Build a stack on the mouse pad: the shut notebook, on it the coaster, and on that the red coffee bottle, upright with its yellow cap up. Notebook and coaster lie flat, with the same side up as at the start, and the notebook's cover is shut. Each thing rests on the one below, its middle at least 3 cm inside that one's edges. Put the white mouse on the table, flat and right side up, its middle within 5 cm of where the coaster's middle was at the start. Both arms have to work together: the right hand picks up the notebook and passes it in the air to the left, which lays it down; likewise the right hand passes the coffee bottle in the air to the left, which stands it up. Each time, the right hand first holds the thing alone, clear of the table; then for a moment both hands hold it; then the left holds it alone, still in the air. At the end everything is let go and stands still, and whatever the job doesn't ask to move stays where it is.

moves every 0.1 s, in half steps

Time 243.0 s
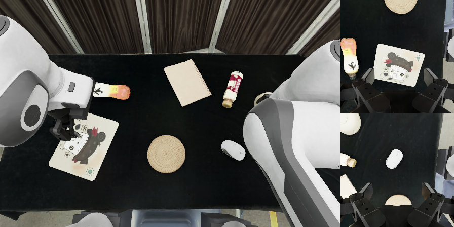C568 R561640295501600497497497400085e555552179 L437637304498600498490498400085e429552187

R496508516500504500500 L512510511499490498500
R491518529498506500500 L523518524497482495500
R484530549498512501500 L541532541496468493489
R478540565496516501500 L554544557492458490489
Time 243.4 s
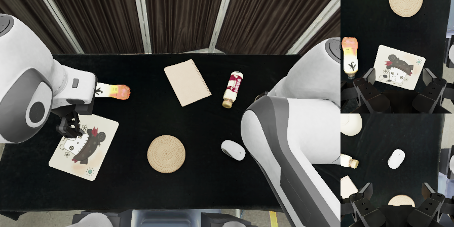C568 R561642298501600498493498400085e555551183 L440639307501600498500498400078e430551191

R472548578495518503500 L560552564490454489486
R469552585493518504500 L561556569488452489493
R468554587493520504500 L559554570488450489488
R468554589493520504500 L559552570490450489493
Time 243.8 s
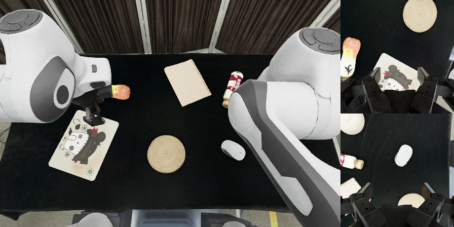C568 R557648309500600496485497401085e555546198 L449646315507600495523494403062e432546204

R469554589493520504500 L557550570490450489490
R469552589493520504500 L557550570490450489494
R469552589495522505500 L557550568490450489489
R468552589495522505500 L557550570490450489493
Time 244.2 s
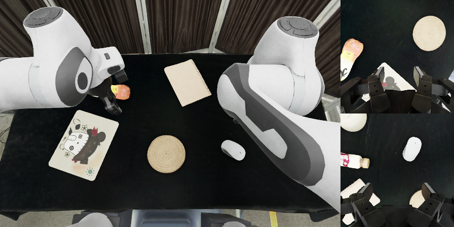C568 R554655320499600494475494403085e555545214 L457653324514599494545488411049e434545218

R468554589495522505500 L559552568490450489489
R468554589495520505500 L559552570490452489494
R468554589495520505500 L559552568490452489490
R467554591495520505500 L561552569491450487494
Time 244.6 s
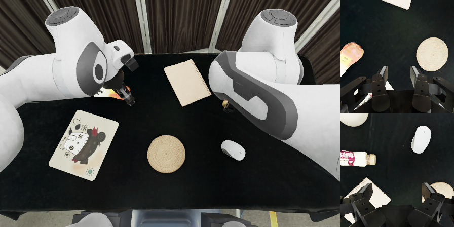C568 R550662332497600493466493406085e555546229 L465660333520598495564483425038e435545231

R467554591495522505500 L561552569491450487487
R467556591495522505500 L561552569491450487492
R465556590495520505500 L561552569491452487487
R465556590495520505500 L563552569491452487494
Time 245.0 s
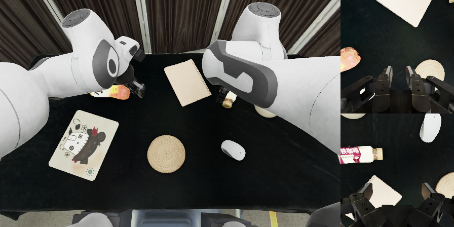C568 R547669343496600491457490410085e556550243 L473667342527596497579476443023e437547242

R465556592495520505500 L566552568491452487489
R465556592495522505500 L567552568491450487494
R465556590495522505500 L567552568491450487489
R465558590495522505500 L567554568490450489494
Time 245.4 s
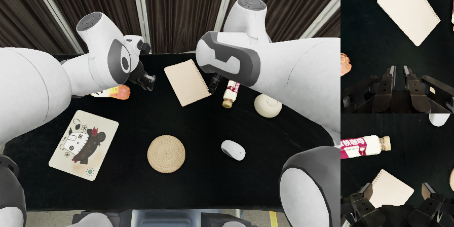C568 R543676355494599491449489415085e555556256 L481674351533595500589470465012e438551253

R466560586495520505500 L566556568491450487487
R467564582495520505500 L566558568491450487492
R470572577495522505500 L561566563491450487492
R472580571493522504500 L555574559491448487500
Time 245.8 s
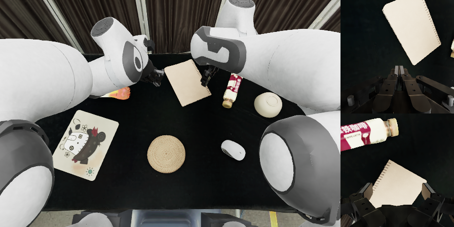C568 R539684366491599490441487420085e555565267 L489681359537593505592464489001e441557263

R476588564493522504500 L549586551491448487500
R480592557493522502500 L542588546493450488500
R487574544495518503500 L533572533494462490499
R488564538498514501500 L528562530494466492499
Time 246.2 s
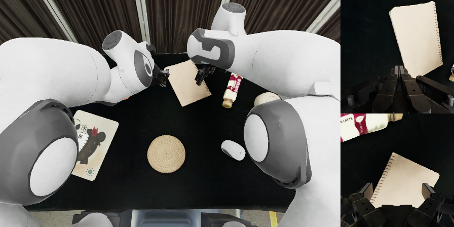C568 R537695372489599488434484426085e554574276 L494693364540591511591459510001e444563272

R489552534498512501500 L526552527496468493499
R490544533500512502500 L524544527496470493499
R491540529500510502500 L523540522496474493499
R492532523500508500500 L518532517497482495499
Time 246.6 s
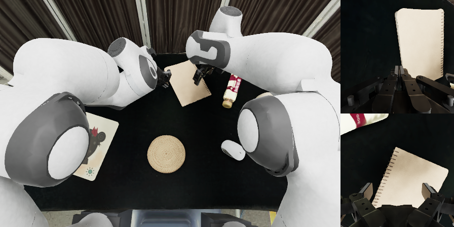C568 R536701375488599488431483429085e554579280 L496699367541590514587457523001e445567277

R493528519500508500500 L515528514499484496499
R493526519500508500500 L515524514499486496499
R494526517500508500500 L516522512499486496499
R494526517500506500500 L516522512499486496499
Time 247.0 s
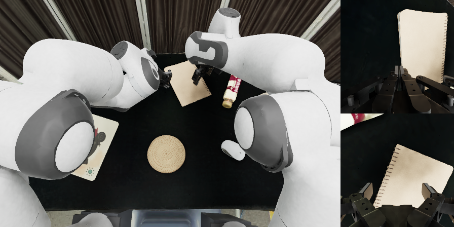C568 R536703377488598487430483431085e554581282 L497702368541590516585456528001e446570279

R494528517500506502500 L514522512499486498499
R494528517500506502500 L514524512497486497499
R495524513 L512518509499488498499
R497518512 L510514509499492498499
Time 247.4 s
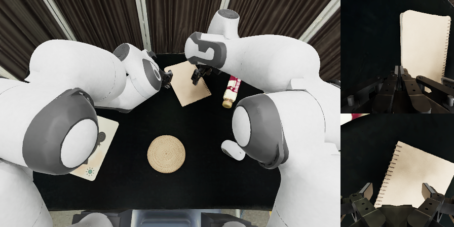C568 R535706378487598487429482432085e554583283 L498704369541590517584456532001e447571281

R496512509 L509508506500494498499
R496510507 L507506504
R496508507 L507504504
R497510505 L508504502
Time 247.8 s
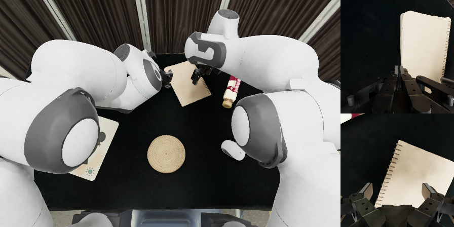C568 R535706378487598487428482433085e553584283 L498705369541589517583455533001e447572281

R497510505 L506506501
R499508504 L504504501
R499504504 L501504502
hold
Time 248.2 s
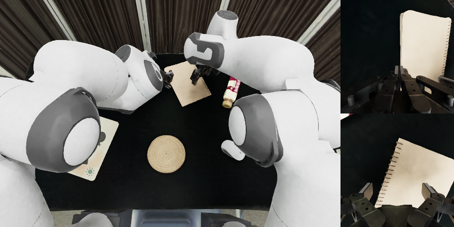C568 R535707379487598487428482433085e553585284 L499706369542589518582455534001e447573281

hold
hold
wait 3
R498508500 L501506502
R496518501 L501514504
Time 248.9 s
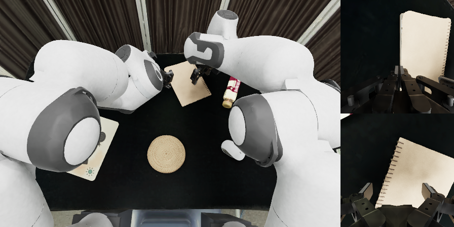C568 R535707379487598488428482433085e553585284 L499706370542589518582455534001e447573282

R493526502 L502522509
R493532504 L503526511
R493530504 L503526511
R495526505 L502524509
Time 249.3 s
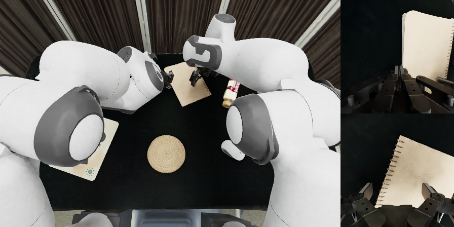C568 R534711379487598487428482433085e552587285 L499709371541589518582455535001e447575284

R497516505 L500518506
R499508506 L501512504
R499502506 L501508502
R499502504 L501506502
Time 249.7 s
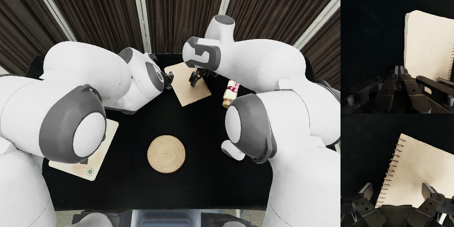C568 R534713379487598488428482433085e552588286 L499711371541589518582455536001e448577285

R500504502 L501506502
L501508502
L501508502
L500508500
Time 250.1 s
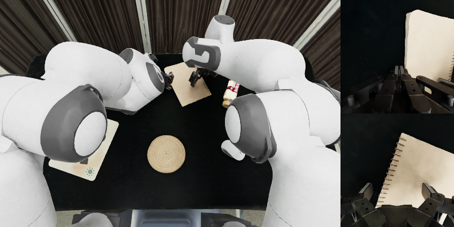C568 R534713379487598488428482433085e552588286 L499712371541589518582455536001e448577285

R494502499 L500508500
R488502497 L500510500
R483502494 L500512500
R477502492 L500514500
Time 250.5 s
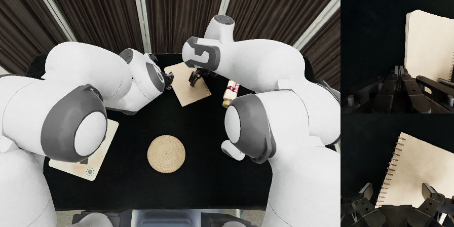C568 R533713379487598488428482433085e552588286 L499712371541589518582455536001e448577285

R474502489 L500510500
R474502487 L500508500
R475502485 L500506500
R475502484 L500504500
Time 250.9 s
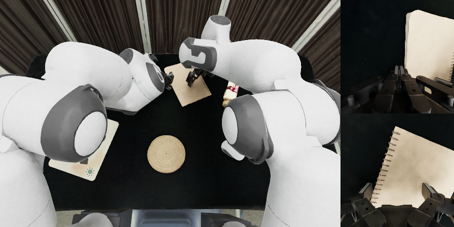C568 R531713379487598488428482433085e551588286 L499712371541589518582455536001e448577285

R482502483
R487502484
R490502483
R492502484
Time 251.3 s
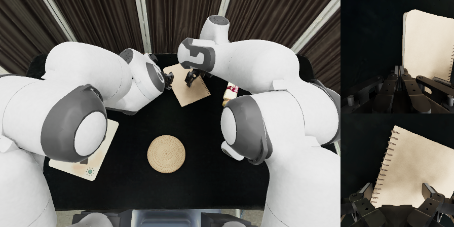C568 R530713379487598488428483433085e550589286 L499712371541589518582455535001e448577285

R492502484
R492502484
R492502484
R492502484
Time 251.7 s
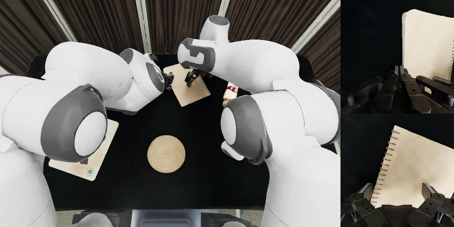C568 R530713379487598488427483433085e550588286 L500712371541589518582455535001e448577285

R481500479 L502504500
R469498474 L501506502
R467492473500500502500 L503508503
R466486471501500502500 L503510503
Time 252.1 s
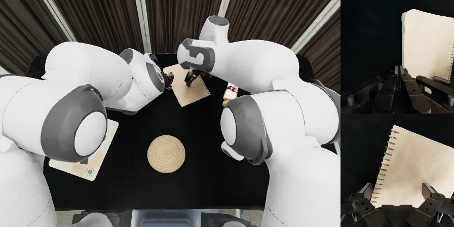C568 R529713379487599489427483434085e550588286 L500712371541589518582455534001e448577285

R466476471504500507500 L503510503
R464466470507500512500 L503510503
R464458470516502518500 L503510503
R463450468523500522500 L503510503
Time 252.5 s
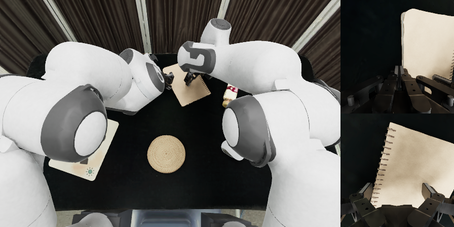C568 R529712381484599497425486436085e551585284 L499712371541589518582455535001e448577285

R464452464530500530500 L503510503
R465456458531498532500 L503510503
R467462452533498535500 L503510503
R468468453533496533500 L503510503
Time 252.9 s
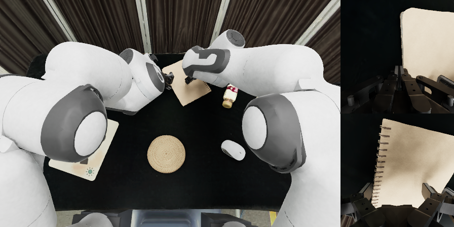C568 R528708382470594517424486437085e558580281 L499712371541589518582455535001e448577285

R467470452535496533500 L503510503
R466472454535496533500 L503510503
R462470462517504533500 L503510503
R460470469498510534500 L503510503
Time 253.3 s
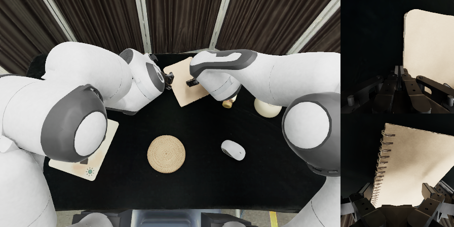C568 R528706379457584532422483440085e572579279 L499712371541589518582455535001e448577285

R455470481484516537500 L503510503
R451468488480518538500 L503510503
R452466492477520544500 L503508503
R450464496476522548500 L503508503
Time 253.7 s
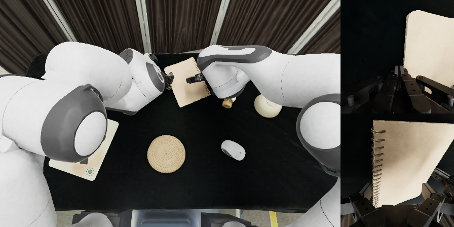C568 R528703379450580533418467454085e577579278 L499712371541589518582455534001e448577285

R451462496473516549500 L503506503
R452462494473508549500 L501506502
R454462495475500549500 L501504502
R454462495475498549500 L502502500
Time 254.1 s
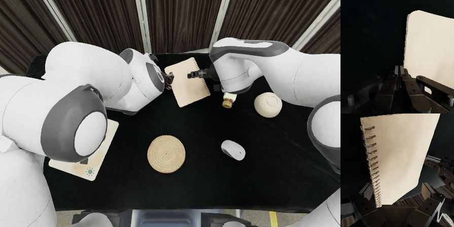C568 R528700380438573529422447466085e582581277 L499712371541589518582455534001e448577285

R454462495477498552500 L500502500
R454462493477498552500 L500500500
R456462493479496552500
R462462497479496550500 L500498500
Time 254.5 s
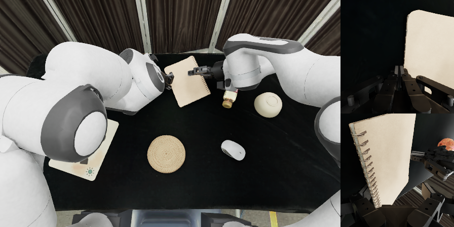C568 R526698379424561522435428475085e587585277 L499712371541589518582455534001e448577285

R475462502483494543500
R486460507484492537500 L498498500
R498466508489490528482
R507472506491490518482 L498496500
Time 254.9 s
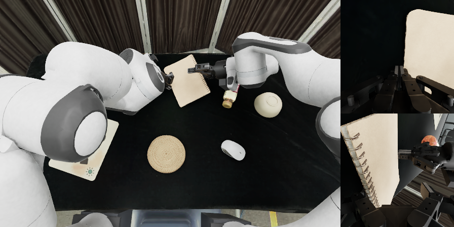C568 R524696380415549517448417481077e590590279 L499712371541589518582455534001e448577285

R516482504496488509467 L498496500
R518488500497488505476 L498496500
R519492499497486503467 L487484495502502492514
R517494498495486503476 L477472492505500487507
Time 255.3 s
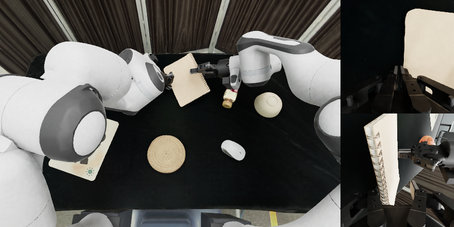C568 R527696380413547514451415482041e591592279 L500711371543588518582453534008e446577285

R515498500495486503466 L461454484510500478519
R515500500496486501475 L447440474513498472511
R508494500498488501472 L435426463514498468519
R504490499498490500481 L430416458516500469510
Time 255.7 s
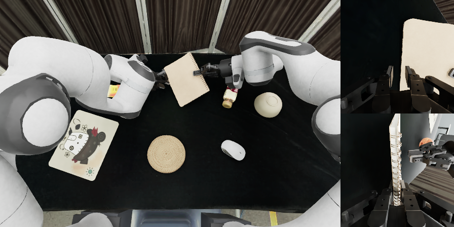C568 R529697381412546511452414482010e592595280 L494705371555579526572439533026e433575285

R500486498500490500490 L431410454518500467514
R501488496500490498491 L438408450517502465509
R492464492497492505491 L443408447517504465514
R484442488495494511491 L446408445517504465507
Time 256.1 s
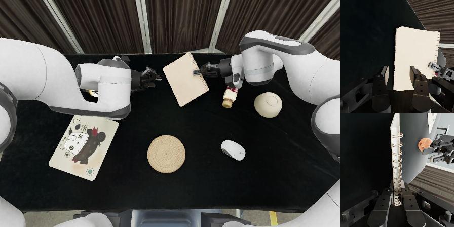C568 R528697381412546511453414482009e592595280 L486695369567567533560426529038e419570279

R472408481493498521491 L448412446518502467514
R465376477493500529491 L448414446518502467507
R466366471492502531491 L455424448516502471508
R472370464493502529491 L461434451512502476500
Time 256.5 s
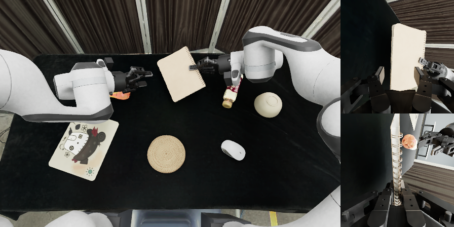C568 R523685381407535511464408487009e593592279 L477682365578549540544413521054e412563270

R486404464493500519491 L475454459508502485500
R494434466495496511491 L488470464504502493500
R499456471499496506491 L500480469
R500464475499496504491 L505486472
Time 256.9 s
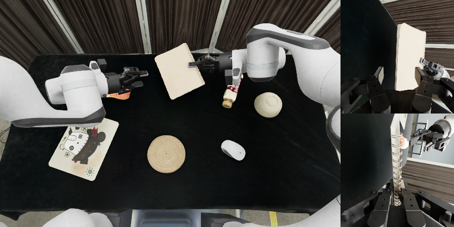C568 R521679379405530511468406490009e594589276 L475679363579545541541411519055e411561267

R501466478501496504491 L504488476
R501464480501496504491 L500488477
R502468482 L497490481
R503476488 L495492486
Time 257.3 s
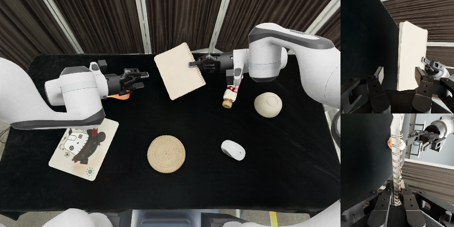C568 R521676377405529510470405489009e594588275 L476678361580544540540410518055e412560265

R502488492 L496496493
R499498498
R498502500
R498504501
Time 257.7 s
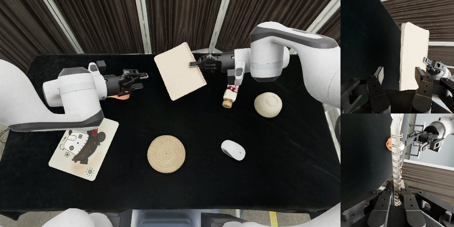C568 R522675376405529510470405489009e594586274 L475677360580544540541410518055e413559264

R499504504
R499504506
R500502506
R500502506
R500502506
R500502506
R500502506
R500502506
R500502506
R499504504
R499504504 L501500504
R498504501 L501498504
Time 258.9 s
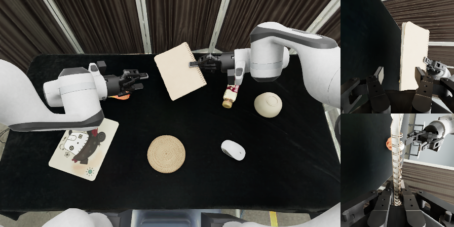C568 R522675376405528510471405489009e594586274 L475678360580544540540410518055e413559264

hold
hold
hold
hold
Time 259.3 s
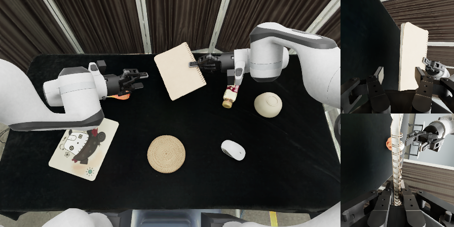C568 R521675376405528510471405489009e594587274 L475677360580544540540410518055e413559264

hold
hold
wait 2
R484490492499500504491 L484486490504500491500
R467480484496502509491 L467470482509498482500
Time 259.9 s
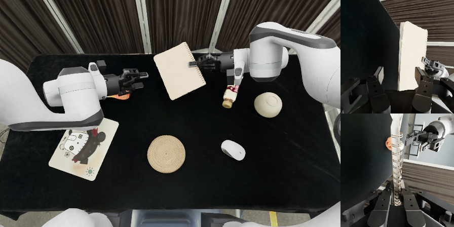C568 R521674377404527510472405489009e594587274 L475676360581542540538409517055e412559264

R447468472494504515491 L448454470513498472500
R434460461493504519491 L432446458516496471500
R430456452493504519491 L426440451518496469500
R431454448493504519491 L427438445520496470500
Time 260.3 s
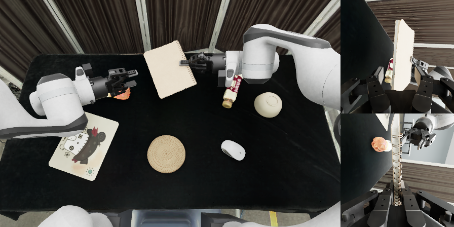C568 R510669374402517511482402492009e593586274 L466669358586523545520403512055e407558260

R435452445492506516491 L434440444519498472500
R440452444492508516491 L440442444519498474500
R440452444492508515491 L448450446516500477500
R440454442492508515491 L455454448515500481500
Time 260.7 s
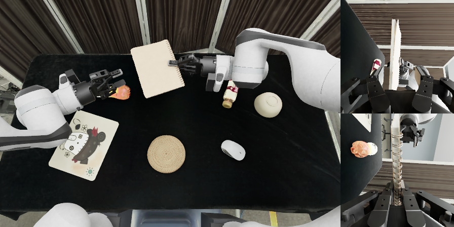C568 R499662369401506514494400496009e593584273 L457660353587505549503400504055e404558256

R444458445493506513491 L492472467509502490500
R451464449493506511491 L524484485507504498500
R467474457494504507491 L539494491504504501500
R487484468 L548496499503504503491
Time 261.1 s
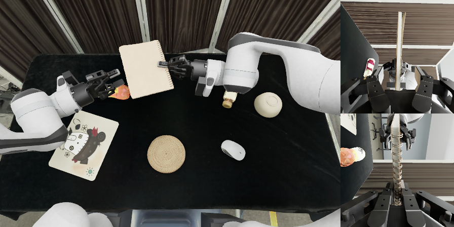C568 R491657364401499515501400499009e593582272 L457657352588500548499400501055e403558255

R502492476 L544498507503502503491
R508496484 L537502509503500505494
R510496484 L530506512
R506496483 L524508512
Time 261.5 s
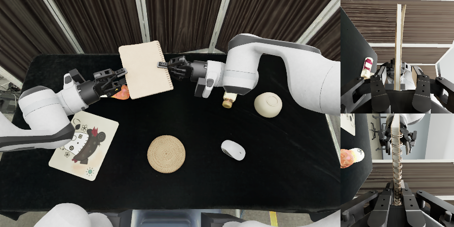C568 R491657363401498516502400500009e593582272 L463656353588499547498400501046e405557257

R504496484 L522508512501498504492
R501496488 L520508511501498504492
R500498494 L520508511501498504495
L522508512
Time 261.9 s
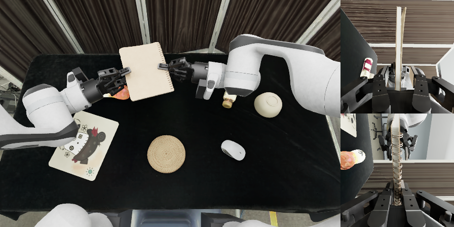C568 R491656361401500516500400500009e594580270 L466656355588499547498400501038e405558257

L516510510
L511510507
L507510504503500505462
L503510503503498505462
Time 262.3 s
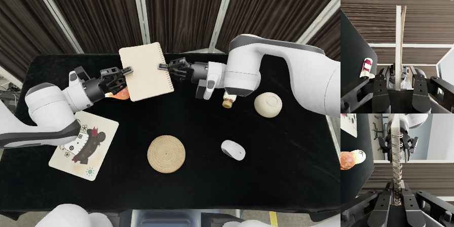C568 R491656361401500516500400500009e593580270 L467656355588499547498400501030e406558258

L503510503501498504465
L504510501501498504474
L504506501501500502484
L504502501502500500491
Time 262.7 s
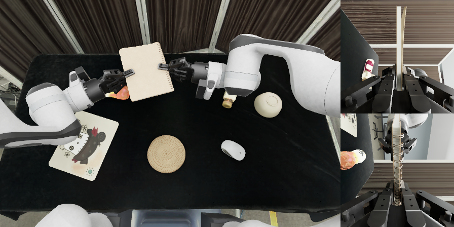C568 R491656361401500516500400500009e593580270 L467657356588500548500400500009e405558258

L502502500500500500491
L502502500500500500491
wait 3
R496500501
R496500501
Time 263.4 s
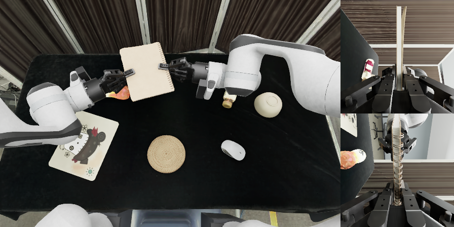C568 R492657361401500517500400500009e594580270 L467657356588500548500400500009e405558259

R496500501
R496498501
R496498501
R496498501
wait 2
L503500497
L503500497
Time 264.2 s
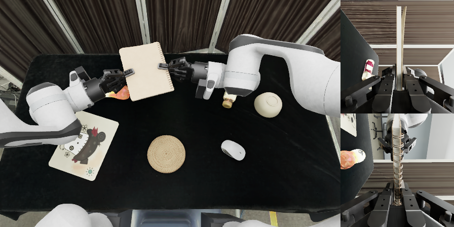C568 R491657362401499517501400500009e594580270 L467657356588500548500400500009e405558258

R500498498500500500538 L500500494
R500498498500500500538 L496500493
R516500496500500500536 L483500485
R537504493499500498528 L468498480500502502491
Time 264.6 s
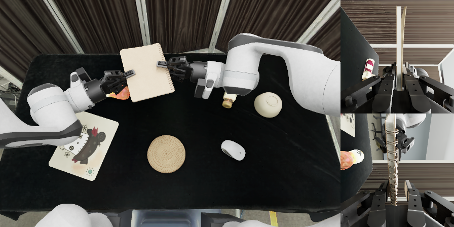C568 R490656362401499516501400499032e593580270 L467658355588500548500400501009e404558258

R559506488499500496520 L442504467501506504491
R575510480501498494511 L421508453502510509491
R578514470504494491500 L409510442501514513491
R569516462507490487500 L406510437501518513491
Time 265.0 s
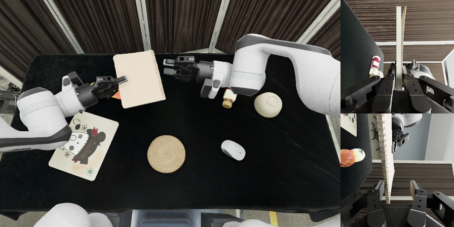C568 R497656361401498515501400497047e595580269 L459662350589505545505400500009e402559257

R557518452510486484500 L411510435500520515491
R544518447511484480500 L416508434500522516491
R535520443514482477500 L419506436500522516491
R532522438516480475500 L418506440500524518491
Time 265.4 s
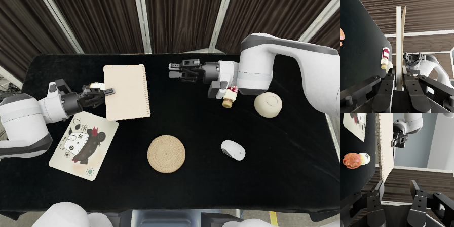C568 R501657357400503507496401491047e595578267 L447667341593512536514401498009e399559255

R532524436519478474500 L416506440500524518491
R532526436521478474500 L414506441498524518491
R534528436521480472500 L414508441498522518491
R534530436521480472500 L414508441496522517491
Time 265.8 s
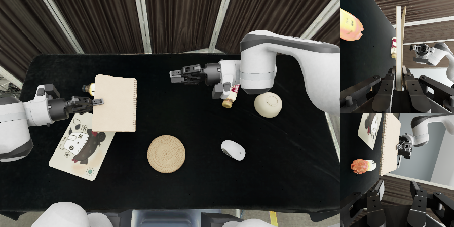C568 R502658352401512498489403479047e594575265 L436672333594521526523403495009e397559253

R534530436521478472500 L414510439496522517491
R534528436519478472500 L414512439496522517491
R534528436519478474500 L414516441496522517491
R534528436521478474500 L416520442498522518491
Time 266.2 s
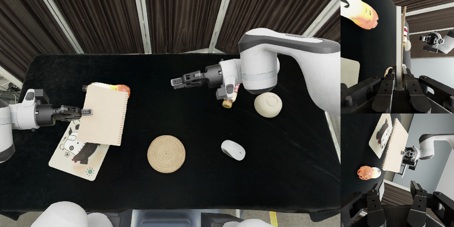C568 R503660345403522489483407468047e591571263 L426677325594531516532406492009e396559252

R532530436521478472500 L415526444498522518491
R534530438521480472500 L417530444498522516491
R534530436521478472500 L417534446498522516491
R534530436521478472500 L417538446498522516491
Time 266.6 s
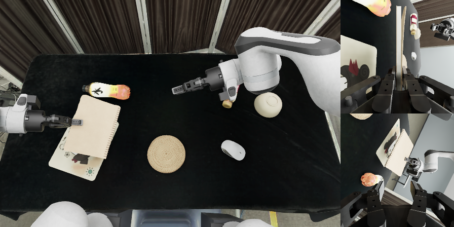C568 R505663339407532482479413456047e588567261 L416683317591540506540409488009e393561252

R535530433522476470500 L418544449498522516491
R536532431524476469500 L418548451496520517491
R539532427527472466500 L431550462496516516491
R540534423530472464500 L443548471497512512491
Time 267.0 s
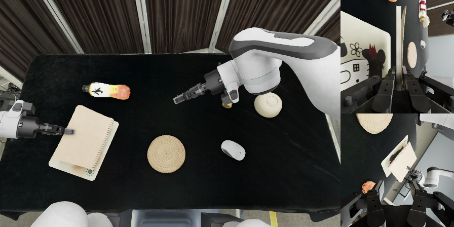C568 R506665332414543475477421443047e583563257 L407690310589546498545412484009e389564253

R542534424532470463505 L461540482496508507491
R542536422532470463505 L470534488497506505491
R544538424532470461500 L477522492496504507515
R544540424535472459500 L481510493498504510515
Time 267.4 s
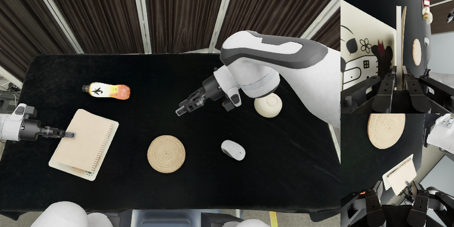C568 R508667324424557469479433429052e575556251 L406696309588546497545413483013e386567254

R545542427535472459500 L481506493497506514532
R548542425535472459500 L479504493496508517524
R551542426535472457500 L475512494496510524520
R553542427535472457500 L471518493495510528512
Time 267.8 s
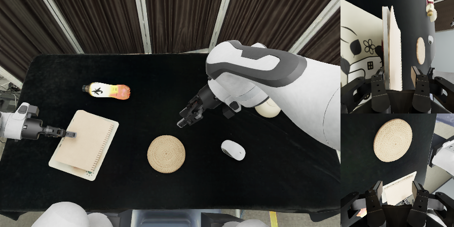C568 R509670315437571469483448416052e564550243 L405698310586551495549415481045e387567255

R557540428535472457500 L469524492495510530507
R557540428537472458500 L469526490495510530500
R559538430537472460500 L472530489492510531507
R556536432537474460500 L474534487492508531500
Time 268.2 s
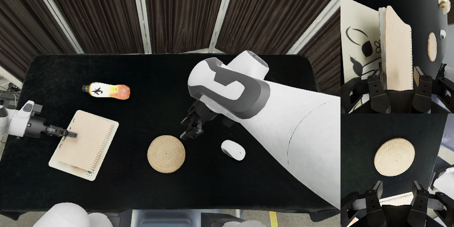C568 R511674306453583471492463407052e550547231 L404704311580560491557421477053e388567258

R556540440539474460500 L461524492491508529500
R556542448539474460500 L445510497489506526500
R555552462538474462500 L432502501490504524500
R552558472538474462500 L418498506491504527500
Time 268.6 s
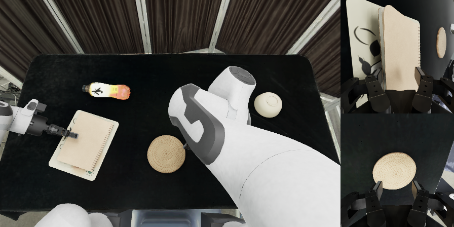C568 R513679300470593480503480402052e538547220 L401706312574566487562426475055e390567259

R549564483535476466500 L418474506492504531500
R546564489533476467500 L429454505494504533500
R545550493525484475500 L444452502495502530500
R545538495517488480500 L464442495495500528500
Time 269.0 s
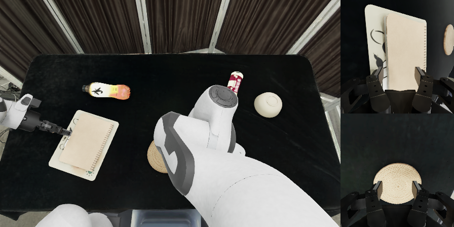C568 R514687298483598491512493401052e534548216 L395703314567572486568432473055e392565258

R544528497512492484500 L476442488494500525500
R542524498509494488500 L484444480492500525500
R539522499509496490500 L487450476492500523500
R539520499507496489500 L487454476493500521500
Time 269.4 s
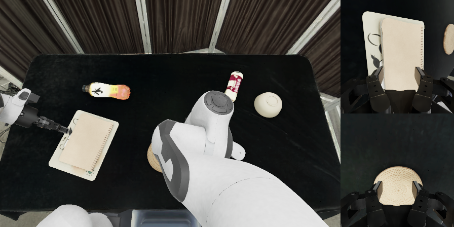C568 R514688298486599495516497401052e534548216 L395698315563576484571436471055e398560256

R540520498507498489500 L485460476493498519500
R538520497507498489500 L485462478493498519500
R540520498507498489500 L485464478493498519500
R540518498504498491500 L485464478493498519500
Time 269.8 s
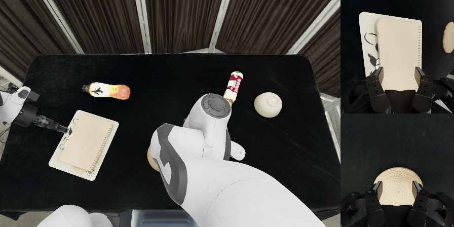C568 R514689298488599496518499402052e534548217 L396694315560578484573438471055e401558254

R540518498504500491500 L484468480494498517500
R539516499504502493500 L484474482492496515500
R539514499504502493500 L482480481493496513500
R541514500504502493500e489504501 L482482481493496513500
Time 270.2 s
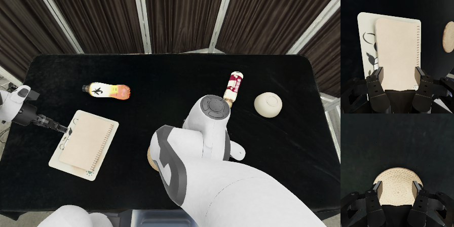C568 R514690298488599497518499402052e534548217 L396693314558579483574439471055e403556253

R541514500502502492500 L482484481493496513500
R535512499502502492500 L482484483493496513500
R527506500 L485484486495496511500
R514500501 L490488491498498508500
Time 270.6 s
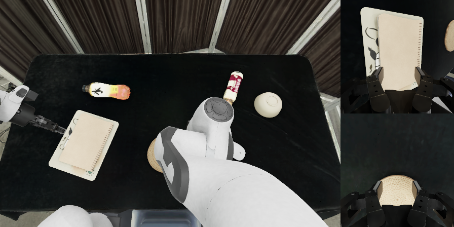C568 R519692298490600498517499401052e534548218 L394691313555581482577442473055e405555252

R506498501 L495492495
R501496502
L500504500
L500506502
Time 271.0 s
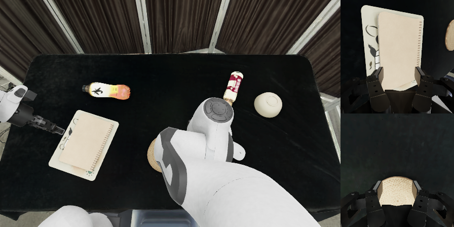C568 R519691298492600499518500402052e533548217 L394690312554582482578443474055e406554251

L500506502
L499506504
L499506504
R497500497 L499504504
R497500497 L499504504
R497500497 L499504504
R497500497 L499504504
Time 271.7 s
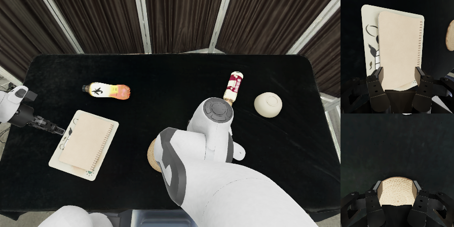C568 R520691298492600499518500402052e532548217 L394690312554582482578443474055e406554251

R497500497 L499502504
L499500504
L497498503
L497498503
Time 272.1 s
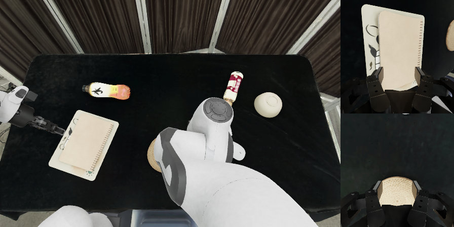C568 R520691298492600498518500402052e532548217 L394691312554582482578443474055e406554251

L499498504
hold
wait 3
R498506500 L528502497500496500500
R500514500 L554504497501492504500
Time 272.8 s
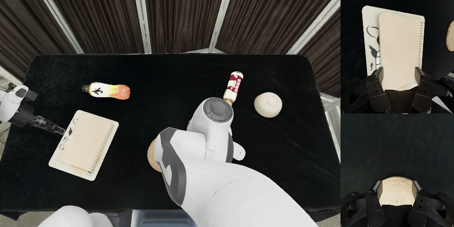C568 R519691298492600498518499402052e533548217 L394691312554582482578443474055e406554251

R500518498500502502500 L584508494500488506500
R502520500 L603508493502484509500
R503520503502502500500 L606502487501482511500
R503522503 L605498483500480515500
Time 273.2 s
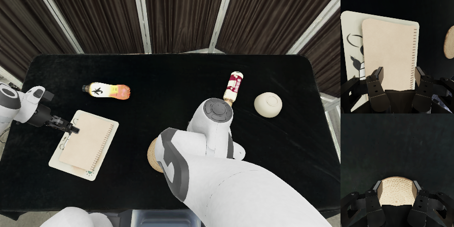C568 R519693297491600497517498401052e534548220 L408694314553583484580444476055e411553252

R503522503504502499500 L600496480500478515500
R504524501 L598496479502478515500
R502526500504502501500 L597496475502478515500
R502526500 L596498472502478515500
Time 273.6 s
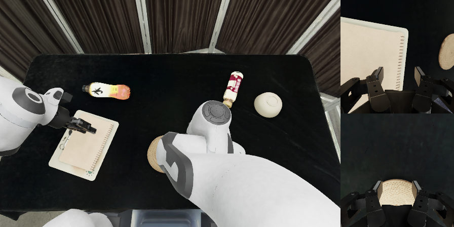C568 R520696297493600497516498401052e537548225 L423695313550586488584448482055e418550249

R500526500 L592498469502478517500
R498526501503504503500 L589500465502478517500
R494526500503504505500e489508528 L586500460500478516500
R491524504504504507500e457512514 L583500455500478515500
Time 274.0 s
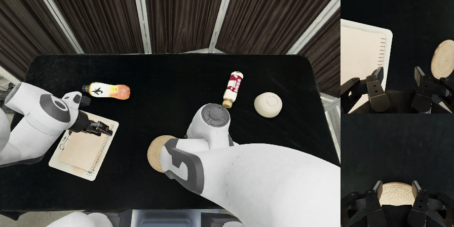C568 R520699296493600496514497401052e542547230 L436696311547588492587452487055e425548246

R496526507505500503500 L580500452502478515500
R505528512507498498500 L577502449502478517500
R511528515508496494500 L575502449502478517500
R511526515506496493500 L575502449502478517500
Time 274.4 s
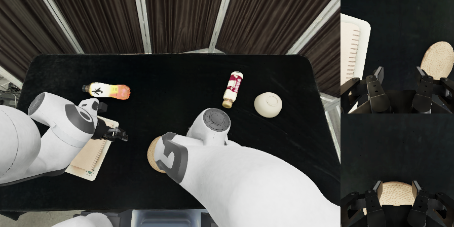C568 R519703294489599496512497401052e534550231 L453698305543590496590457494055e434547242

R510524517505496495500 L573502448502478517500
R508522518505498495500 L570502450502478517500
R506522518505498497500 L570502451502478515500
R506522518505498497500 L570504451502478515500
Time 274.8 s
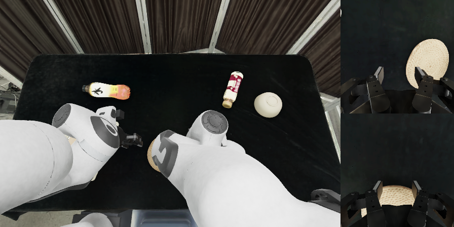C568 R519706294490599497511498401052e528552232 L467699300539592499592461501055e440546238

R506520516505496497500 L567504455502478515500
R504520516505496497500 L556516458502480515500
R504514516505496497500 L530514470501484511500
R504510516 L507514481500488506500
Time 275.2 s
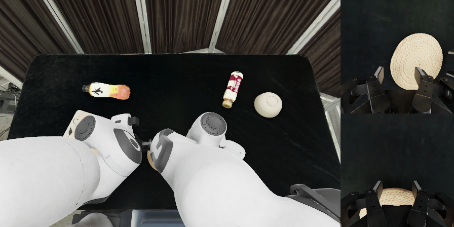C568 R519708294491600497511498401052e525553233 L477700295534594502594466505055e444547236

R504506516 L488512489499490504500
R504502516 L483508494499490504500
R504502516 L485506494499492504500
R502502515 L487504495500492502500
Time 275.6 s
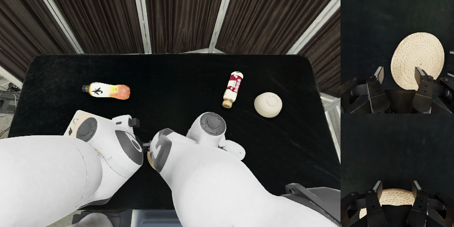C568 R519709295491600497512499401052e524554234 L477701294533594503594467507055e444547237

R503502513 L489502495500494502500
R503502511 L491502494
R502500507 L495500497
R503500505
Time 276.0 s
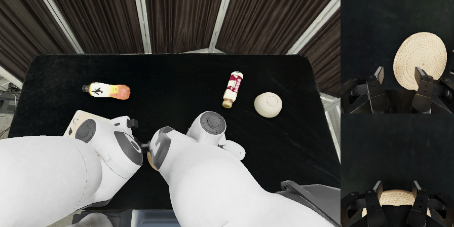C568 R519709296491600498513499401052e523554234 L476701294532595503594468509055e444547237

hold
hold
hold
hold
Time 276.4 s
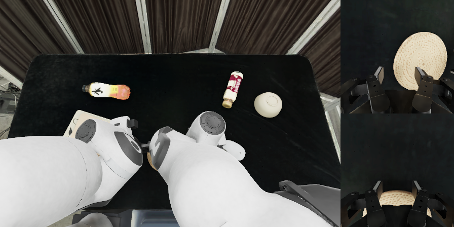C568 R520709297492600499513500401052e523554234 L476701294532595503594468509055e444547237

R512474501
R526450502
R535428500
R532416489498504508500
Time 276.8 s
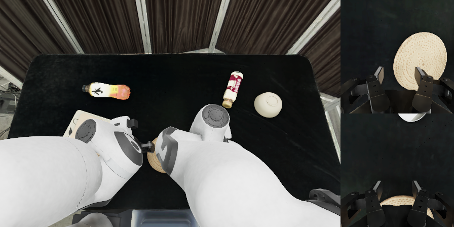C568 R526703302497600502514502401052e528552232 L476701294532595503594468509055e444547237

R510442469495504513500e594460447
R498468458493504513500e560476457
R492484457490502508500e533486467
R491496461491500504500
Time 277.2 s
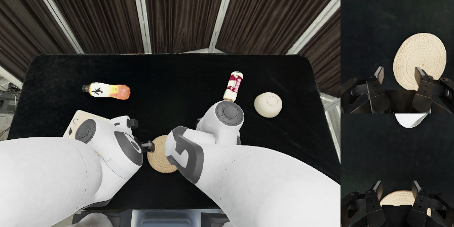C568 R527696302491600503512504401052e538548227 L476701294532595504594468509055e444547237

R494504466489500501500
R498510467490500500500
R502512467490500500500
R502512467490502500500
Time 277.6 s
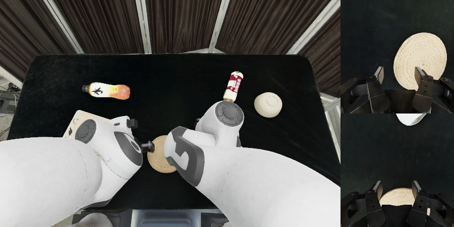C568 R526696301491600503513504401052e538547226 L475701294532595504594468509055e444547237

R502512467490502500500
R501510471490500500500
R500508482494500499500
R498504491
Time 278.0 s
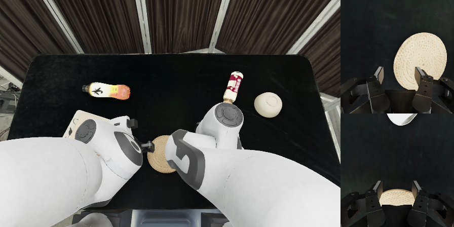C568 R526697298491600499513500401052e539547226 L475701294532595504594468509055e444547237

hold
hold
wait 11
Re503500503
R500502500498500500500e507500506
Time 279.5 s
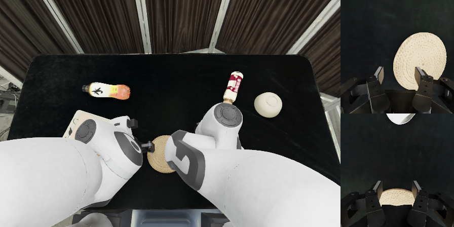C568 R526697297492600499513500401052e539547226 L476701294532595503594468509055e444547237

R500504498e516498512
R501508496494502499500e524498520
R501510494492502498500e534498527
R500512492492502500500e545498534
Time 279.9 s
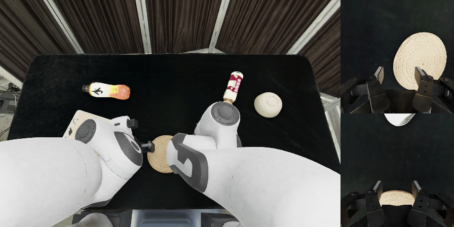C568 R527698297494600496513497401052e542547228 L476701294532595503594468509055e444547237

R494514490492502500500e554500538
R492514492491500502500e564500541
R489512493491502502500e570502542
R485510494493502502500e576504544
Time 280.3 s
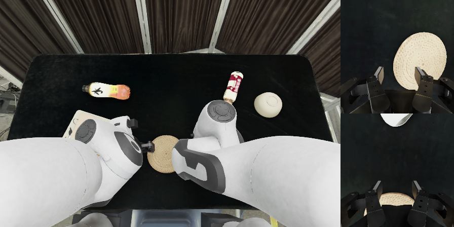C568 R527700295496600492513493401052e549547233 L476701294532595503594468509055e444547237

R481508495e579506540
R480504497e584508535
R477500500500502506500e585510531
R477498502504502507500e584512525
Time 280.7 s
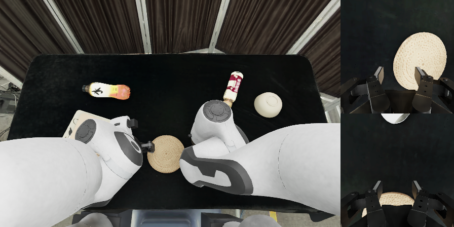C568 R526700295497600492514492401052e558548237 L476701294532595503594468509055e444547237

R476494504506502510500e582514520
R476492504506502510500e576514517
R478490505506502510500e571514512
R480490507508502508500e564514508
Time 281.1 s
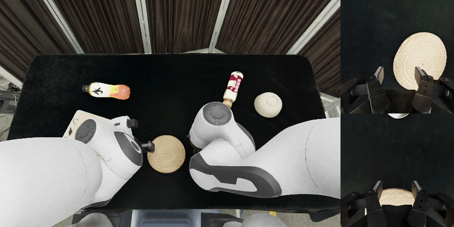C568 R523700296495600495514496401052e569550240 L476701294532595503594468509055e444547237

R482490508506504508500e554512505
R484490504506504508500e543510502
R489492503505502505500e529506499
R493494502e517504498
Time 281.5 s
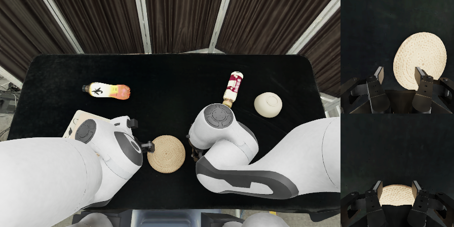C568 R522699297492600498513499401052e575552241 L476701294532595503594468509055e444547237

R496494501
R498496501
R498496501
hold
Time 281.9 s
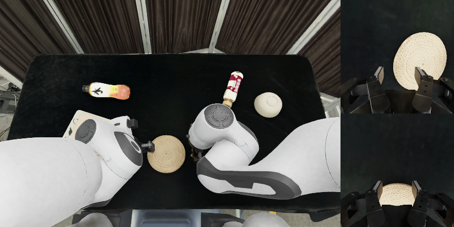C568 R521699297491600499513500401052e576552241 L476701294532595503594468509055e444547237

hold
hold
hold
hold
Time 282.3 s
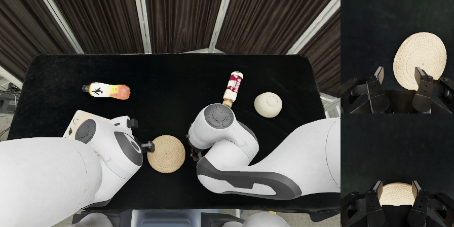C568 R521698297491600499513500401052e576552241 L476701294532595503594468509055e444547237

hold
R500516498 L504512499
R499532498 L511522497500498502500
R497546497 L517532496
R495550497 L521538497
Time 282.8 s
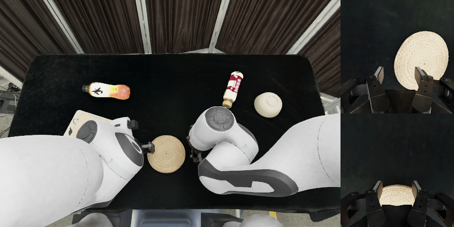C568 R521703296490599499512500401052e575553245 L476702293531595503594468510055e443547239

R493544502 L527540499500498500500
R492534506 L526536502
R492528508 L524534504502498500500
R494526509 L521530505
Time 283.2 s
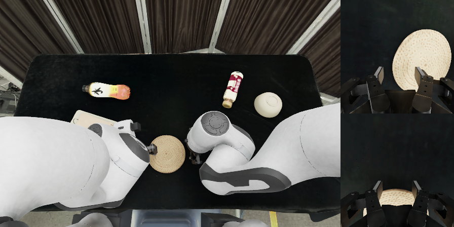C568 R520707296491600500513501401052e572555250 L478706292532595504594468511055e442549247

R494526507 L520526503
R494528507 L518526500
R493528504 L516524500499500504500
R493524504 L514522501
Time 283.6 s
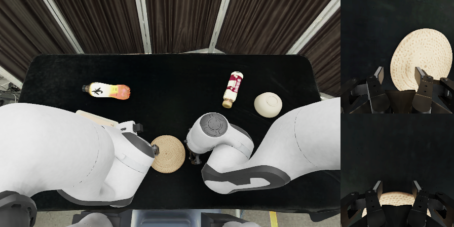C568 R520710296491600500513501401052e572557254 L479708292531595504594468511055e442551252

R493518504e508518525 L512518503
R495512505e508514518 L508514502
R497510505 L506512501
R500510506 L504510501
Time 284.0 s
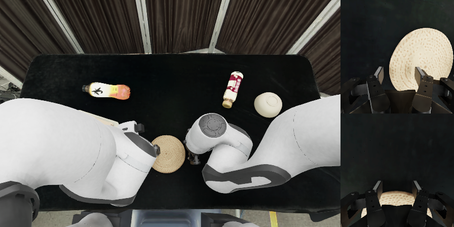C568 R519711296491600500513501401052e573558255 L480709292531595504594469512055e442552254

R501508504 L503510503
R501508504 L506510501
R501508502 L506508501
R502506500 L504506501
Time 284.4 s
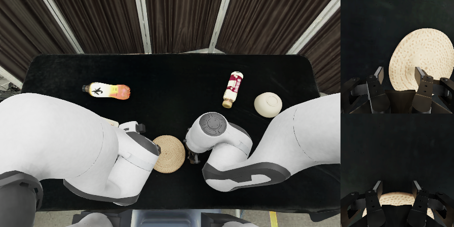C568 R519711297490600499512501401052e573559256 L480710292530595504595470511055e442553256

hold
hold
hold
L498496501
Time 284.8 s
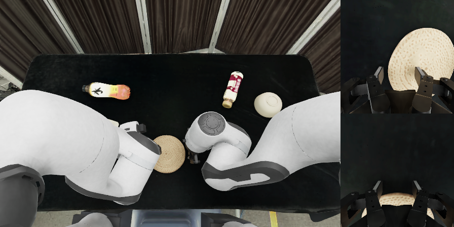C568 R519712297491600499513500401052e573559257 L481711292530595503595470511055e442553258

L498496501
L498496501
L498496501
L498496501
L498496501
L498496501
L498496500
hold
L497498497
L497500495
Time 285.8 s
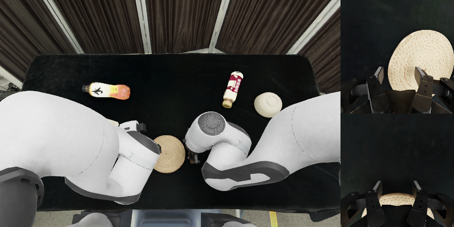C568 R519712297491600499513500401052e573559257 L481710293530595504595470511055e442553257

L498500493
L500502494
L501500496
hold
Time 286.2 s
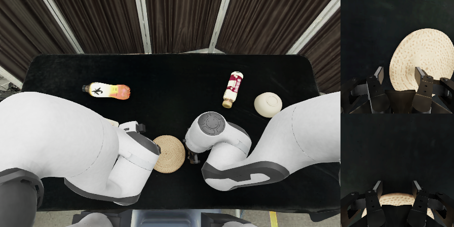C568 R519712297491600499513500401052e573559257 L480710292530595504595470511055e442553257

hold
hold
hold
hold
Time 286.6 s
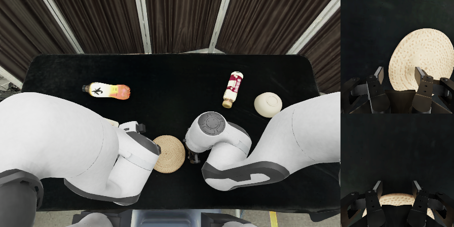C568 R519712297492600499513500401052e573559257 L481710292530595504595470512055e442553257

hold
R495500497 L504502501
R491500496 L510504500
R486502497 L514504501
R483502496 L520506501
R481502495 L522506503
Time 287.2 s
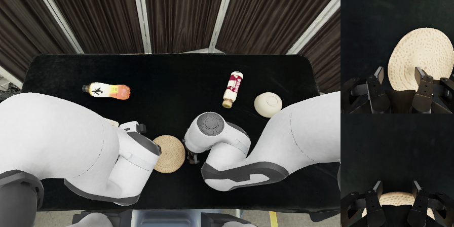C568 R518712297492600499512500401052e572559257 L481710292530595504595470511055e442553257

R482502498 L524506504
R482502500 L523506506
R484502500 L523508506
R481502501 L523508506
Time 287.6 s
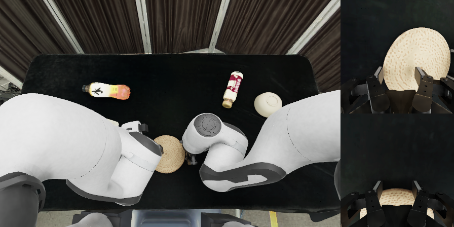C568 R517712296492600499512500401052e571559257 L483710292531595504595469510055e442553257

R481502503 L526510504
R477502502 L530508505
R473502501 L533508506
R473494500 L533500506
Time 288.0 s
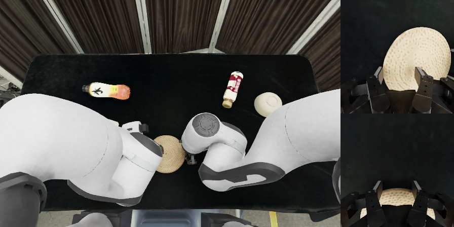C568 R517712296493600499512500401052e571558257 L483710292530595504595470511055e443553256

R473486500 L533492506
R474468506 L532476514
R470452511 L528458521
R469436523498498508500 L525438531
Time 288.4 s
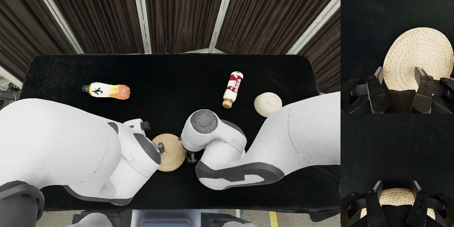C568 R517708298495600499511499401052e571557254 L484708294528596503595472512055e443552253

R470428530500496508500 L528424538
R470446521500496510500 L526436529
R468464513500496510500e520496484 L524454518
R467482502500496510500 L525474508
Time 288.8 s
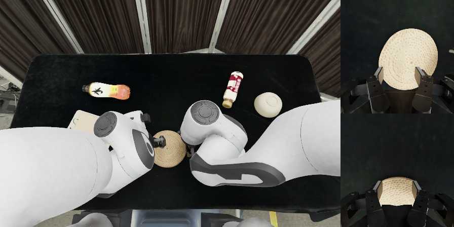C568 R516701302495600500512501401052e572554248 L486700298530595503595470512055e444548242

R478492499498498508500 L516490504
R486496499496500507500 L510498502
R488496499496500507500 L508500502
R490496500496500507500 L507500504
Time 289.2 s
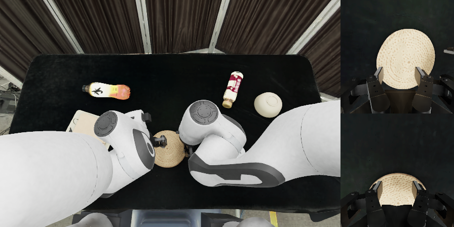C568 R514701301493600500512501401052e572554248 L486699298530595503595470512055e444548240

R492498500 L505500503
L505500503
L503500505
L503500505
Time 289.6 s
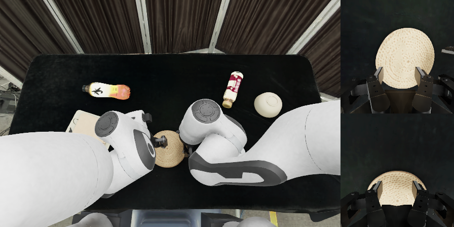C568 R513701301490600498512500401052e574555249 L487699298530595503595470511055e444548240

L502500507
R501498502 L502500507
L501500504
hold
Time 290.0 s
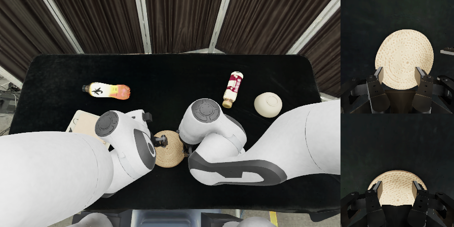C568 R513700301490600498512500401052e574555249 L487699298530595504595470511055e444548240

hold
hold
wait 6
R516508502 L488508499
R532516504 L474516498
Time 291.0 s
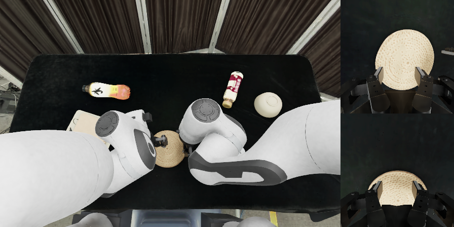C568 R514701301491600498512499401052e575555249 L487699298530595504595470512055e444548241

R544528505 L466530496
R549538504 L460540494
R533534502 L464536495
R509536498 L476538496
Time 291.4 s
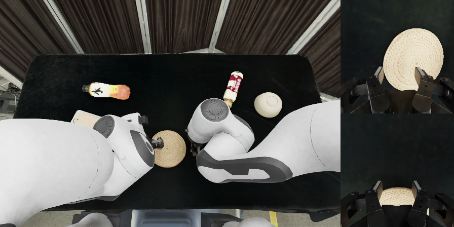C568 R522704302493600498511498401052e576556250 L483703297529596504595471512055e443549247

R490536498503496505500 L487536503
R482536498503496505500 L495534505
R480532499 L498528508
R479530501 L500526508
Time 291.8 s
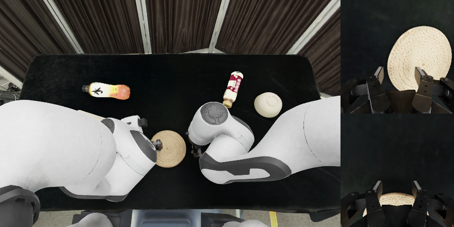C568 R523708302494600498513499401052e575557253 L482708297529596504595471512055e442552254

R479528501500502506500 L500522508
R481530501500502506500 L498522508
R481526501500502506500 L498518508
R482526500500502506500 L498516508
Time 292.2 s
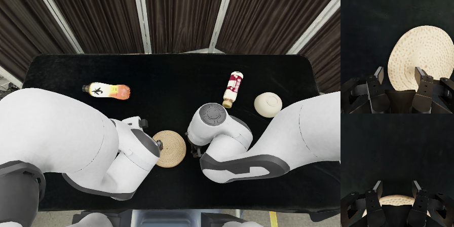C568 R522711302494600498514499401052e575559256 L482710297529596504595471512055e441554259

R480524499500502506500 L498514508
R482520498500502506500 L496510507
R482518498500502506500 L498508508
R482514498502502507500 L498506508
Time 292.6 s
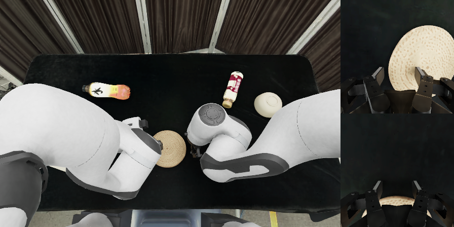C568 R522712302494600498513499401052e575560258 L482711297529596504595471512055e441555261

R484514498502502507500 L498504508
R484512498500502506500 L498504508
R484512496 L498502508
R486510497 L498502508
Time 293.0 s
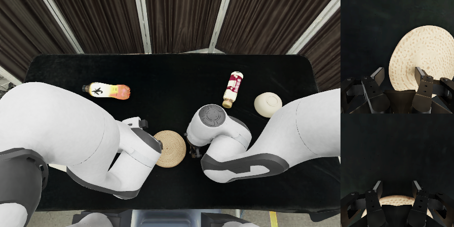C568 R521713302492600498513499401052e575561258 L482712297529596504595471512055e441556262

R490508498 L500502506
R494506499
R494504499
R494504499
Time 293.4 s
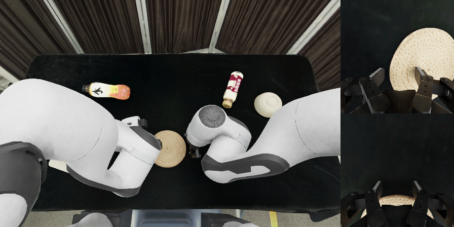C568 R521713302492600499513500401052e576561259 L482712298530595504595470512055e440556263

R494504499
R494504499
R490502500 L506496500
R486500499 L510494500
R482498498 L514492501
R478498499 L516490500
R476498498 L519490499
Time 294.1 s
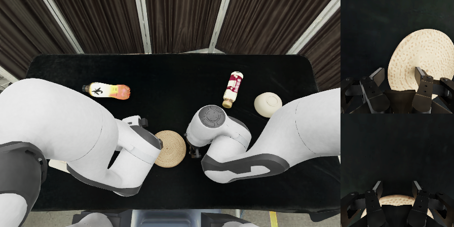C568 R521713302492600499513500401052e575561259 L482712298530595504595469511055e440556263

R472498497 L521492499
R468498496 L521492497
R470498495 L521494497
R474498496 L522494495
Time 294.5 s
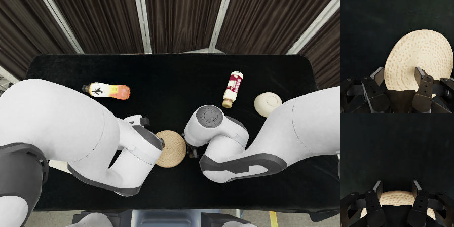C568 R519713302492600499513500401052e575561260 L484712299531595504594469511055e440556263

R500500500500500500500 L500500500
R500500500 L500500500
hold
hold
R492500498 L505498497
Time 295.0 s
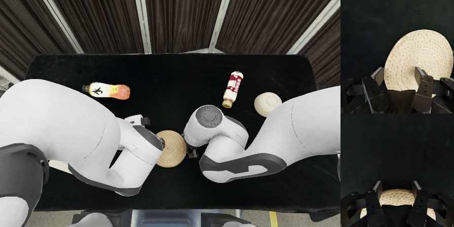C568 R518713302492600499513500401052e575561260 L484711299531595504594469511055e440556263

R485498494 L509498496
R481498495 L514498495
R475498494 L518498494
R471498493 L522496495
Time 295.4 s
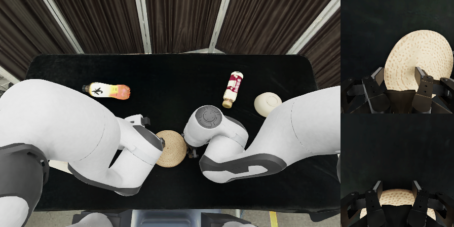C568 R518713302492600499513500401052e575561260 L485711299531595504594469512055e440556263

R467498494 L526496496
R467490494 L526488496
R468482494 L526480496
R469464492 L526462496
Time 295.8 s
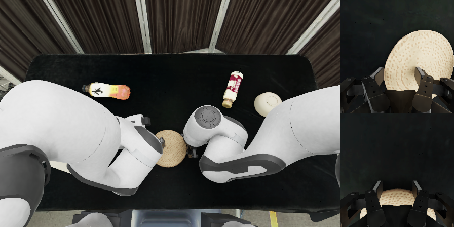C568 R518712302493600499512500401052e574561259 L484711299529596504595471512055e441556262

R469448492 L526444494
R471430491 L529424491
R474420487 L532412485
R478440482 L533426482
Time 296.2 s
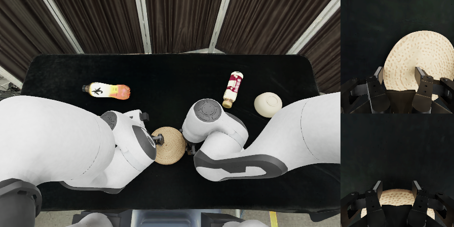C568 R517704304493600500511500401052e575557253 L483705302529596504595470512055e442551253

R478462480 L534444478
R479482476 L535462476
R477490476495498503500 L535476476
R479492478495498505500 L534482480
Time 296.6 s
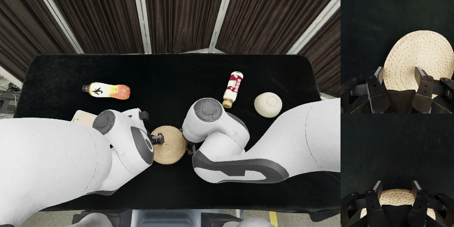C568 R517702304493600500512501401052e574555249 L484701301529596505595471512055e443549245

R478492480495498505500 L533484482
R478492482497498505500 L533484482
R478492482 L533484483
R475492484 L533484483
R451492488 L509484488
R428490492 L483482494
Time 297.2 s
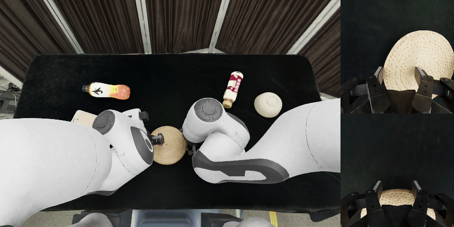C568 R517702304493600500512501401052e574555250 L483701301529596505595470512055e443549244

R400488498 L457482500
R382490503 L437480503
R373492503495500503500 L431478505
R373494505495502503500 L428478507
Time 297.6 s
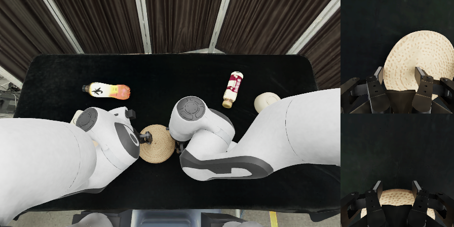C568 R504701305493600501513502401052e569556254 L471701302529596504595471514055e441548242

R373494503493502504500 L429480505
R376496502493502504500 L431480503
R376498502493500504500 L432482501
R376500500493500504500 L432482501
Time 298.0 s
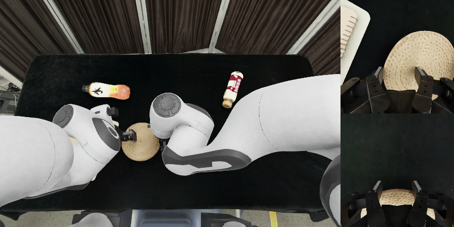C568 R490700307493600501513502401052e564559260 L456701304529596505595471513055e438547241

R376500500495500505500 L432484500
R377500498495500505500 L433486498
R377502498 L433486498
R375502498 L431488495
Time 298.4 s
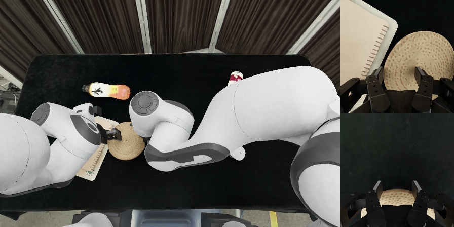C568 R475701308492600500512501401052e558564266 L442701306529596505595471513055e434547241

R374502500 L431488495
R376500500 L433488498
R378500502 L434488500499504496500
R377498504 L435490504499504496500
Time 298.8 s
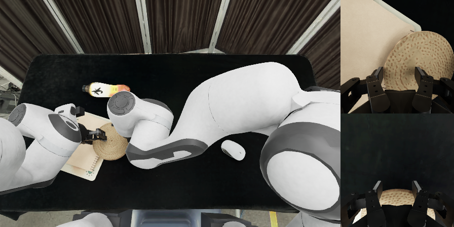C568 R461702308492600500512501401052e550569272 L427701305528596505595471513055e430547241

R377498504 L435492504499504496500
R377500504 L433496504497504495500
R377502504 L435504504497504495500
R377504506 L435510506497504495500
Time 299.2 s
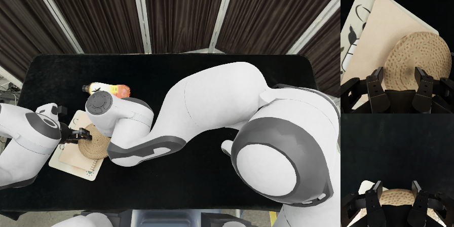C568 R446703309492600500512501401052e542575276 L413700306528596506595471513055e426547242

R387510507 L443518506495506495500
R395514507 L451526506495506495500
R416520506 L472532505495506495500
R435522504 L491536504495504495500
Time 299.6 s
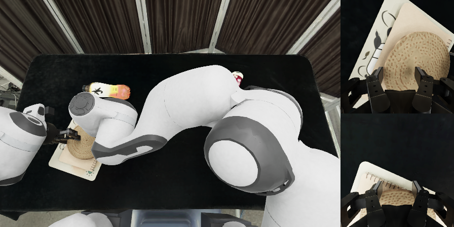C568 R435707310493600499513500401052e535582279 L402703307529596506595471513055e420549246

R452518502 L507536504495504495500
R460512502 L516532502497504497500
R465504501 L520528503
R467500502 L522522501
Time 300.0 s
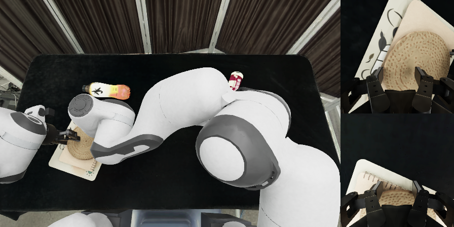C568 R434710310493600499513500401052e533585280 L400707307530595505595470513055e416551251

R475498502 L516514500
R483498502 L508508500
R495494503 L498502500
R505490503 L486498497
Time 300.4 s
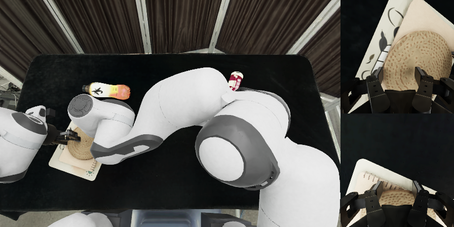C568 R434710310493600499513500401052e532585280 L400708307530595504595470512055e415552252

R517488506 L476494496
R527484507 L467490494
R533454506 L470462495
R538424505 L477434494
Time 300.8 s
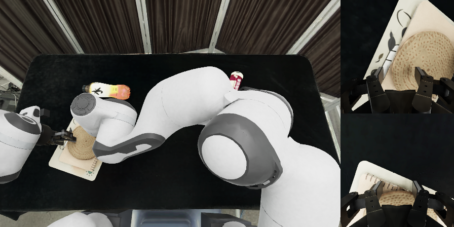C568 R435710311491600499511500401052e534584280 L395707306530595504594469512055e415551250

R539396501 L483406496
R540376498 L486386497
R536400488499496496500 L493406494
R533430483498496493500 L500436490
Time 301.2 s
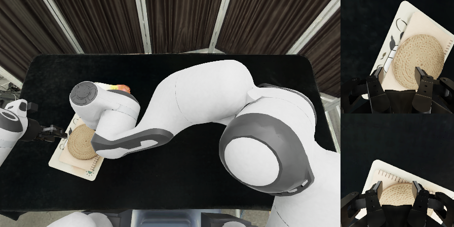C568 R436697314489599501510502401052e540579278 L392695308531595505594468511055e419548243

R530462479498494493500 L507466487
R524478477495494495500 L511486482
R524482479493494496500 L511494482
R521480483495496497500 L511494482
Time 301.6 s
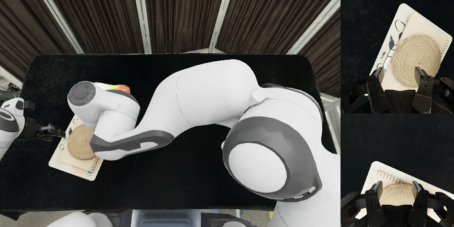C568 R438696312491600500511501401052e540576277 L392693307531595505594469511055e420547240

R517480488 L509492488
R514482493 L506490493
R507488496 L505492497
R502494499 L504494501
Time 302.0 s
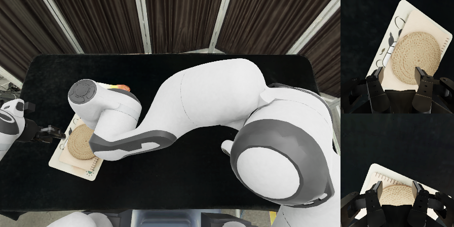C568 R440693311492600499512500401052e542574275 L392692306530595504594469512055e422547238

L504498501
L503502503
R498504501 L501504502
R498504501 L501504502
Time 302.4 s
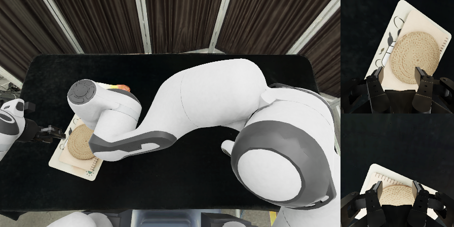C568 R440693311492600499512500401052e542574275 L393691305530595504594470512055e422547237

R498504501 L500504502
R498504501 L500504502
R498504501 L500504502
R498504501 L500504502
R498504501 L500504502
R498504501 L498504501
R498504501 L498504501
R498502501 L497504503
R497502503 L497502503
R497500503 L497500503
R497500503 L497500505
R497500503 L497500505
R517490513500494500505 L508490508500500498500
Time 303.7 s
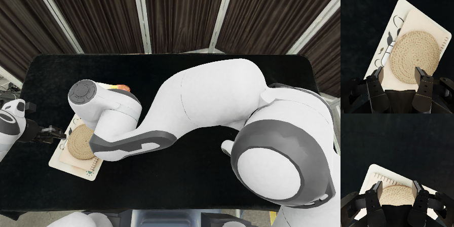C568 R440693311492600498512499401053e543574275 L393692305530595504594469512055e422547238

R540480522500490500505 L520482511501500496500
R565472531500484500500 L530474512501500494500
R581462531500482498500 L540468512502500492500
R591460525501480496500 L547460512502498490500
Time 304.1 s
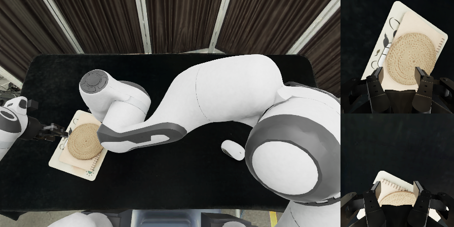C568 R447691317490600498518500402057e548573275 L396691307532595503594468511055e423546237

R595458517501478496500 L551454511502498490500
R596458512501478494500 L555450512503498488500
R597460510501478494500 L557448510503498488500
R598466510504478493506 L557446510505496489500
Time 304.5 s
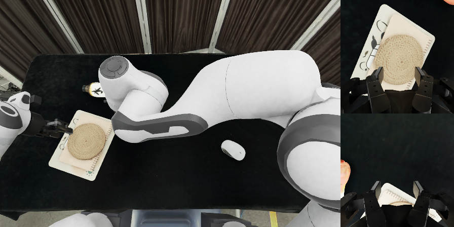C568 R460686323490599497528500404058e557570273 L402686309535594504593465512055e426546234

R598472512504478493506 L557446510505496489500
R598480512502476492500 L558448508505496489505
R598486512502476492500 L560448507503498488505
R598490514501478494500 L561450505503498488500
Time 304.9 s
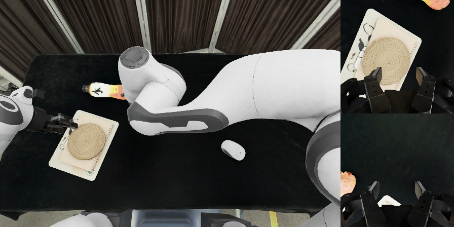C568 R473684328491600498538501407062e565567270 L409680312539592505591461512060e429545230

R598492514501478494500 L559450504503498488500
R596494514501478494500 L558450506503498488500
R596494514502478492500 L558450506505498489500
R593496515502478492505 L558450506505496489500
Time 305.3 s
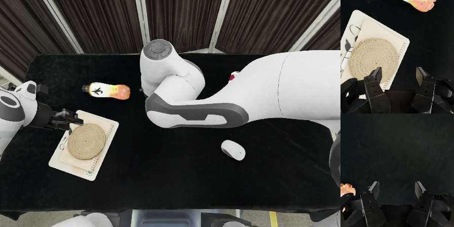C568 R486684333492600497546502411063e572567267 L416675313543590506589457512060e432545226

R593496515502476492505 L558450506505496489500
R593496517502476492505 L558450506502498490500
R594496519502476492500 L558450506502498490500
R594496519504476493500 L558450506503498488500
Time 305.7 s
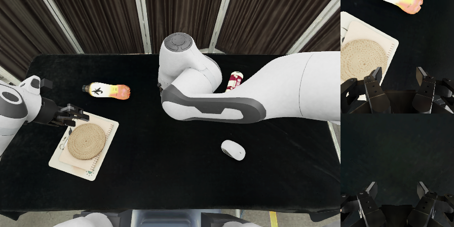C568 R500684338493600497555501416069e578567265 L423669315546589506588454513060e434544223

R592496521504476493500 L558450508503498488500
R590498520504476493500 L556450508503498488505
R590500520502476492500 L556450508503498488505
R587500522501476494500 L556448508503498488500
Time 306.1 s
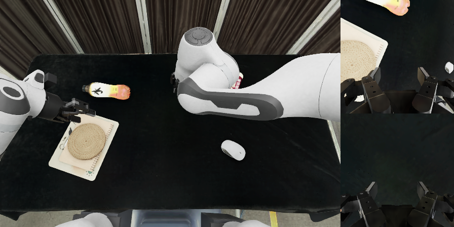C568 R514684343495600498563502422069e583567263 L430664317550587507586450513065e436545219

R587500524501476494500 L558448508505498489500
R585498530501476494516 L558448508505498489500
R583498531501476496516 L558450506503498488500
R582500533501476496512 L556450506503498488500
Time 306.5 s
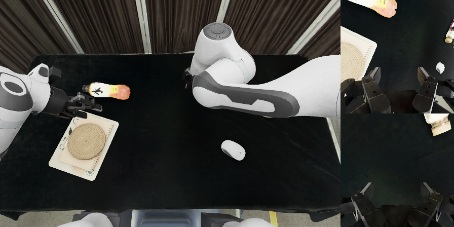C568 R527684348496600498570501429083e588567261 L437659319553585508583447513065e437545216

R584502533501476496500 L556450506503498488500
R584504533501476496500 L556450508503498488500
R586504536501478496500 L556450506503498486500
R586504536501478496500 L556450506503498486500
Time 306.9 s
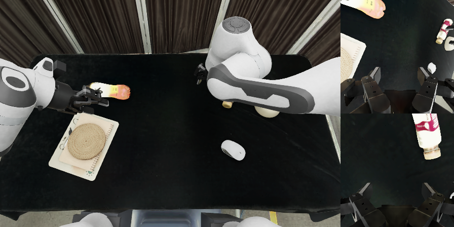C568 R540684353497600499577502436085e593570260 L444653321556582509581443513065e438545214

R586504536501478496500 L556450506503498488500
R586508536501476496500 L556450506503498488505
R586512536501476496500 L558450506503500488505
R584518535501476496500 L556450506503500488500
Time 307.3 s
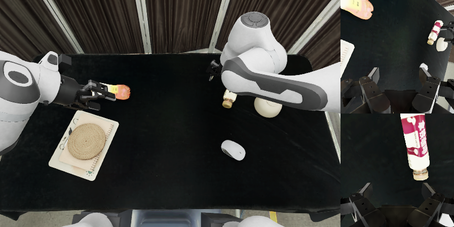C568 R553685358498600499583502444085e597572259 L451648323560580510579440513070e439545212

R582522535501476496500 L554450505503500488500
R555518526499482496500 L541462502502500490500
R550522523499484496500 L535466500502498490500
R542522521499484496500 L531468500502498490500
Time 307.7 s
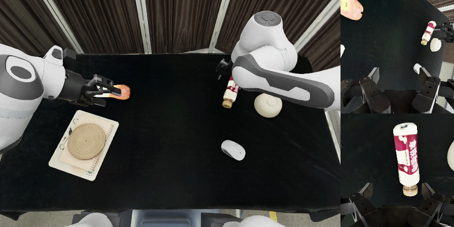C568 R563688362498600499587502451085e601576260 L457644325562578511577437513070e439546211

R542522521501484496500 L531470500502500492500
R534518519501488496500 L528472497502500492500
R529518516499490496500 L526474496502500492500
R525516515499490496500 L524474496502500492500
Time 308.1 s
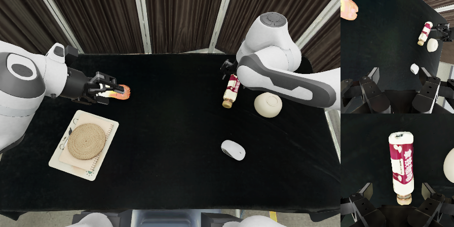C568 R568690364498600500589502455085e603579261 L459642325563577511576436513070e439546210

R523514514499490496500 L522476495501500494500
R521514514500490494500 L522476495501500494500
R520512511500490494500 L522476495501500494500
R518512511500492494500 L522476495501500494500
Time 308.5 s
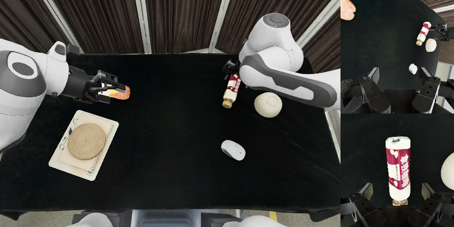C568 R571692365498600500590502457085e604581262 L460641326564576511575436514070e439546210

R516512510500492494500 L522478495501500494500
R514510510500492494500 L520478495501500494500
R510508509500494494500 L516482494501500494500
R506506508499494496500 L514482493501500494500
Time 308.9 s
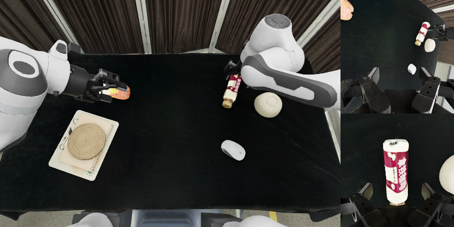C568 R572693366498600500591502459085e605582262 L462640326564576511575435514070e439546210

R504504507500496494500 L512484493501500494500
R502502507500496494500 L512484493501500494500
R502502507500496494500 L512484493
R503502505500496494500 L508486494
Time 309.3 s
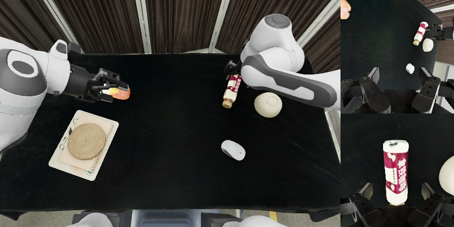C568 R573693366498600500591501459085e605582262 L463639326565575511574434514070e440546209

R501502504 L503492495
L501496496
L499502498
L497506497
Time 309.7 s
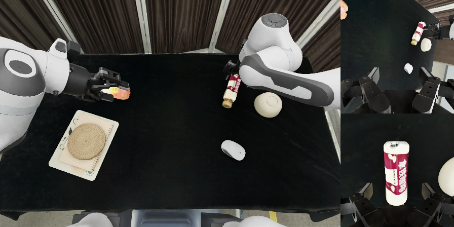C568 R573694367500600499592500461085e604582263 L463637326566574512573433513070e440546208

L497506497
L497506497
L496504499
hold
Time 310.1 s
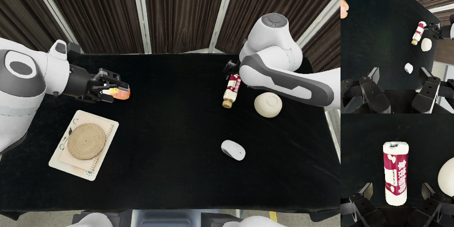C568 R573694367500600499592499461085e604582263 L463638325566574512573433514070e440546208

hold
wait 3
R498512501
R497526503500498500500
R495546505
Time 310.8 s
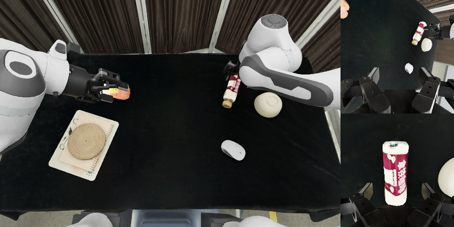C568 R573694366501600499592499461085e605583263 L463638325566574512573433514070e440546208

R494560507502496500500
R491568510
R491568512
R493560513
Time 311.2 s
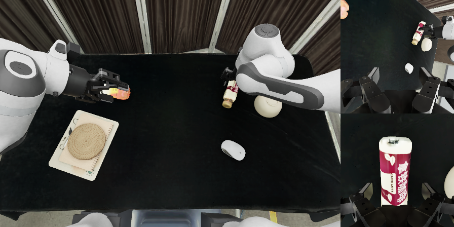C568 R573705366501600498593498464085e605588267 L463638325566574512573433513070e440546208

R495552513503502503500
R494534515505504503500
R494518515505504503500
R494506515506504501500
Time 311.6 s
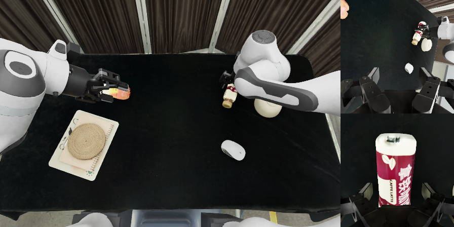C568 R573711366500600497593499464085e606591269 L463638325566574512573433513070e440546208

R497500514506502501500
R497498514506502501460
R495500511506502501460
R496500509504502499460
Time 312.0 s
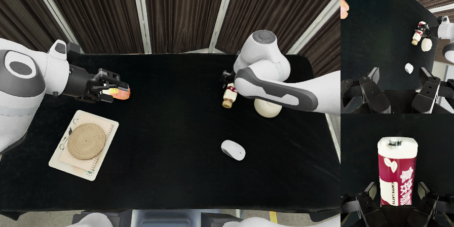C568 R572710367500600499593500463068e606592269 L463638325566574512573433513070e440546208

R499502504502502499460
R500500502500502498460
R502498500500500500460
R502498500500500500460
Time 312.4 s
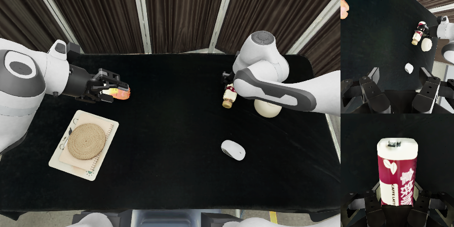C568 R572711367500600500593500462049e606592269 L463638325566574512573433513070e440546208

R502494500500500500460
R500494500500500500460
R502494500500500500460
R500494500
R500494500
R500494500
R500494500
R498496500
R499496498
R499468498
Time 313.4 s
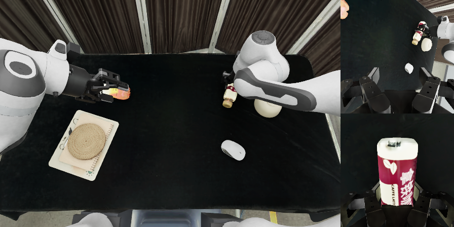C568 R572711368500600500593500462049e605591269 L463638325566574512573433513070e440546208

R499442498
R490416491497504503490
R484400482492506506490
R483408471490506506490
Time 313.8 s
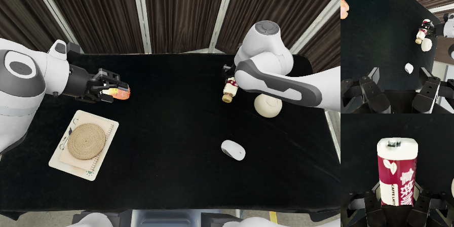C568 R570702370499600501592502460049e605588268 L463638325566574512573433513070e440546208

R469420459487512509490
R457430450484516515490
R451440447482520516490
R444442445481524518490
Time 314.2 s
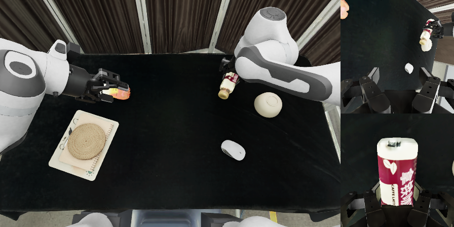C568 R563689366491600496588506452049e603582264 L463638325566574512573433513070e440546208

R440444444479526517490
R440444444479526517490
R434450442479528519490
R430456441481530520490
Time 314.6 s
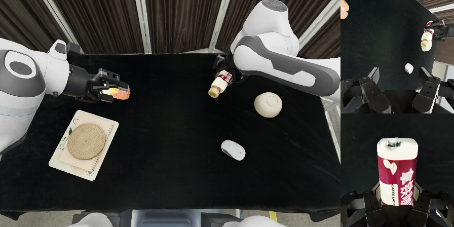C568 R554682362482598490581509442049e603580262 L463638325566574512573433513070e440546208

R432464442481528520490
R429474439481528520490
R424480440479528519490
R424482442481528520490
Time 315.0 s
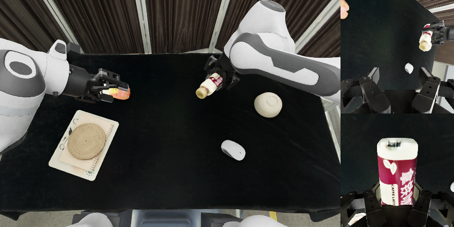C568 R542678355471594485571511431049e603578261 L463638325566574512573433513070e440546208

R419484445480530522490
R416484448482530522490
R418484451484530523490
R415484452484532525490 L504504501
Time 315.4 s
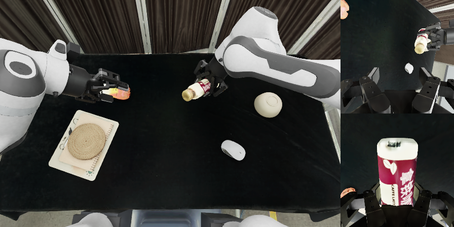C568 R528676348460589480559509420049e603578260 L463638325566574512573433513070e440546208

R411482451484532525490 L510510500
R413482452485532525490 L512514501
R411482453485532527490 L518522500
R409480453483532529490 L522528501
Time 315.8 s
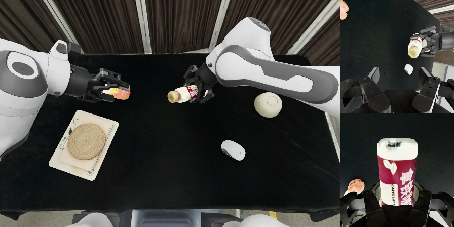C568 R515675341449584481546507411049e604578259 L464639326566574513573433514070e440546208

R411480453483530529490 L525532500
R412478455483530529490 L527534500
R418476459485528527490 L526532502
R427476463487526526490 L524530502
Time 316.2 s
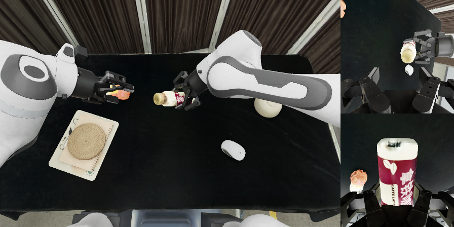C568 R503675335439577482533504406049e605579259 L467642326566574513573433514070e440546210

R438476468488522522490 L522526501
R458476477491518518490 L518522500
R465476483492516516490 L516520500
R470476486494514515490 L515518500
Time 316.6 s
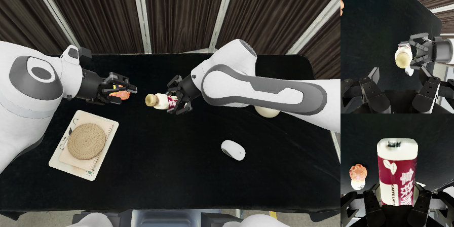C568 R496674332434574484526502403049e606580260 L468644326566574513573433514070e440546211

R470476488494512515490 L515516500
R472476487494512515490 L515516500
R472476487494510515490 L515516500
R474476489494510515490 L515516500
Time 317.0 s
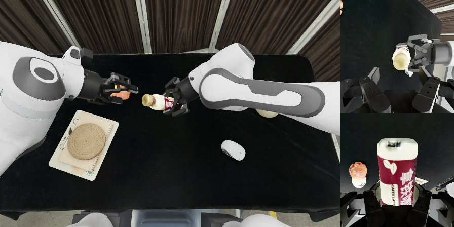C568 R493674331432571485522500402049e606581260 L469644326566574513573433514070e440546212

R474476489495510513490 L515516500
R476476490497510514490 L513516499
R479478493497508512490 L511514499
R485478494497506512490 L511514499
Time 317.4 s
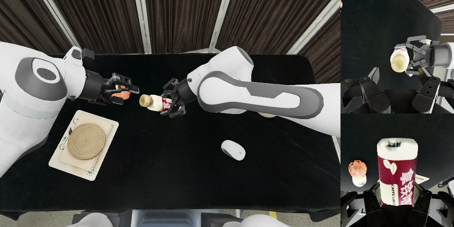C568 R491674330430570486520500402049e607582260 L469645327566574513573433514070e440545212

R488478497498504510490 L511512499
R490478500498504510490 L511512499
R490478500500504510490 L509510498
R490478500500504510490 L504506499
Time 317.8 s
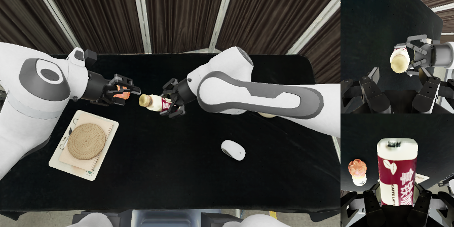C568 R490673330429569486519500402049e607582260 L470646326566574512573433513070e440545213

R492482498500504508490
R497488497499502506490
R499494498
hold
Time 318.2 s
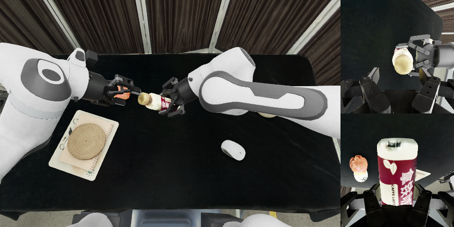C568 R490671329427567487517500402049e609583259 L471647326566575512573433513070e439545213

hold
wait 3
L512504503
L523510506
L533518506500500500495
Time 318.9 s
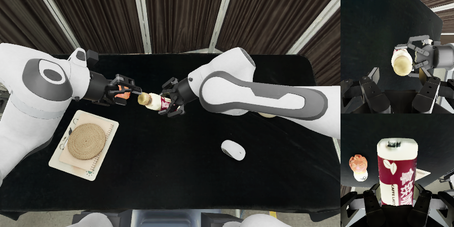C568 R490671329426566487518500402049e609584259 L472647327566574512573433513069e439545214

L535526507500502502495
L532528506
L526526504
L517518504
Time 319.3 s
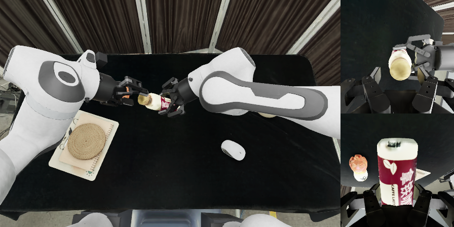C568 R490671329426566487518500402049e609584259 L476650327565575512574434513064e439545216

L514516503
L513514505
L515516506
L517518504
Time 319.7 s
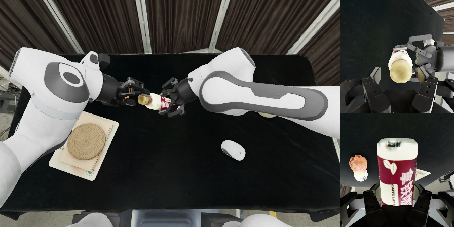C568 R490671329426566487518500402049e609583259 L478652327565575512574434513064e439545217

L516514504
L512510503
L507506504500500500460
L505502503500500500460
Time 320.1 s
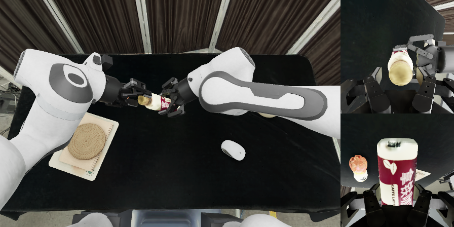C568 R490671329427567487518500402049e609583259 L479653328565575512574434513056e439545219

L503502503500500500460
L503500503500500500460
L501500502500500500460
L500502502500500500463
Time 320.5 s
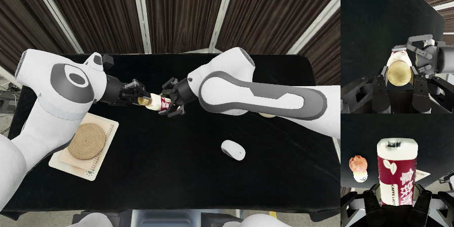C568 R490671329427567487518500402049e609583259 L479653328565575512574434513037e439545219

L500502502500500500463
L500502502500500500463
hold
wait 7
R498500500500500502536 L496504499
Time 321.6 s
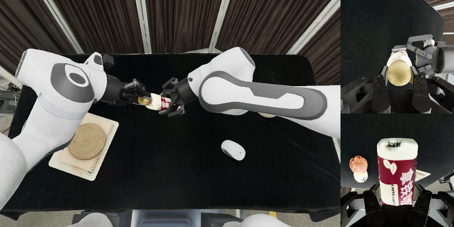C568 R490671329427567487518500402049e609583259 L479653328565575512574434513037e439545219

R499500498500500502536 L492506498
R520480503500500502536 L484514496
R544462507500500500528 L477516494
R565448510500500500519 L473512493
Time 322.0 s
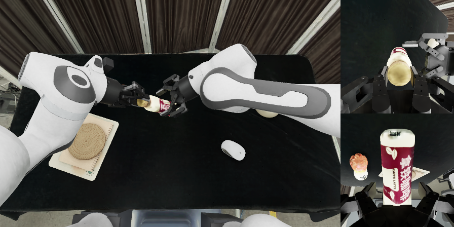C568 R491667330427567486518499402078e609582258 L477658328564576511575435513037e439545222

R583442513502502500511 L469508492
R587470497500508492500 L460498488500500502490
R583500482498512483500 L451490484498500508490
R581528463495518472500 L439484479498500516490
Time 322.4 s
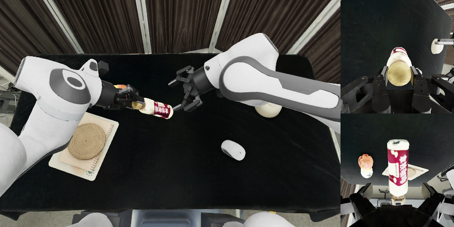C568 R502660332427567488515499401084e613580249 L472661327563577511576436514037e438545223

R581546448493522463500 L431480472497500520490
R587554441492524457500 L424476467496498524490
R595558443494526451500 L419474461496498526490
R600562447494528449500 L416472458495498528490
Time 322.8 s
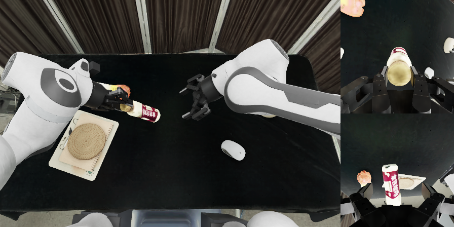C568 R510663326435575490506492401084e611572241 L463662326555583509582444513037e438545221

R603564450496528450500 L414472456495496528490
R603564451496528450500 L415474454493496527490
R602564453498528450500 L415474452493496527490
R602562453498528452500 L416476450493496527490
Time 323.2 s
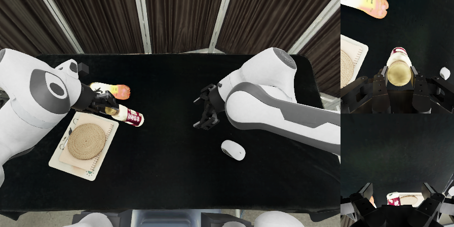C568 R523669319452587492490486401084e602561231 L449662322542591508590458513037e440545216

R602560453498528452500 L416476450493496527490
R602560453498528452500 L416476450493494529490
R600558455497526454500 L416476450493494529490
R600558455497526454500 L416476450493494529490
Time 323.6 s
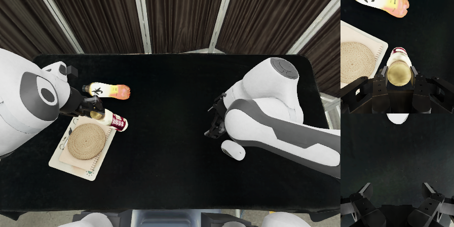C568 R535675312469595493475485404084e594554224 L437662319530595506594470514037e442546213

R600556455497526454500 L414478450492494531490
R598556454497526456500 L414480450492494531490
R596556454497526456500 L416482450492494531490
R594560455497526456500 L419484451492494531490
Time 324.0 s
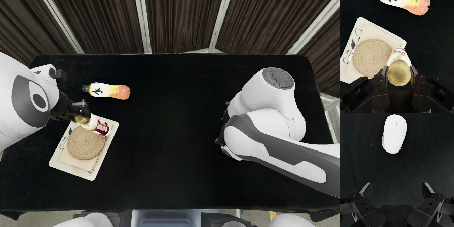C568 R547681306487599492461488409084e586550221 L425662315517598504597482514037e445546210

R589560458496524458500 L421488452493494529490
R567550469498516468500 L442486461494494523490
R560550476499514471500 L453490466497494520490
R554550483500514473500 L460494471498494518490
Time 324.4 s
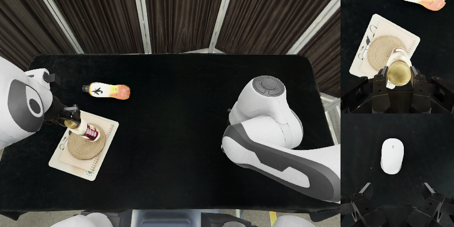C568 R555686302501599488451490414084e578548222 L418663311509600501598490514037e446547210

R551550484502514474500 L461496474498494518490
R545546484502510476500 L465494477500494518490
R540542487503508478500 L470496480500492516490
R533538490502506482500 L476496482500492515490
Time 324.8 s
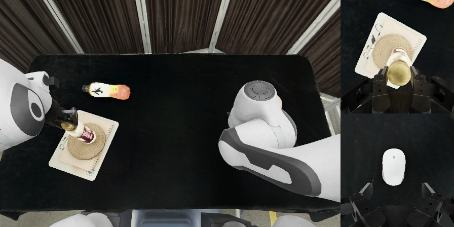C568 R559691300509599486445494417084e571547227 L415664310506600500599494515037e447547210

R531534491504506484500 L478496482499494512490
R527532492503504486500 L478498482499494512490
R523532491503504488500 L477498484500494510490
R521532491503504488500 L479498486500494510490
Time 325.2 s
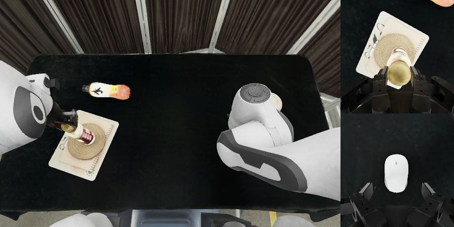C568 R562694300514598486442497418084e566547229 L414666309504600500599496515037e447547210

R516530492502504490500 L479498486500494510490
R512526493502504492500 L480496489500494510490
R510520494503502495500 L482492489500494510490
R507516496 L484490490500494508490
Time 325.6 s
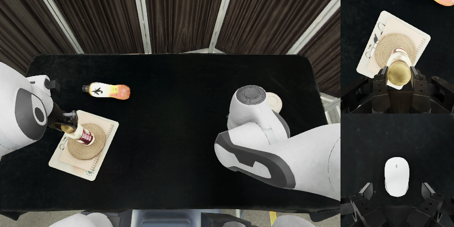C568 R563695299517597485441498419084e562547232 L414667309504600500599496515037e447547211

R507514498 L484490490500494508490
R507514498 L484490490500494508490
R507512496 L486490490500494508490
R505510495 L490490491500496506490
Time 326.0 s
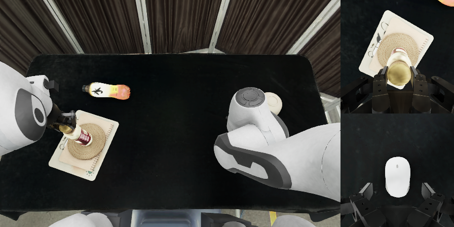C568 R563696299518597486441499419084e561547232 L412667309502600500599499516037e447547211

R505506497 L496490493
R504502499 L500492494
L501496496
hold
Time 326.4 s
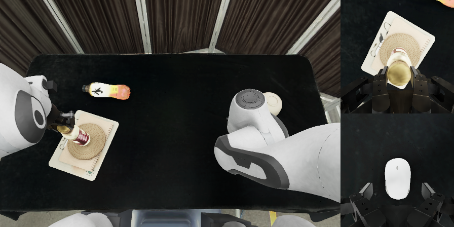C568 R564697299518597487441500419084e560547233 L412665308499600501598501518037e449547208

hold
hold
hold
hold
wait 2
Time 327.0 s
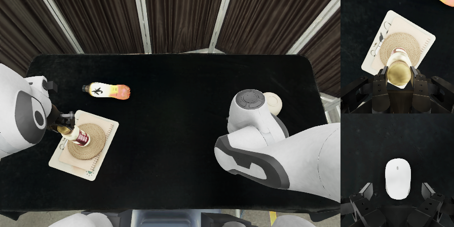C568 R564697299518597487441500419084e560547233 L412665307499600501598501518037e449547208

hold
hold
hold
hold
hold
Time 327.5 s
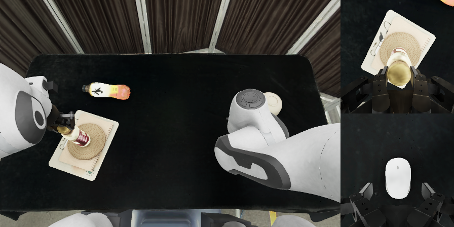C568 R564697299518598487441500419084e560547233 L412666307499600500598501518037e449547208

hold
hold
hold
hold
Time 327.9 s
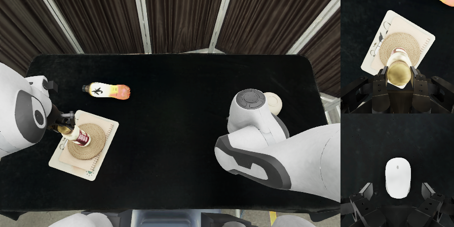C568 R564697299518598487441500419084e560547233 L412666308499600500598501517037e449547209

hold
hold
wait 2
R501514494 L500506500
R504530493 L500512500
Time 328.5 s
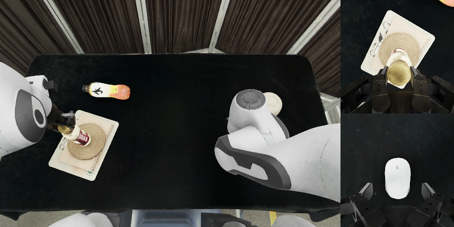C568 R564698298517598487441499419084e559547233 L412666308500600500598500517037e448547209

R506550491 L500516500
R514566493 L500520500
R521570497500496492500 L498520501
R530568497500494490500 L497520503
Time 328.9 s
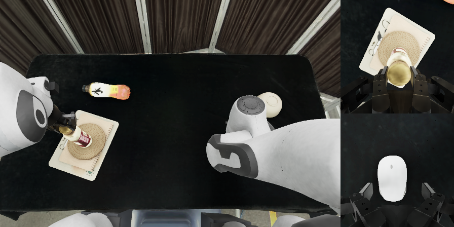C568 R562704297514598486440498420084e549549239 L412667307501600499598500517037e448547210

R531554500500494490500 L497520503
R527542500500496494500 L497518503
R520530503501498496460 L498516501
R513524507500498498460 L498516501
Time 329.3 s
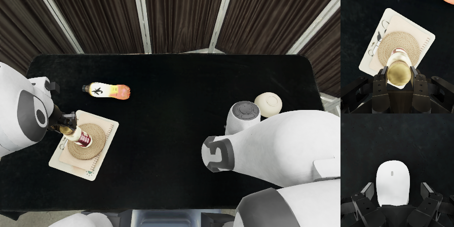C568 R565710295518597486441499419076e541552245 L412668308501600499598499517037e447547211

R510518509502498499460 L498518501503500503540
R510514511502498500460 L496522501503500503540
R508512510500498500460 L496522501503500503540
R508512508500498500460 L497520497501500502540
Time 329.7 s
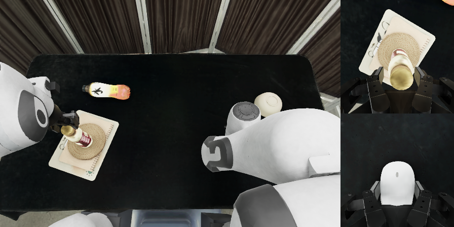C568 R565710295517597486441499419058e540552245 L412668308501600499598499517058e447546212

R492492508500498498460 L499508496501500502531
R475472508500498498460 L499496496501500502522
R449460506 L499474496501500502514
R421452501 L497452495501500502505
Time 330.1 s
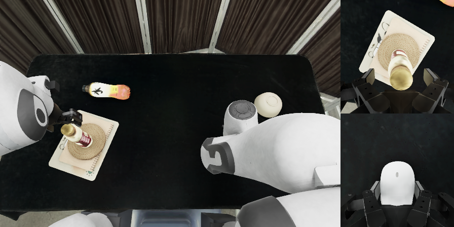C568 R562707296520597487443501418058e541551242 L412667309501600500599499517084e447547211

R420458499 L498448491
R412470497 L492434490
R412482497499504504490 L489426487
R414488497 L487426486
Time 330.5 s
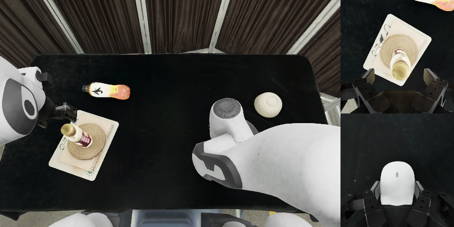C568 R549703295518598487443500418058e546548236 L411657310500600500598500517084e450548206

R412492499 L483430487
R405496501 L481438487
R405498501 L481448487
R403500502 L486468488
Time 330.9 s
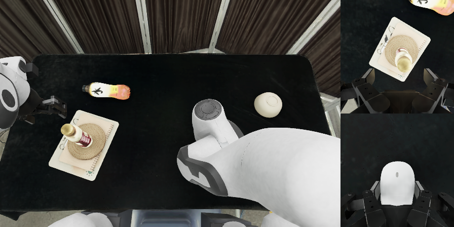C568 R535702294517598488443499418058e543548235 L409646309499600500598501519084e452550202

R404502503 L492488490
R410504504499504496490 L499502489
R408506506499504496490 L500508490
R406508505500504494490 L500508490
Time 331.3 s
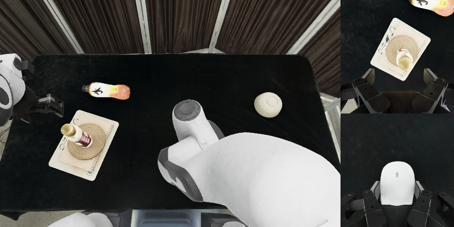C568 R521702294516598488443499418058e537549234 L408644309499600500598501519084e452550202

R408508506498502493490 L500508490
R406512505498502493490 L500508492
R404516505499502496490 L500508492
R424518506499504496490 L500508494
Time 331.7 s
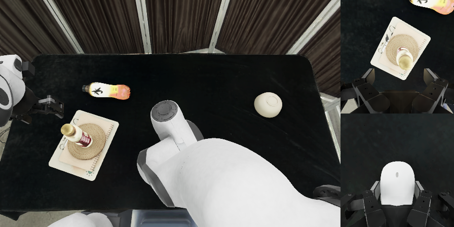C568 R508702293516598488443499418058e530551233 L408645308500600500598500517084e452550201

R435526506499504496490 L500506494
R441534506497504495490
R447536505497504495490
R453538505
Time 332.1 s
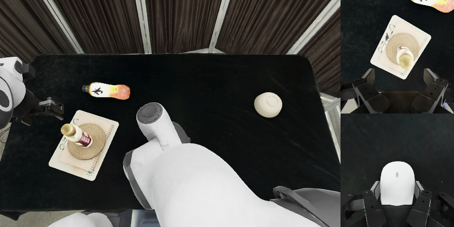C568 R500704293517598488443500418058e523554232 L408646307500600499599500517084e452550201

R468538504
R480536505 L501500504
R488534505 L501500504
R492532508 L501500504
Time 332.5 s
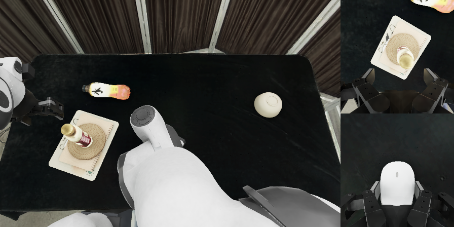C568 R497707293519597488442501418058e518557232 L408645307500600500599500517084e453550201

R494528509 L501502504
R491526510
R491524510497500503527
R489524510499500504527
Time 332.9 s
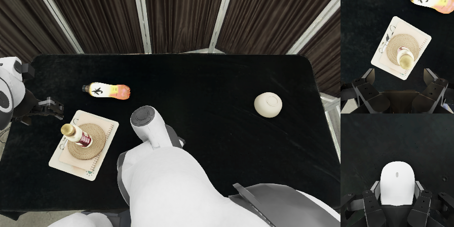C568 R498710293520597487441501419061e516558233 L408645308499600500598501517084e453550201

R489522510499498504527
R491520510500498502520
R492508508500498502512
R492498508
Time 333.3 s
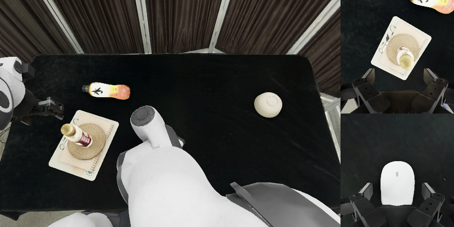C568 R497710293520597487442501419085e515558233 L408645308499600500598501517084e453550201

R492472508
R492446508
R493448504
R490440498
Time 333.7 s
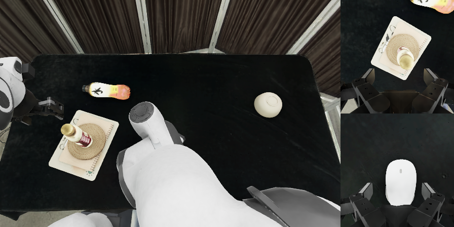C568 R497705295519597488443501418085e519556232 L408646308499600500599501517084e453550201

R492444492
R496448491
R497454489
R499462487
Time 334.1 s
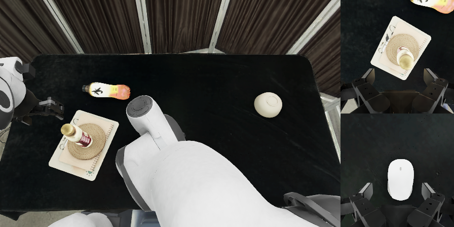C568 R496697296519597488443501418085e526552231 L408646308499600500599501517084e453550201

R499468487
R499474487
R499478487
R499478487
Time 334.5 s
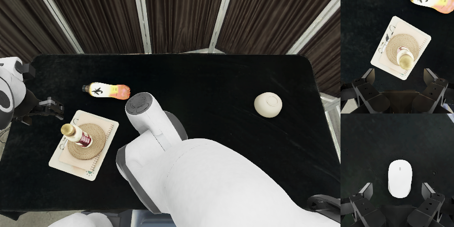C568 R496693295519597488443501418085e530550230 L408646308499600500599501517084e453550201

R499478489
R499482489
R499488489
R500494490
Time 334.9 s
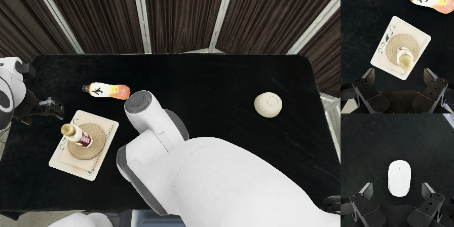C568 R496691295519597488442500418085e533550230 L408646308500600500599500517084e453550201

R500498490
R500498492
R500498494
hold
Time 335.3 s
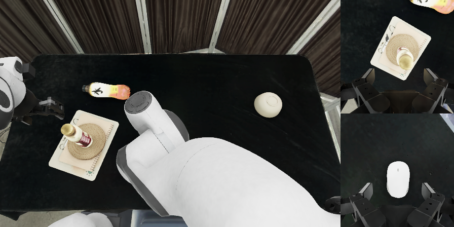C568 R496691294519597487442500418085e534549230 L408646308500600500599500517084e453550201

hold
hold
hold
hold
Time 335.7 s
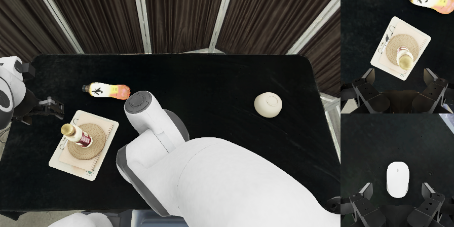C568 R496691294519597487442500419085e534549230 L408646308500600500599500517084e453550201

hold
hold
hold
hold
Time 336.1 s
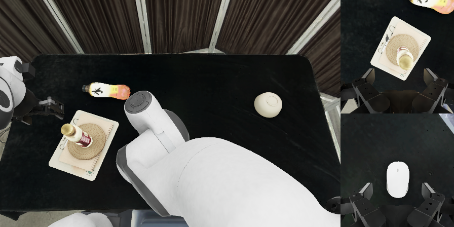C568 R496691294519597487442500419085e534549230 L408646308500600500599500517084e453550201

hold
hold
hold
hold
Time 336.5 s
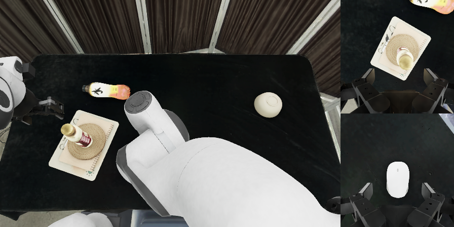C568 R496691294519597487442500419085e534549230 L408646308500600500599500517084e453550201

done
